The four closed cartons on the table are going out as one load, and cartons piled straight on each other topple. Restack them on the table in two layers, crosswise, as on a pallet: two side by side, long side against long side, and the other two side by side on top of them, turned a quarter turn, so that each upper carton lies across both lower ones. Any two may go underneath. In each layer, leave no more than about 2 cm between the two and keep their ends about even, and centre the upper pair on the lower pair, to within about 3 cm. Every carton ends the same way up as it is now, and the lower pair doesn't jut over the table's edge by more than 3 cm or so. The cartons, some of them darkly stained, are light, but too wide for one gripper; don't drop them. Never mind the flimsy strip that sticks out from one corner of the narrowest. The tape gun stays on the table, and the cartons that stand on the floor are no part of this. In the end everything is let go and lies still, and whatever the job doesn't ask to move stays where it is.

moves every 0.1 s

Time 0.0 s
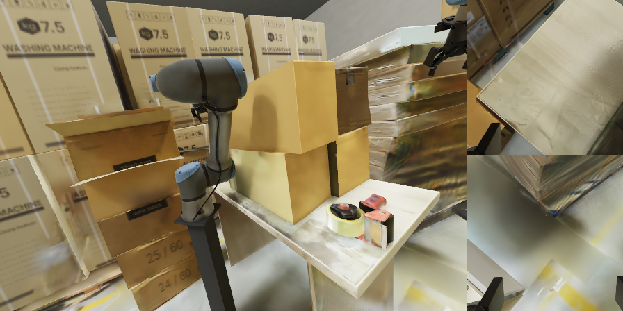C512 R710497424516588545593502464087 L459496520518587545593500463088

R493496500500504503500 L505497502502505500500
R487492499501509505500 L510494504503510500500
R474484498501517510460 L520489509506519500460
R466479497502522513460 L526486513508524501460
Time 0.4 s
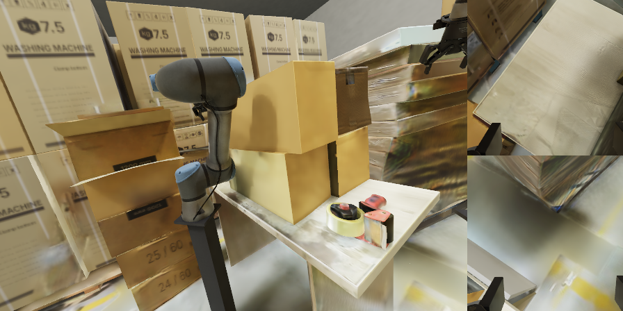C512 R704494423515589543587509451079 L463493522525585546586502449078

R456473497502528517460 L535483518512531501460
R452471497502531518460 L539482520513534501460
R450469497502532519460 L543481523514536501460
R450470496502532519460 L544482523514536501460
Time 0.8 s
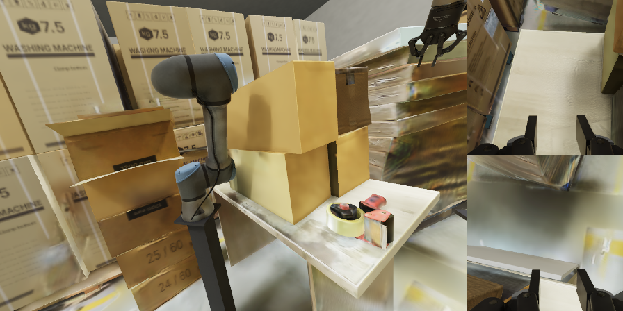C512 R686484422510591540557528423024 L478487530544578544557514419025

R450470496503532520469 L545484524514536501467
R449470496502533520483 L545485524514536501483
R449469496502533519494 L546486525515535501493
R449469496502533519500 L546486525515535501500
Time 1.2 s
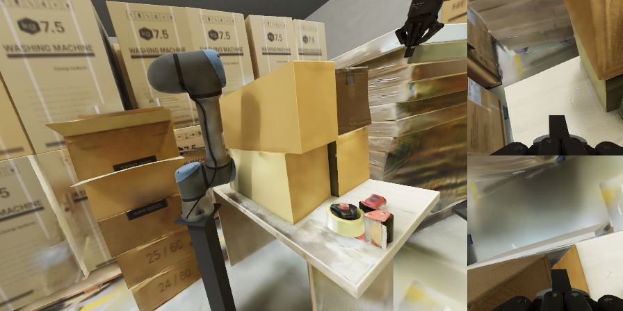C512 R668473420504592539512539409000 L494481539561572534516531406000

R449470496502532519500 L546488524516535501500
R450470496502532519500 L546489523515535501500
R449470495502532519500 L546491522516535500500
R449470495502533519500 L546491522516535500500
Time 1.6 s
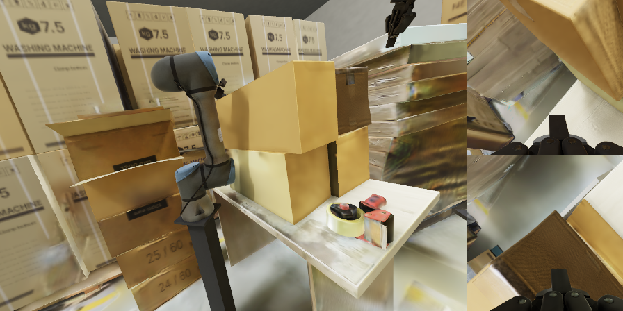C512 R649462418498591542465538414000 L511477547572567518475550417000

R449470495502533520500 L545492520517535500500
R449470495502533519500 L545493519517534501500
R453472494502530518500 L541495515516531501500
R457475495502527516500 L537497513514529500500
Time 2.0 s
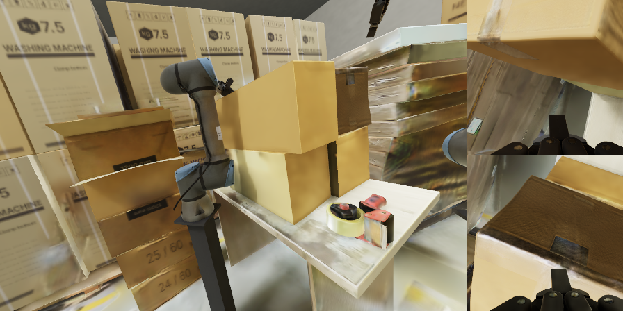C512 R631451416494589545427527438000 L527475554575566501444564446000

R468481496501520512500 L527498508510522500500
R476486497501515509500 L520499506508516500500
R489493498501508505500 L510499503504508500500
R495497499501503502500 L504500502502503500500
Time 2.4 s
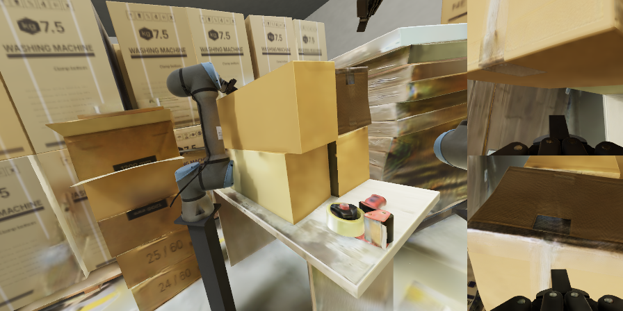C512 R623447415493588548414519452000 L534474556574566493436568464000

hold
hold
hold
hold
R502507501 L504501498501500500500
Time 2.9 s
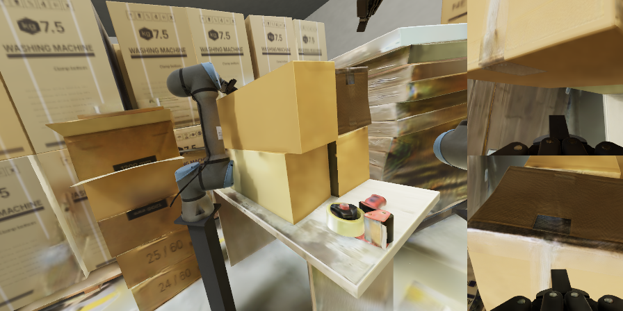C512 R623447415493588548415519452000 L534475556574566493436568464000

R503515501499501500500 L508503497502499500500
R505528502 L512506493504498499500
R506534503498502499500 L513507490505496498500
R507535503 L515507490505497498500
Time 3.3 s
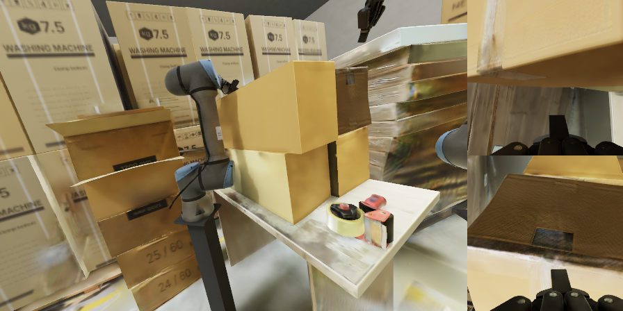C512 R625457416494588547414519453000 L538477553575566499438570465000

R506531503 L516507494504497498500
R506531502499501500500 L519507504503499499500
R507533502499502500500 L521507511
R507537502499502499500 L525506517501502501500
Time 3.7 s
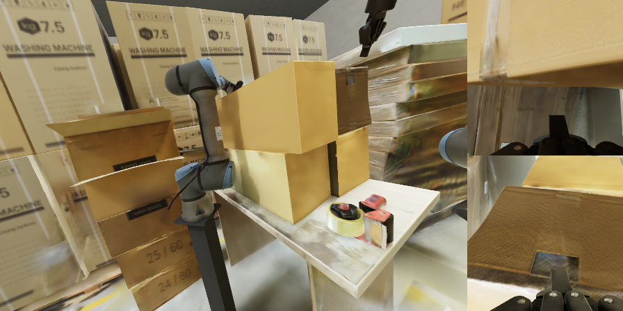C512 R627469417496589545413519454000 L545479555576565502439572467000

R507538503499502499500 L526506519500502501500
R503532509 L525504512499503501500
R499524513 L523504505
R493515519 L519502494
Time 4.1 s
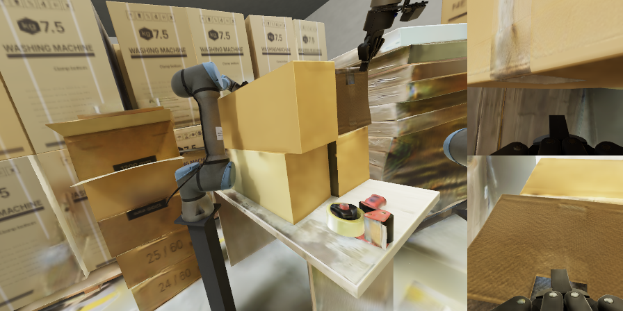C512 R628479420497589545413520455000 L554480558576565499438571468000

R490511522 L517502489
R491505520 L512501486
R494503514 L508501488
R496500508 L504500492
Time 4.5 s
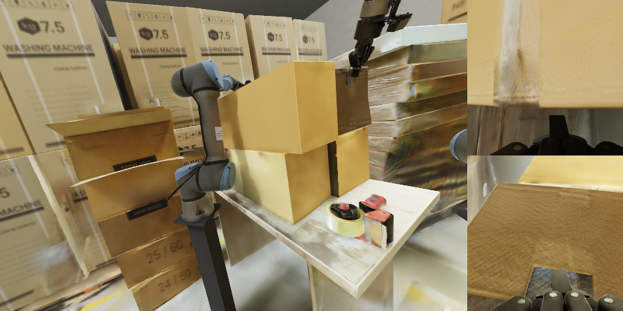C512 R625481427497589545413520455000 L558481554576565499438571468000

R497499506 L503500495
R498499504 L502500496
R498500503 L502500496
R498500503 L501500497
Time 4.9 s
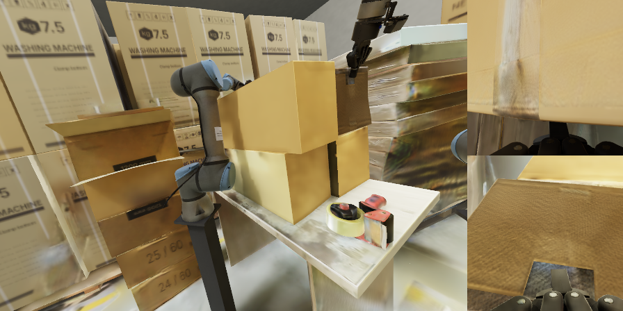C512 R624481428497589545413520455000 L559481553576565499438571468000

R498500503 L501500497
R499500503 L501500498
R499499502 L501500497
R499499502 L502500498
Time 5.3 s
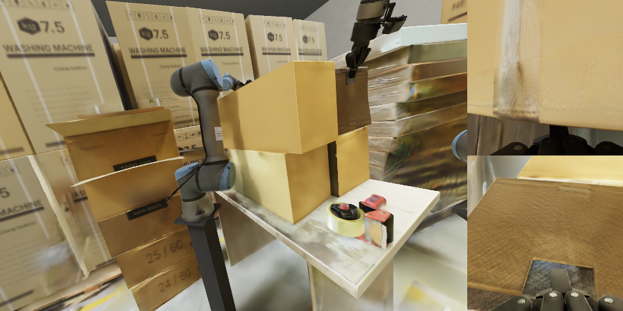C512 R624481429497589545413520455000 L559481553575566499438571468000

L502500498
L502500498
L501500498
L501500498
L501500498
L502500498
L502500498
L501500498
L501500498
L501500498
L501500498
L501500498
R500494503 L501495499
R500489506 L501490499
R503487513500499500500 L499487503500499500500
R505488518500498500500 L497488506499498500500
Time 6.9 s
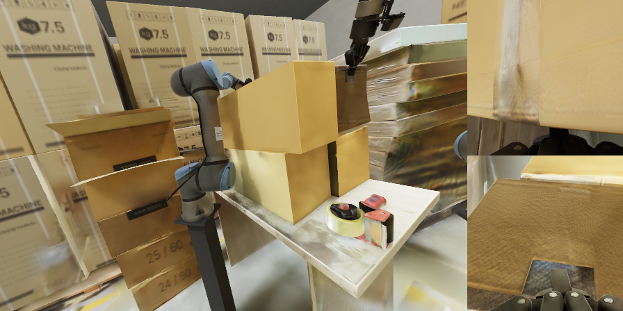C512 R624478431497590544413520454000 L558478554575566500438571467000

R508491526501496501500 L493491510499496500500
R510492530501495501500 L491493513499495500500
R513495538501493501500 L486496516500493499500
R515497543500491500500 L483497517500492499500
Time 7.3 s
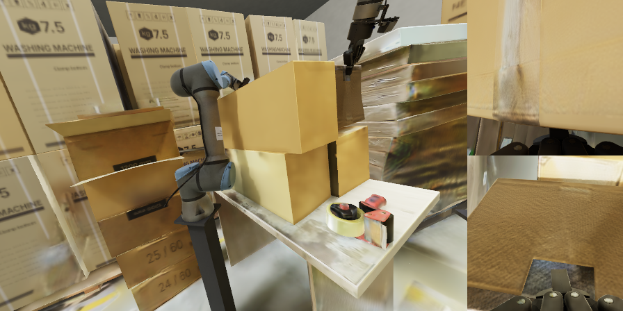C512 R629476442494590544417520448000 L553476559575566506440571462000

R517499548500489500500 L479499516500490499500
R518499550500489500500 L477499514500489500500
R517498551501488501500 L475499510500488500500
R516498551501488501500 L474498507500488500500
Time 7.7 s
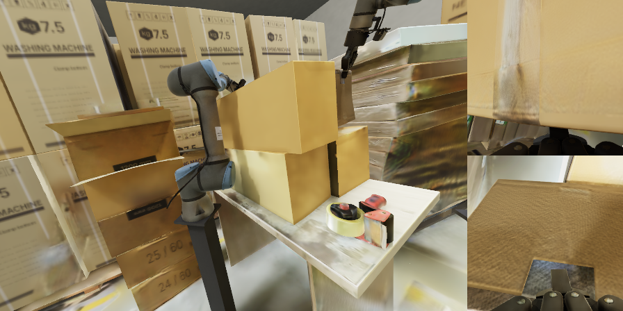C512 R636477460488590542425519436000 L544476565573566517446571454000

R513498545501488501500 L477498503500489499500
R511499539501490501500 L480498502500491499500
R507499528501492501500 L487498500500494499500
R504498522501495501500 L491498500500495500500
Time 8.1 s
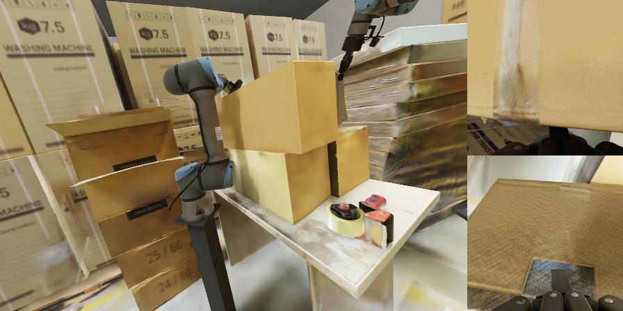C512 R640477473482590541433519428000 L536476566571566525452571448000

R501498512 L496498499
R499498506 L499499498
R498498501 L502498497
R498498501 L503499497
R498498501 L503498498
R498498501 L503498498
R498498501 L503498498
R498498501 L503498498
R498498501 L503498498
R498498501 L502498498
R498498501 L502498498
R498498501 L503498498
R498498501 L503498498
R499498506500498500500 L500498498500499499500
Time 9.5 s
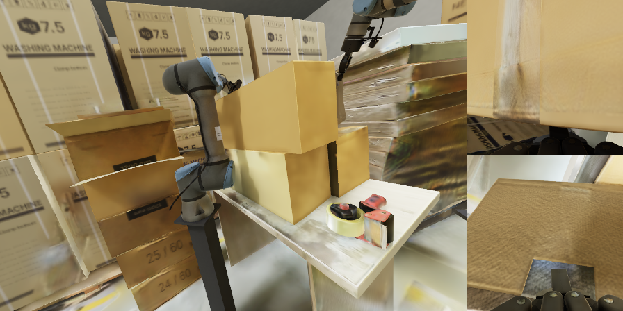C512 R640477475482590540434519427000 L535476567570566526453571447000

R500498511500496500500 L496498498
R502499522500494500500 L490498498500495499500
R504499528500493501500 L487498498500494500500
R506499540501490501500 L481499498500490500500
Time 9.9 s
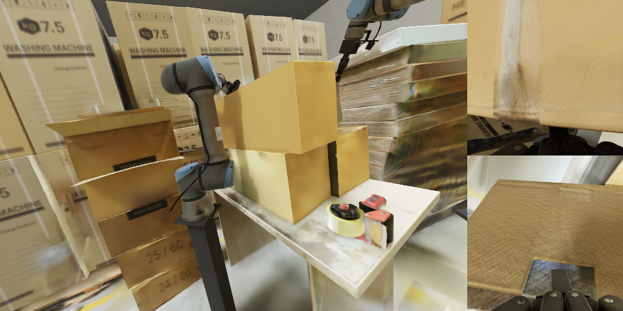C512 R642477483479590539440519423000 L530476567568566531457571444000

R506499546501488501500 L478499498500489500500
R506499555501486501500 L475499496500486499500
R506499558500485501500 L475498495500486499500
R504500559500484501500 L476499492500486499500
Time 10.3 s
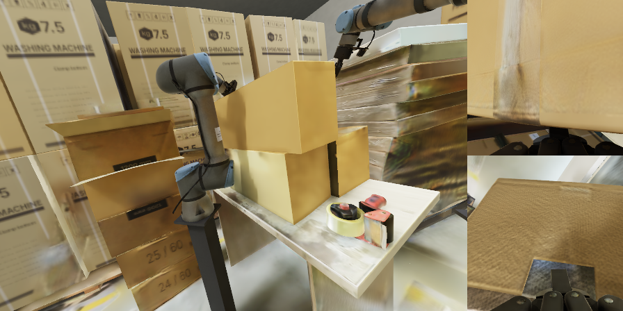C512 R645477503472590535454519413000 L521476566562566542467571437000

R503501557500484500500 L477498491501486500500
R500500550500487500500 L481499490501487500500
R499500543500489500500 L485498491500489500500
R498500532500492501500 L490499493500492499500
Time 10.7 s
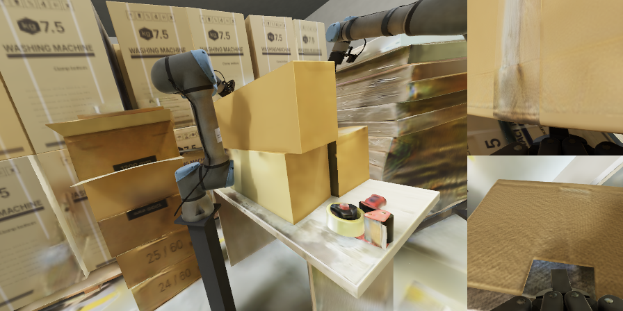C512 R646477521468590530468519407000 L513476563554566552478571433000

R498500525500493501500 L493499494500494499500
R497500516500495501500 L497499496500496499500
R497500512500496501500 L498499496
R497500505 L501499498
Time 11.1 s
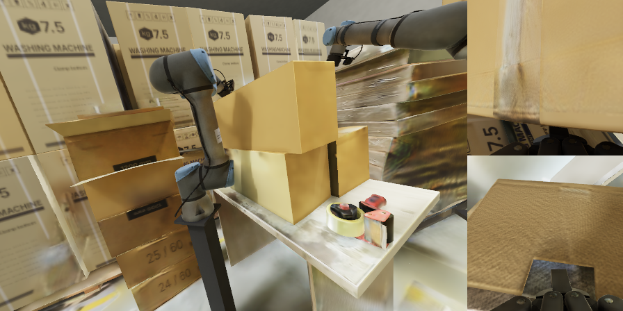C512 R646477527466590528474519405000 L511476562551566555482571432000

R497499502 L501499498
R497499500 L502499499
R497498500 L502499499
R497498500 L503499499
R497499500 L503499499
R497499500 L503499499
R497499500 L503499499
R497499500 L503499499
R497499500 L503499499
R497499500 L503499499
R497499500 L503499499
R497499500 L502499499
R497502500 L502502499
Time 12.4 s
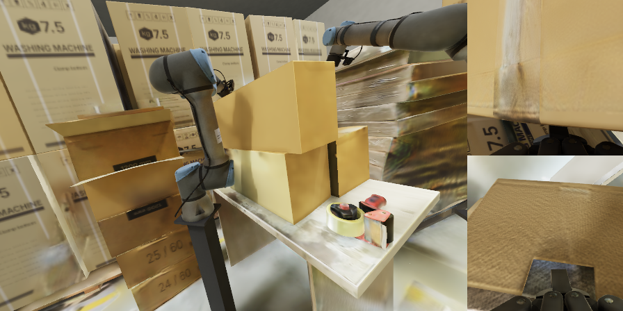C512 R646477527466590527474519405000 L511476562551566555482571432000

R498505500 L502506499
R498507500 L502508499
R498506499 L502508499
R498505499 L502506499
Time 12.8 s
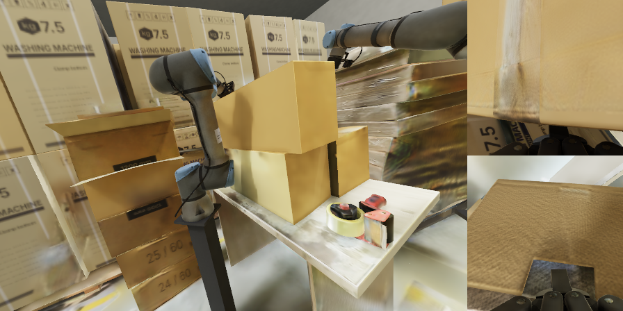C512 R646481527466590527474519405000 L511479562551566555482571432000

R498504499 L502505499
R500503499 L500504499
R501503499 L499504500
R504502498 L495503501
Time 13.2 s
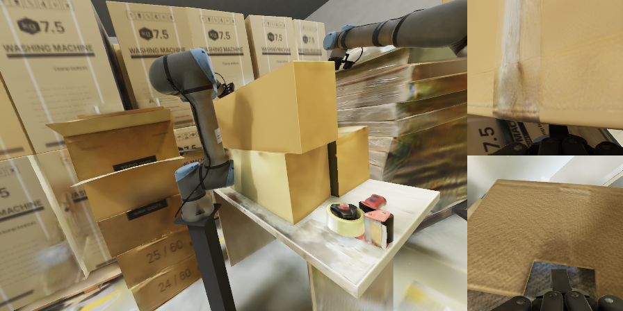C512 R646482527465590527474519405000 L511481562552566555482571432000

R507501497 L493502502
R512499496 L489501503
R513499496 L488501503
R509498497 L491501502
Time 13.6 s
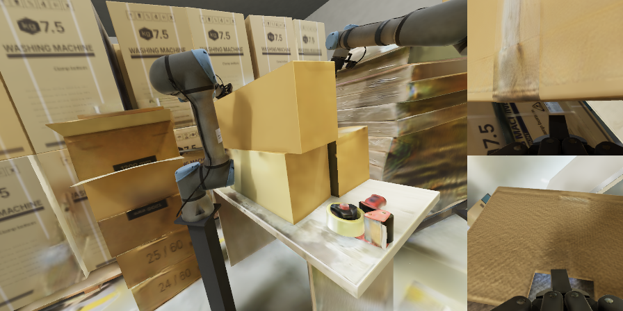C512 R650482526465590527474519405000 L507481563552566555481571432000

R504499498 L497501501
hold
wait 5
R501495493501500499500 L496496499500502501500
R502491486501499498500 L492493497500504502500
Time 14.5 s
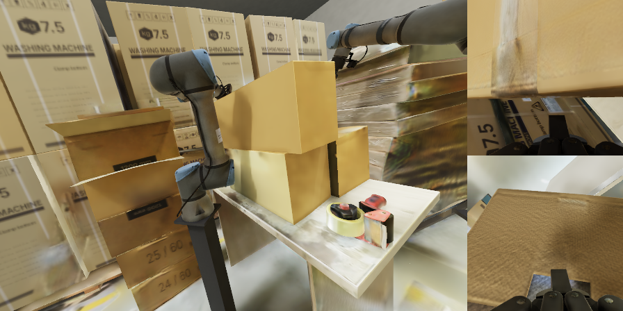C512 R651481524465590528474520405000 L506481563552566554480571432000

R496485470502497497540 L491489492501511503540
R490483460502495496540 L493489486501516504540
R480481446503494494540 L495489480501523506540
R476480440503493493540 L495490477501525507540
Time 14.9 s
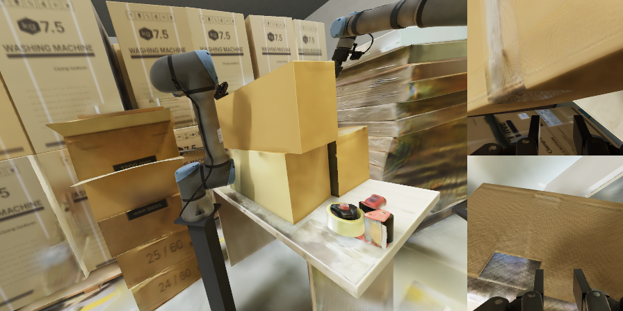C512 R647475508469591528482524405032 L503478557559569542462569439035

R471482435504493493540 L496490475501527507540
R470482435504493493540 L497492475501526507540
R468485435504493493538 L498493474501527507532
R467485436504492493526 L498494474501527507519
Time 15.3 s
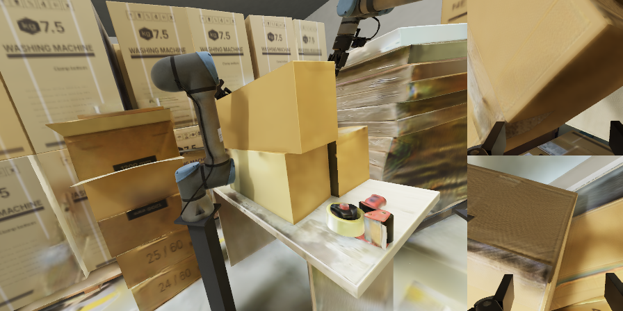C512 R636469484474592531493530405080 L503475547563575521437565457084

R467487436504492493514 L496494474501527507506
R466488437504492493500 L496494474501527507500
R464490437503492493500 L496494473501527506500
R463491437503492493500 L495493473501527506500
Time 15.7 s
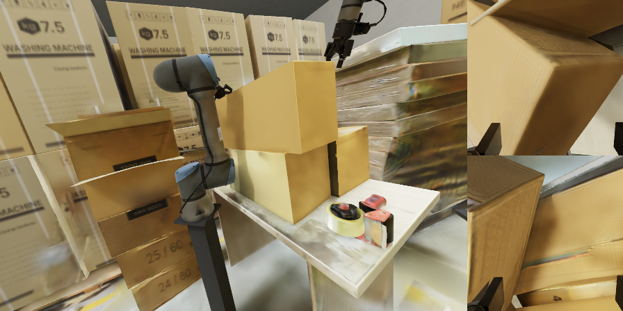C512 R623464461479592533506534406087 L501473537560580500421559482087

R462493437504492494500 L494493473501527505500
R462494438504491494500 L493493473501528505500
R460497439504491494500 L493493472500528504500
R460497439504491494500 L492493472500528505500
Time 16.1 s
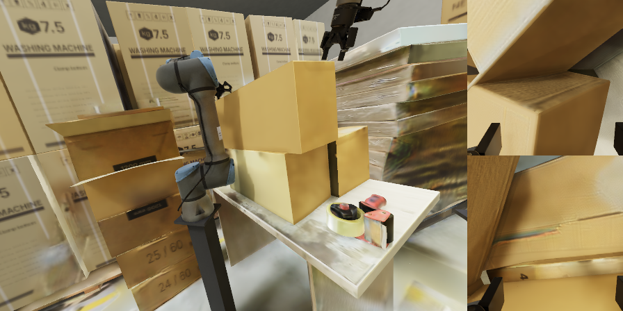C512 R609462438482592535519538410087 L499470527552583481417554511087

R459499439504491494500 L491492473500527504500
R459499439504490495500 L490492473501528504500
R458501440504490495500 L489492473501528504500
R459501440505491495500 L490492473501528504500
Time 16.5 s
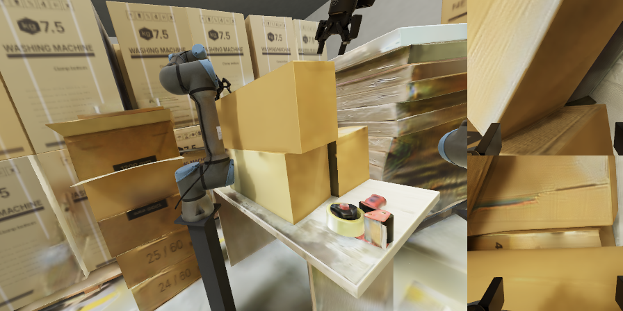C512 R594462415484591538533541415087 L495468517537586465423550541087

R459501439505491494500 L490491474500527504500
R459500439505490495500 L490490474500527504500
R463500444504491496500 L490491477500525504500
R467500449504492496500 L491492479500523504500
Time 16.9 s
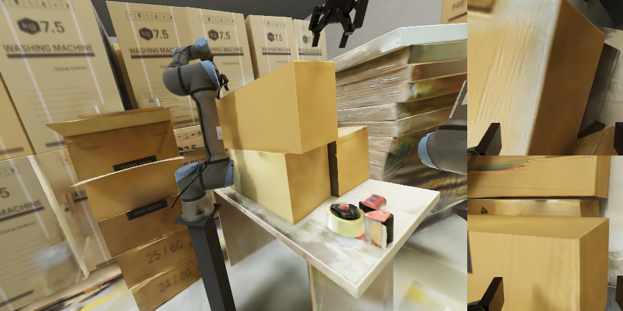C512 R580463393485590542546544422087 L492464507519587456438546564087

R476500461503495497500 L493494485500517503500
R482499471503496498500 L495495488500513502500
R491500486 L498498494500506501500
R495500494 L499499497
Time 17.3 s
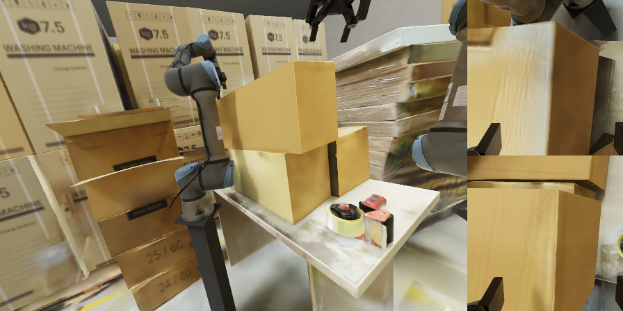C512 R575462384485589544550545426087 L490463504511588453447545572087

R499500500
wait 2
R495506502 L504505499
R491511503499500500500 L509511497
R486520505498500501500 L516519495501500499500
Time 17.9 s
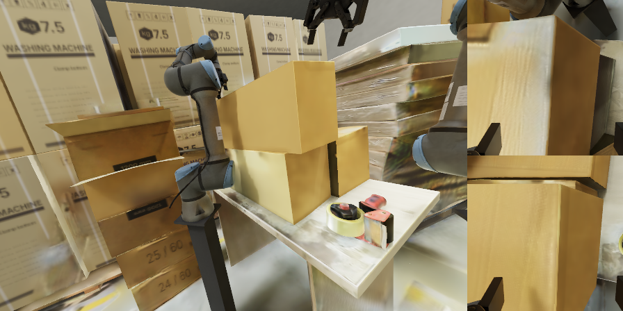C512 R573465384485589543550545426087 L492466503510588453447545572087

R483524506 L519522494
R482524510 L520521490
R483519514499500501500 L519518486501501499500
R485515517 L516513481
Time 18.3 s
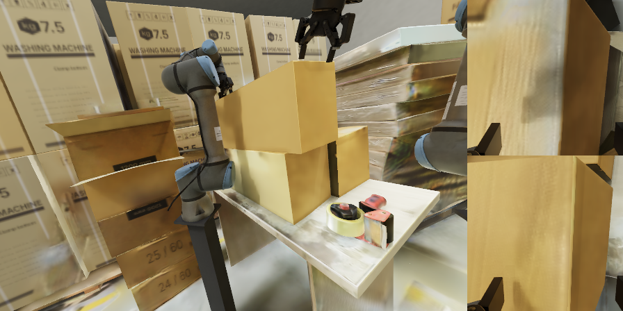C512 R566473388483589542549544425087 L499473499511588454448544573087

R486512519 L515510480
R490507516 L511505484
R493503512 L508502488
R496501506 L504500493
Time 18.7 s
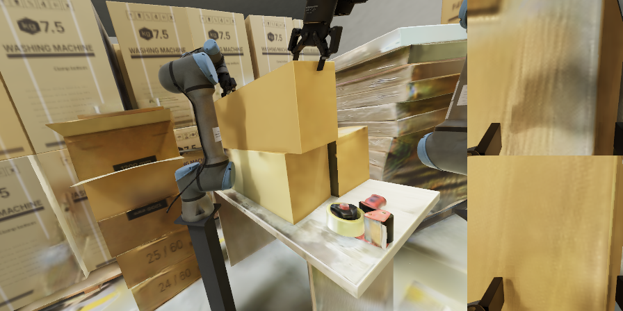C512 R563475394483590541549544425087 L503475494511588454448544573087

R497500504 L503500494
R498500503 L502500496
R498499503 L502499497
R498499502 L502499498
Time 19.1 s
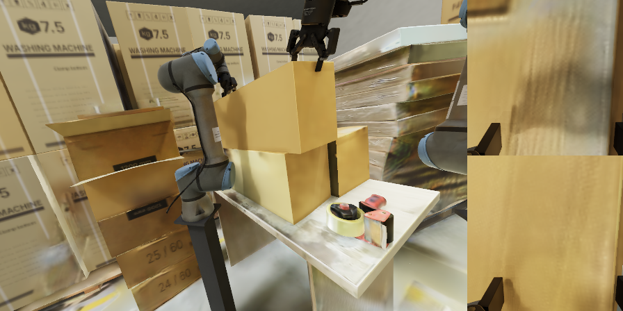C512 R562475395483590541549544425088 L503475493511588454448544573087

R498499502 L502499498
R498500502 L501499498
R498500502 L501499498
L501499497
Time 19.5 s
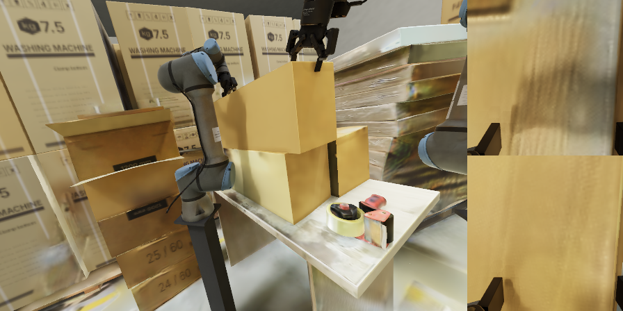C512 R562475395483590541549543425088 L504475493511588455448544573088

L501499497
L501499497
L501499497
L501499497
L501499497
L501499497
L501499497
L501499497
L501499497
L501499497
L501499497
L501499497
R501494502 L501494496499499500500
R503489503501498500500 L500489495
R513486507501495500500 L499486490499495500500
R521487510501492500500 L497487487500492499500
R532490514500489500500 L496490481500487499500
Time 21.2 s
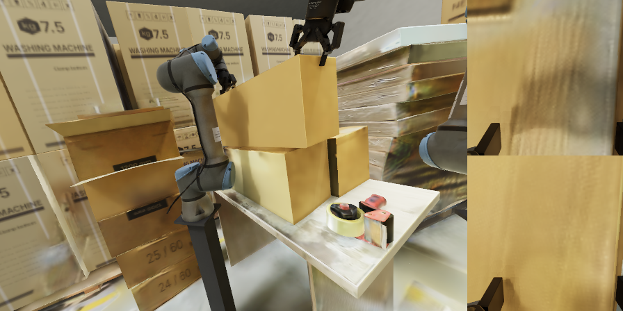C512 R568471397481590540555543428088 L502471490514589456443544570088

R535493516500486501500 L495493478500486499500
R540496519501484501500 L496497475499484499500
R540497520501484501500 L498497473499484499500
R539498520501485500500 L500498472499484499500
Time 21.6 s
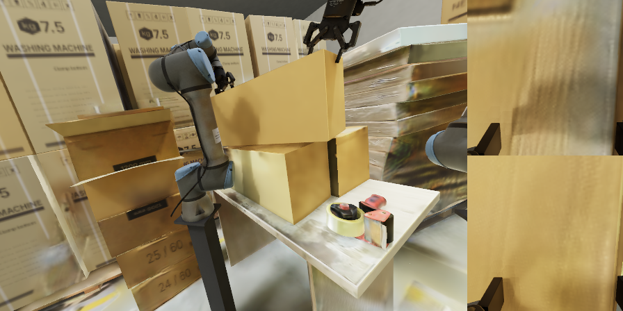C512 R582470404474590535568543440088 L500470482523588459431544557088

R537499520500486500500 L502498473500485499500
R534499520500486501500 L503499473500486499500
R533499520500486501500 L504499473500486499500
R531498520501486501500 L506499473499487499500
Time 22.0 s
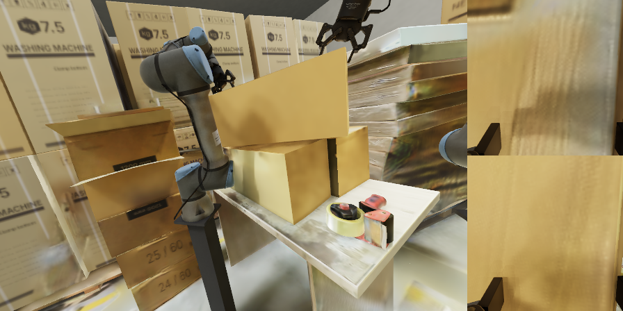C512 R596470411468590529577543453088 L501470473529589464421544544088

R529499520501487501500 L507499474500487499500
R528499520501487501500 L508499474500487499500
R527499520500487501500 L508498473500487499500
R526499521500487500500 L510498473500487499500
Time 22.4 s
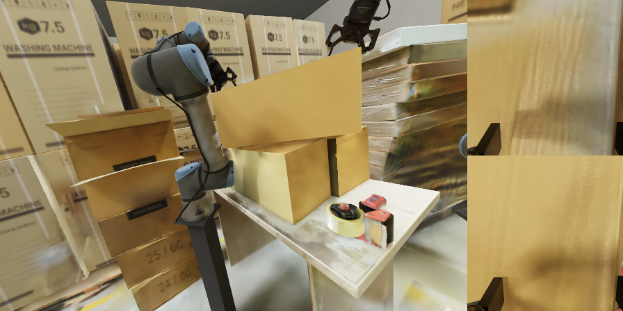C512 R607470418463590524584543467088 L503470464535589469415544530088

R525498522500487500500 L510499473500487499500
R524498522500487500500 L512499472500487499500
R524499522500487501500 L513499470499487499500
R523499522500486501500 L514499469500486499500
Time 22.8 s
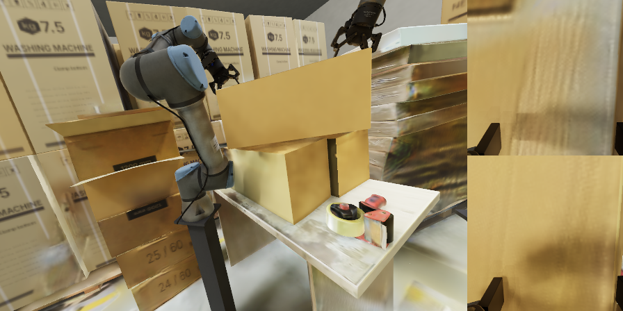C512 R617470426460590518588543480088 L506470454539589476411544516088

R522499523500485501500 L515499468500486499500
R520498524500485501500 L515498468500485499500
R519499524500485501500 L516498467500486499500
R515499523500486501500 L515499469500486499500
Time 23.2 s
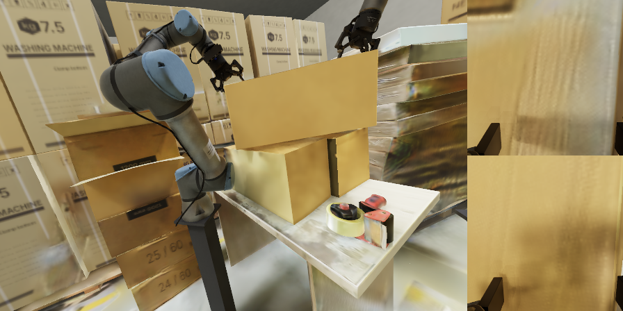C512 R625470435457590510590543497088 L511470443543589484410544499088

R512499521500487500500 L514499471500488499500
R508498519500489501500 L513499474500489499500
R507498517500489501500 L512498475500490499500
R504499516500490501500 L511499478500490499500
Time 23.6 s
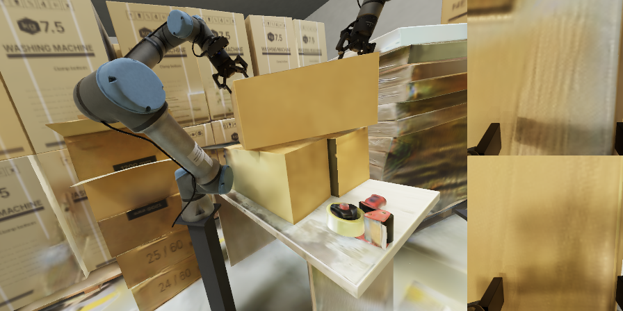C512 R629470442456590504590543510088 L516470433545589490411544486088

R503499515500490501500 L510499479500490499500
R501499515500491501500 L510499480500491499500
R500498514500490501500 L510499480500492499500
R499498514500491501500 L510499480500492499500
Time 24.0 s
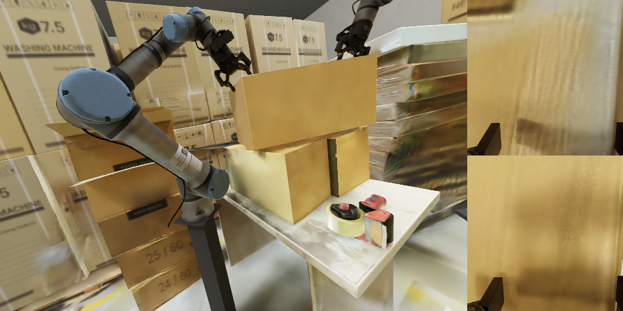C512 R631470448456590498588543520088 L519470426547588495414544476088

R499498513500491501500 L510499480500491500500
R498499514500491501500 L510499481500491500500
R498499514500490500500 L511499481500491500500
R496499514500490501500 L511500480501491499500
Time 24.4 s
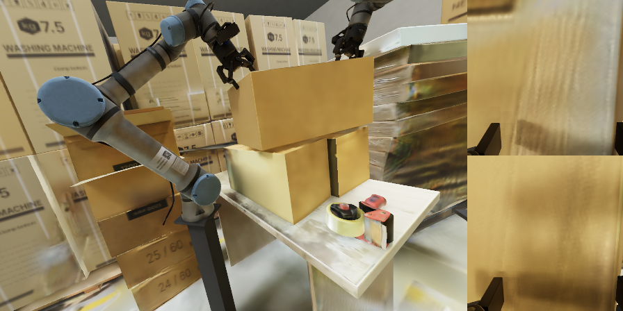C512 R631470453457590493585543530088 L522470419547588501417544466088

R496499514500490501500 L512500479500491499500
R495499514500490501500 L512500480500490500500
R495499514500490500500 L513499480500490500500
R494499512500491501500 L512498482501491500500
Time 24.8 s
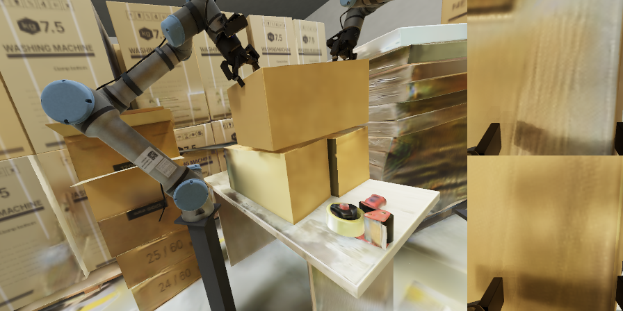C512 R630470458458590488581543541088 L526471411546589506421544456088

R494500511500492501500 L511498485500493499500
R495500508500494501500 L508498489500494499500
R495499506499496500500 L507498492500496499500
R496499502 L504498496
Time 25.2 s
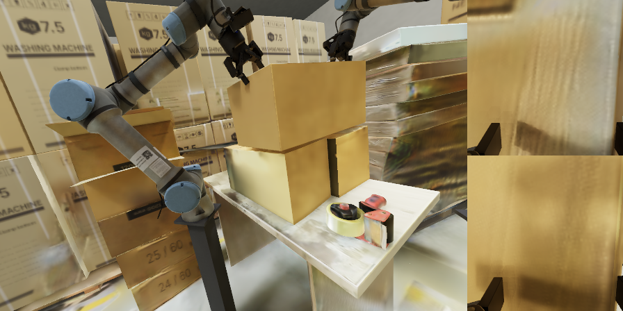C512 R629470462459590485578543546088 L529471407545589509425544451088

R497499501 L503498500
R498499499 L502498501
R498499499 L502498501
R497499499 L501498501
R497499499 L501498501
R497499499 L501498501
R497499499 L501498501
R497499499 L501498501
R497499499 L501498501
R498499499 L501498501
R498499499 L501498501
R497499499 L501498501
R496502501 L501501502
R495506503 L500505504
R495508503 L500507504
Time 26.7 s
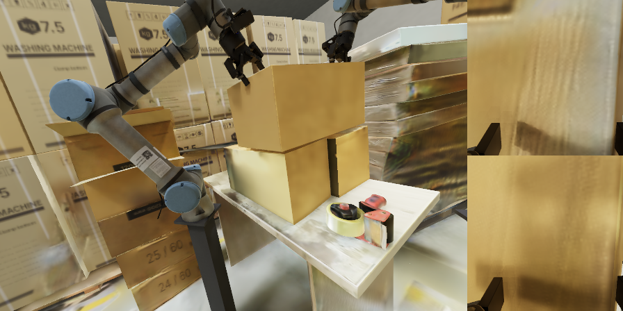C512 R628472463459590485578543546088 L529472408545589510425544451088

R496508502 L500507503
R498507501 L500505501
R499505501 L499505500
R502502501 L496502498
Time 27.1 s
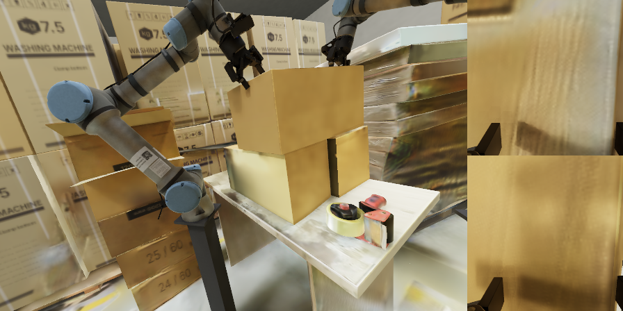C512 R628474463459590484578544546088 L528474408546588510425544451087

R505500503 L494501497
R509501505 L490500495
R511501506 L489501494
R508500504 L492500496
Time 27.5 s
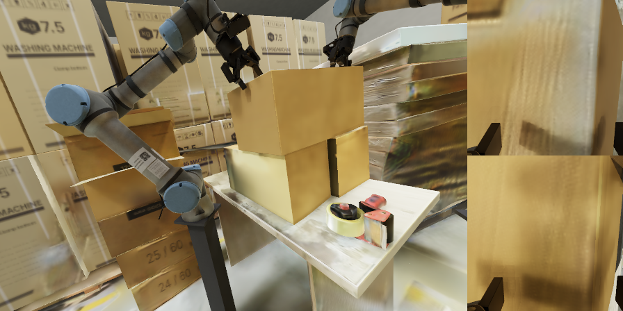C512 R631475465458590485577544546088 L525475406546588510425545451087

R503500502 L497500498
hold
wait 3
R504496504500502501500 L493494503500498501500
R508491507500506502500 L487487506500497502500
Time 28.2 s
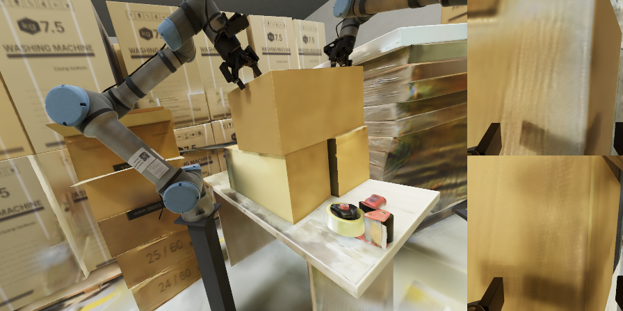C512 R632474466458589485578544545088 L523474406545589510425544450087

R511485511498514503500 L480478523501493504500
R510484513497521504500 L478474538502491506500
R509483516496527505500 L477472557503488506500
R508484516496530506500 L478473565504488505500
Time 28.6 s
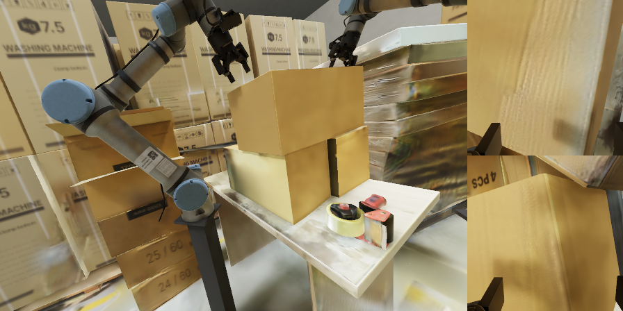C512 R635468471450587494584550521088 L515464422537591518429540442087

R507483514496532506500 L481476571504487503500
R506484514496532507500 L483478572504488501500
R506484514496532507460 L486483574505489499460
R506485514496532507460 L487485575506490497460
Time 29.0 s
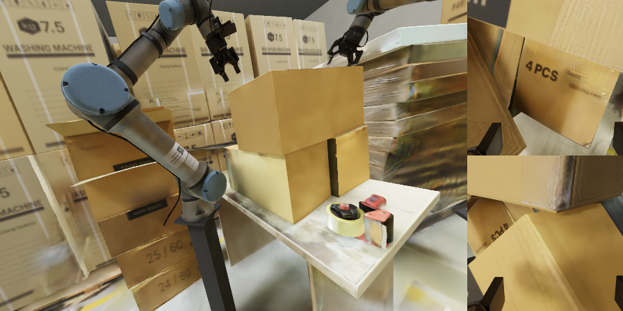C512 R638463477444582512581557484079 L509457449532590528438543435078

R507485514496532507460 L489488576506491494460
R507485514496532507460 L490489576506491493460
R508484515496531507460 L491492576506492491460
R508484515495531507460 L491494576507493491460
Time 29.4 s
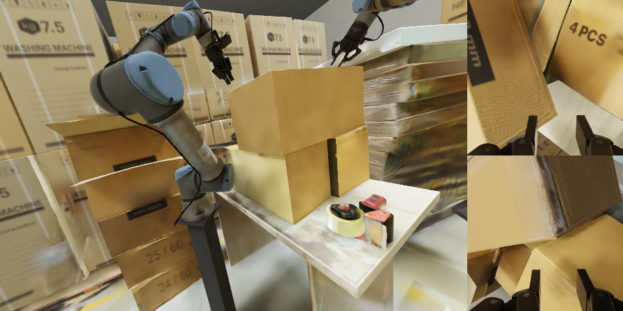C512 R640458482446579530562561451024 L505453477537584539450553432025

R509484515496531508469 L489496578507493490467
R509485515496532509484 L489496577507494490484
R509484514496532509495 L487498577506494489494
R509485514496531509500 L487498577506495489500
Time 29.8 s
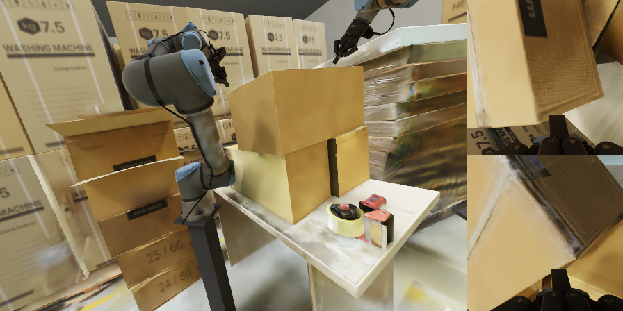C512 R643452488453575546530563428000 L500452505544575549463565434000

R510485514496531508500 L484499576506494489500
R510486514496531508500 L483500576505495489500
R509487513497529508500 L482501569505496489500
R508487511498527508500 L483502564504497490500
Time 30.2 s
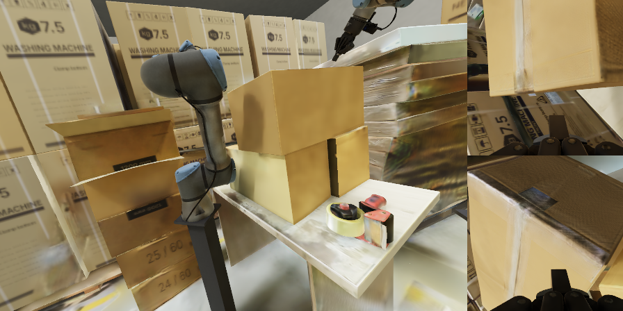C512 R647448494466574558495561421000 L494451532550565557477574437000

R506490508498520506500 L486501547503497493500
R504493506498515504500 L489501536502498495500
R502496503499507502500 L495501517501499497500
L498500507
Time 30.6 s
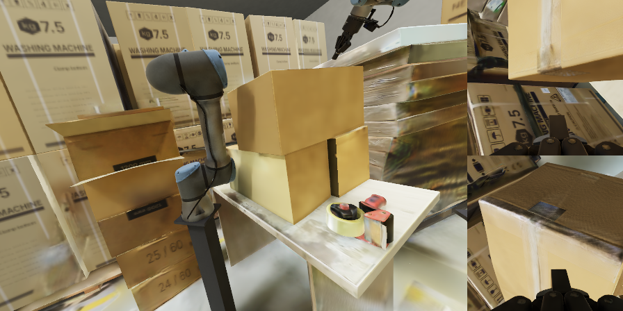C512 R648446496473573562478558422000 L490452543553560560483577438000

hold
hold
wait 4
R502506504 L506504504500499502500
R504513508 L512508507499498503500
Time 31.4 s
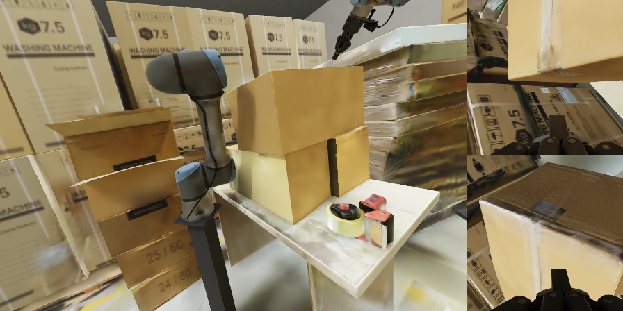C512 R648446496473573562478558422000 L491452544552561560482576438000

R507524516 L525511510498496506500
R508531520 L533511510497495508500
R508533522 L536511512498494508500
R507530520 L531513513498495507500
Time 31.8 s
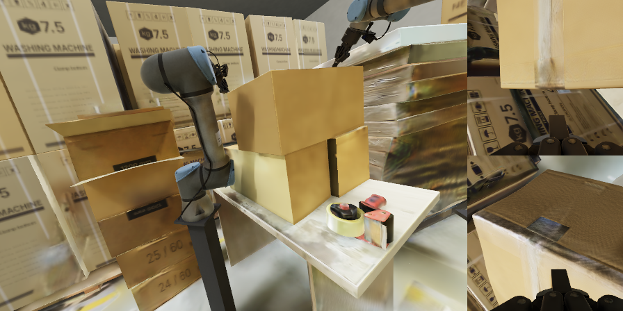C512 R651457503473573562478558422000 L503456548542567561480573435000

R507527518 L520518517499497504500
R507527517 L513521520
R509532521 L501530527501501498500
R511538524 L495536531501503495500
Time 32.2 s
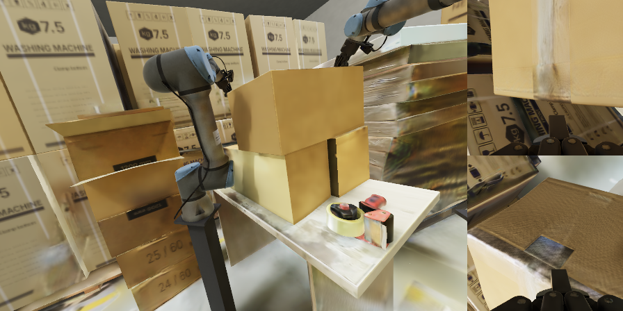C512 R654467511473573562478558422000 L506465556541567562479573435000

R508538525 L491537532502504494500
R503535524 L493534529502504494500
R493526520 L498529522501504494500
R488520517 L502526517501504494500
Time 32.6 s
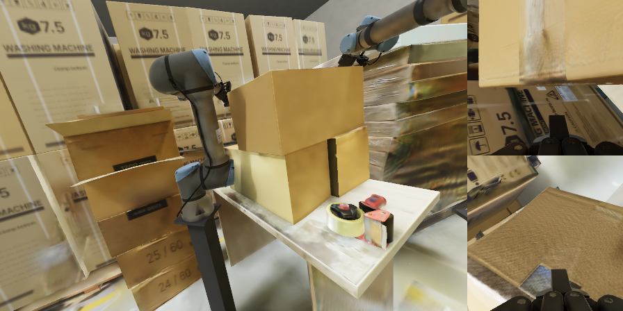C512 R654479519473573562478558422000 L504476566549562561482576437000

R482511511 L510518509501503496500
R482507509 L515514505
R483501506 L517507500
R487500505 L513504498
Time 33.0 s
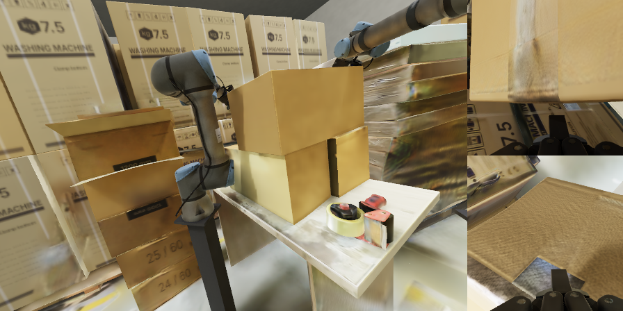C512 R648481522473573562478558422000 L509480567552560560482577438000

R491500503 L509502498
R494500502 L506501499
R495500501 L504501499
R495500501 L504501499
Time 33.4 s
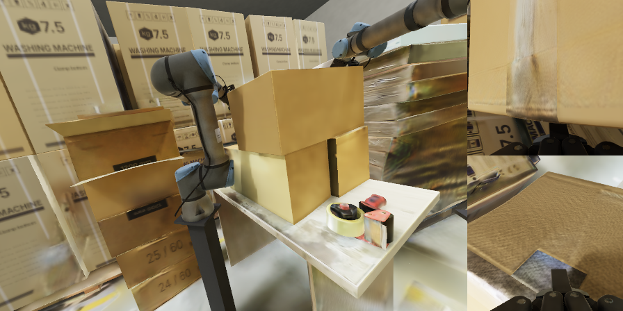C512 R646481522473573562478558422000 L511480567552560560482577438000

R496500501 L504500499
R497500501 L503500499
R497500501 L503501499
R496500501 L503501499
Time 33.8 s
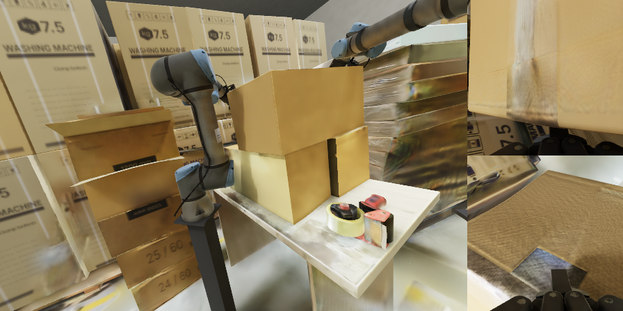C512 R645481523473573562478558422000 L512480566552560561483577438000

R496500501 L503501500
R496500500 L503501500
R497500500 L503501500
R497501500 L502500499
R497501500 L502500499
R497501500 L502500499
R497501500 L502500499
R497501500 L502500499
R497501500 L502500499
R497501500 L502500499
R497501500 L502500499
R497501500 L502500499
R497501500 L502500499
R497496500501499500500 L502496497
R497491501501498500500 L502491494500500499500
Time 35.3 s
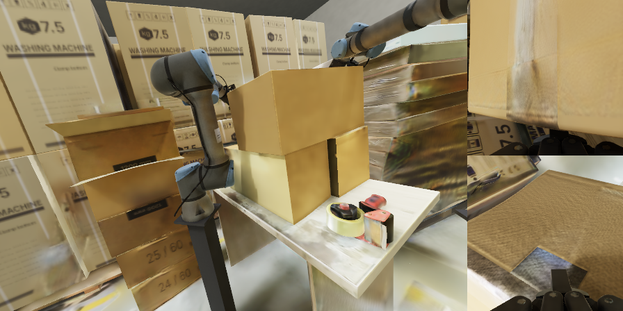C512 R645480523473573563478559422000 L512480566552561561483577438000

R498487503500495500500 L499487485500497499500
R498486505500493500500 L496486478500495499500
R497491508500490500500 L492490465500491500500
R496493510501489500500 L490494458500490500500
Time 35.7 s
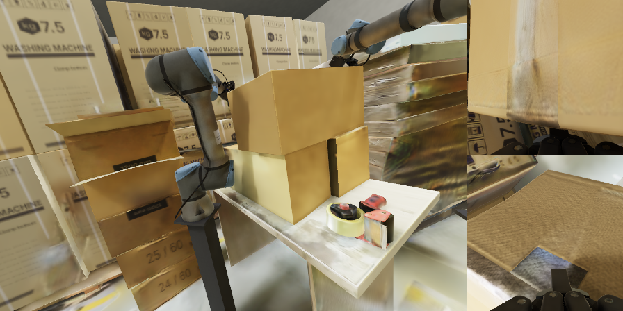C512 R645476525468573560485559420000 L509476557546560565488577437000

R494496513500486500500 L487497447500487499500
R491498514500484500500 L486497442500486499500
R485499514500483500500 L483499438500485499500
R481500514500484501500 L482499439500485500500
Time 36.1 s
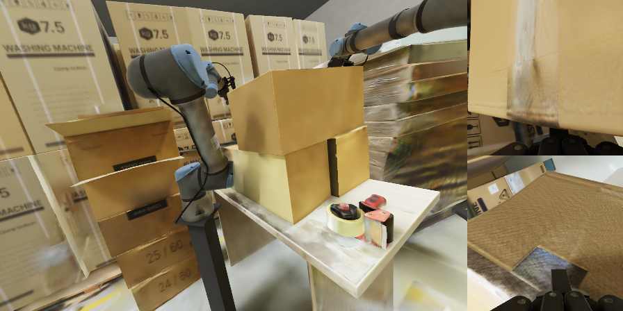C512 R643476530458574553500558419000 L503475537534560572500577436000

R475499512500484501500 L481500440500486500500
R473500511500484501500 L481500440500486500500
R469499507501485500500 L482500439500487499500
R468499505501485500500 L483500439500486499500
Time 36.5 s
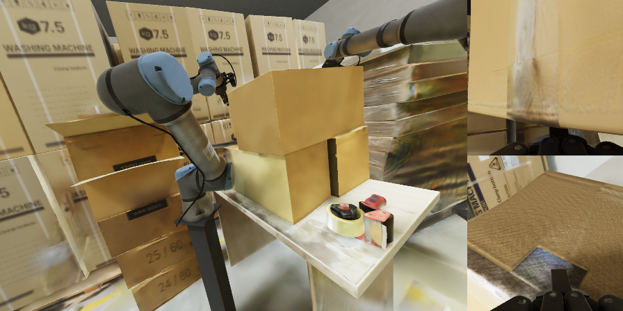C512 R634476534449574544515558420000 L496475514520560577512577437000

R469499501500486500500 L486500440500487500500
R469499498500486501500 L488501441500488500500
R470499494500488501500 L489501444500490500500
R470499492500489501500 L489501446500491499500
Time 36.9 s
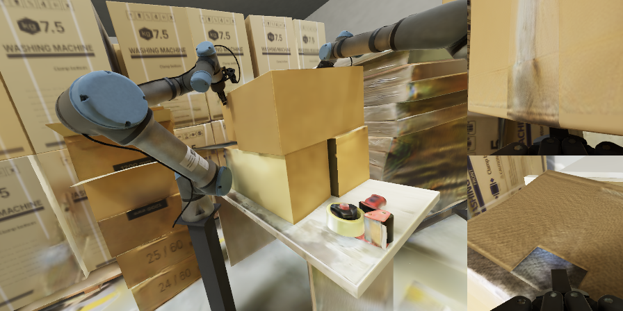C512 R625476534442573536527558423000 L491476493508560579521577439000

R469499490500490500500 L488500450500492500500
R468499489500491500500 L487499452501492499500
R468499488501492500500 L486498458501493500500
R470499488500493501500 L485499463501494499500
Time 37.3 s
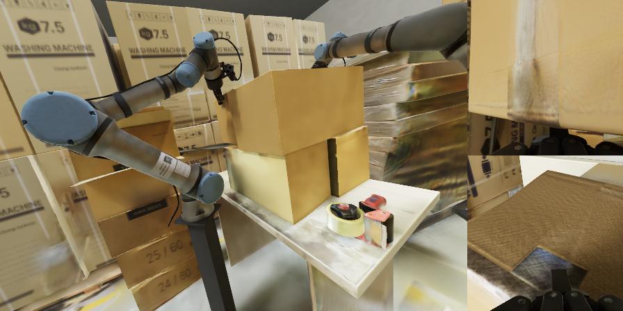C512 R615477530439574530535558426000 L486476476500560580527577442000

R474499489500495501500 L487499472500496500500
R478497489500496501500 L489499477500497499500
R484497492501497500500 L493499485
R487497493 L495499489500498499500
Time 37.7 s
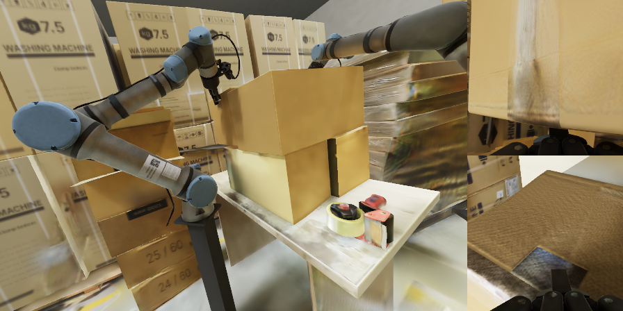C512 R608477527438574527538558428000 L482476468497560580530577443000

R492497496 L498499495
R495497497 L499499498
R496497498
R496497498
R496497498
R497497498
R497497498
R497497498
R497497498
R497497498
R497497498
R497497498
R497497498
R498499496 L502502498
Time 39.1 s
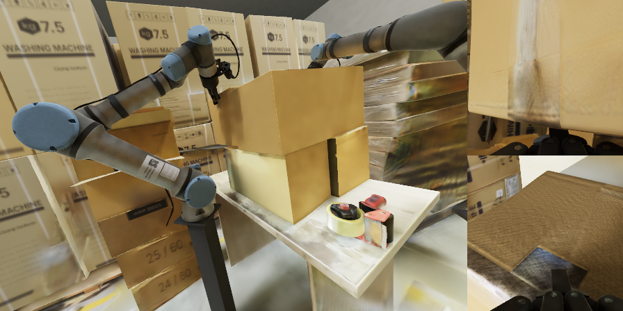C512 R607477527438574527538558428000 L481476467497560580530577443000

R499501495 L503503497
R500502493 L504505495
R501501493 L504505495
R501500493 L504505495
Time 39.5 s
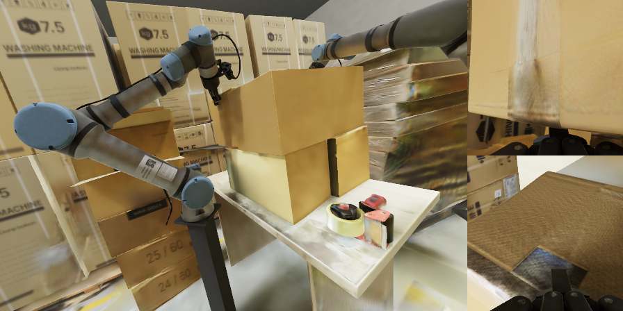C512 R608478525438574527538558428000 L482477465497560580531577443000

R500500494 L503504496
R500501495 L503504497
R500502495 L502505497
R501503497 L501506498
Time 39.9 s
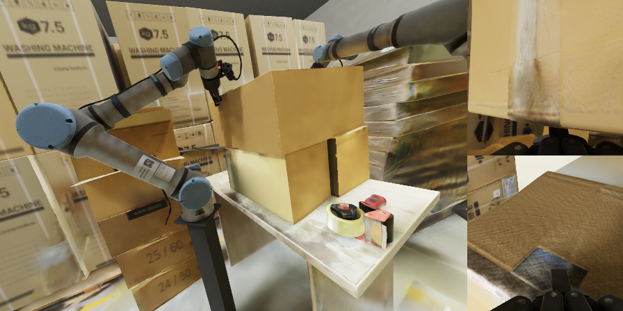C512 R609480524438574527538558428000 L483479464497560580530576443000

R501503498 L499506498
R504501501 L496504498
R506500502 L493502497
R510500505 L490501495
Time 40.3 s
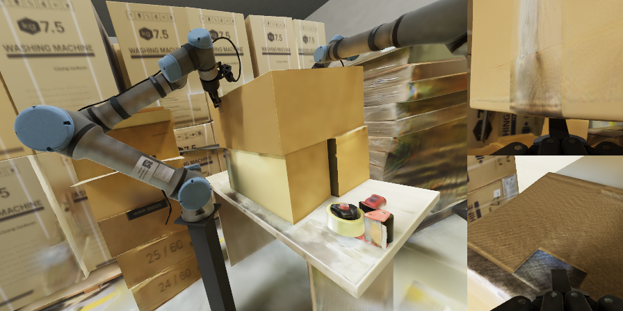C512 R611480525437573527538559428000 L481480463497560580531576443000

R511501506 L488501494
R508500504 L492500496
R503500502 L496500498
hold
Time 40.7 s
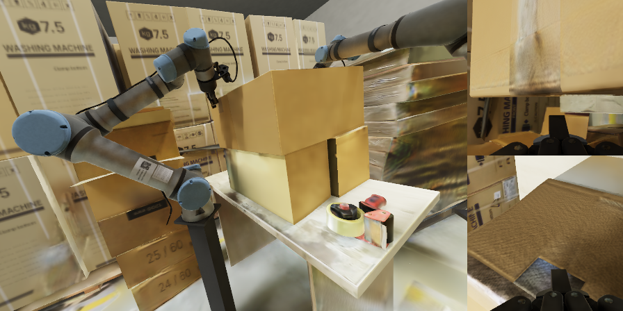C512 R613480526437573527538559428000 L479480461497560580530576443000

hold
hold
hold
R505494499 L498493496
R509488499 L497487491
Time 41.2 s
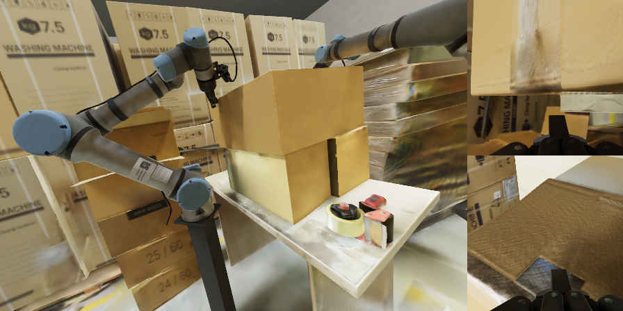C512 R614479526438573527538559429000 L478479460497560580530577443000

R516478491500500500540 L502478482500500500540
R518473483500500500540 L509474476499500500540
R520467473500499500540 L517470469499501500540
R519465469500499500540 L520469467499501500540
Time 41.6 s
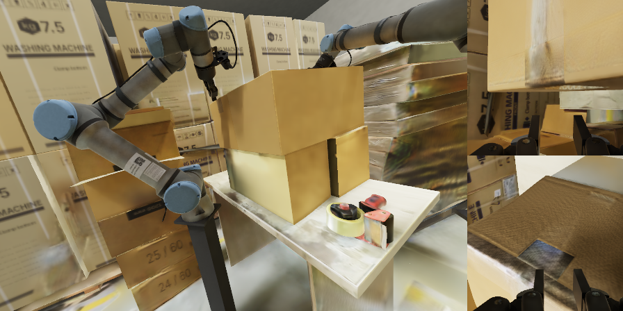C512 R620470519437574526539558428031 L482469451497561579530576442035

R519466468500500500540 L523468464500501500540
R519466468500500500540 L523468463500500500540
R519466468501500500538 L521468460500500500533
R519466468501500500526 L519469460500499500519
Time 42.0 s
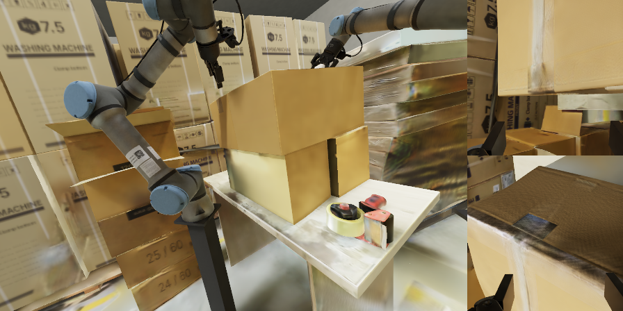C512 R627458508437574526539558429079 L490457438497561579530576442084

R519467469501500500514 L518469460501499500506
R519469470 L517471461
R515475476 L513477469
R511480481 L510483476
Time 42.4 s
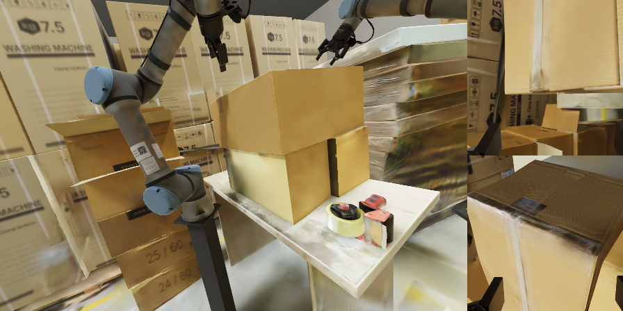C512 R633448498437574526539558429087 L495447425497560580530577443088

R505489490 L505492488
R502494495 L503497494
R500498499
R500498499
R501498499
R501499499
hold
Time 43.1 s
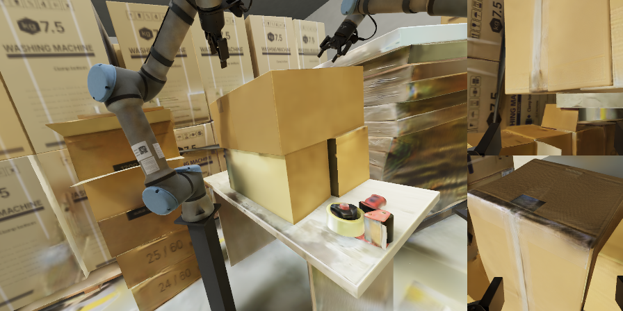C512 R635446497437574526539558429087 L497446423497560580530577443088

hold
hold
hold
hold
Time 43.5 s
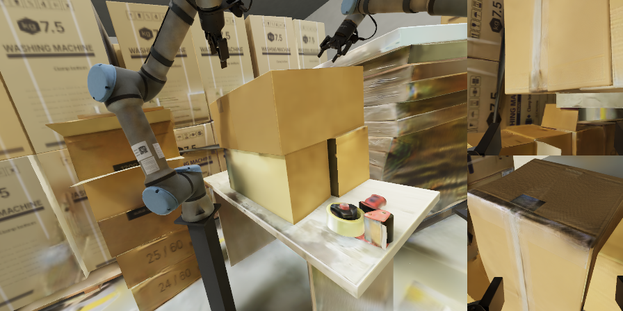C512 R635446496437573526539559429087 L497446423497560580530577443088

hold
hold
hold
hold
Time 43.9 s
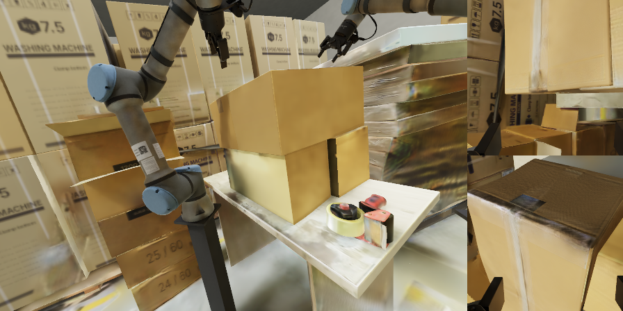C512 R635446496437573526539559429087 L497446423497560580530577443088

hold
hold
hold
hold
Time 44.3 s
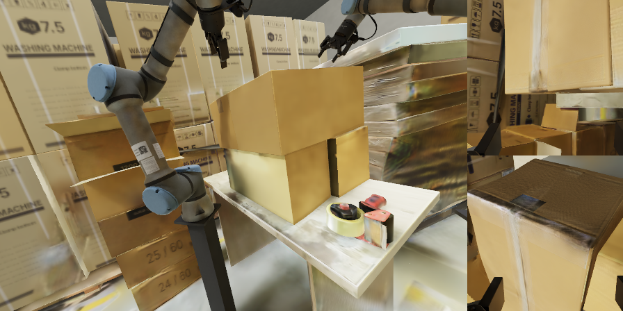C512 R635446496437573526539559429087 L497446423497560580530577443088

done
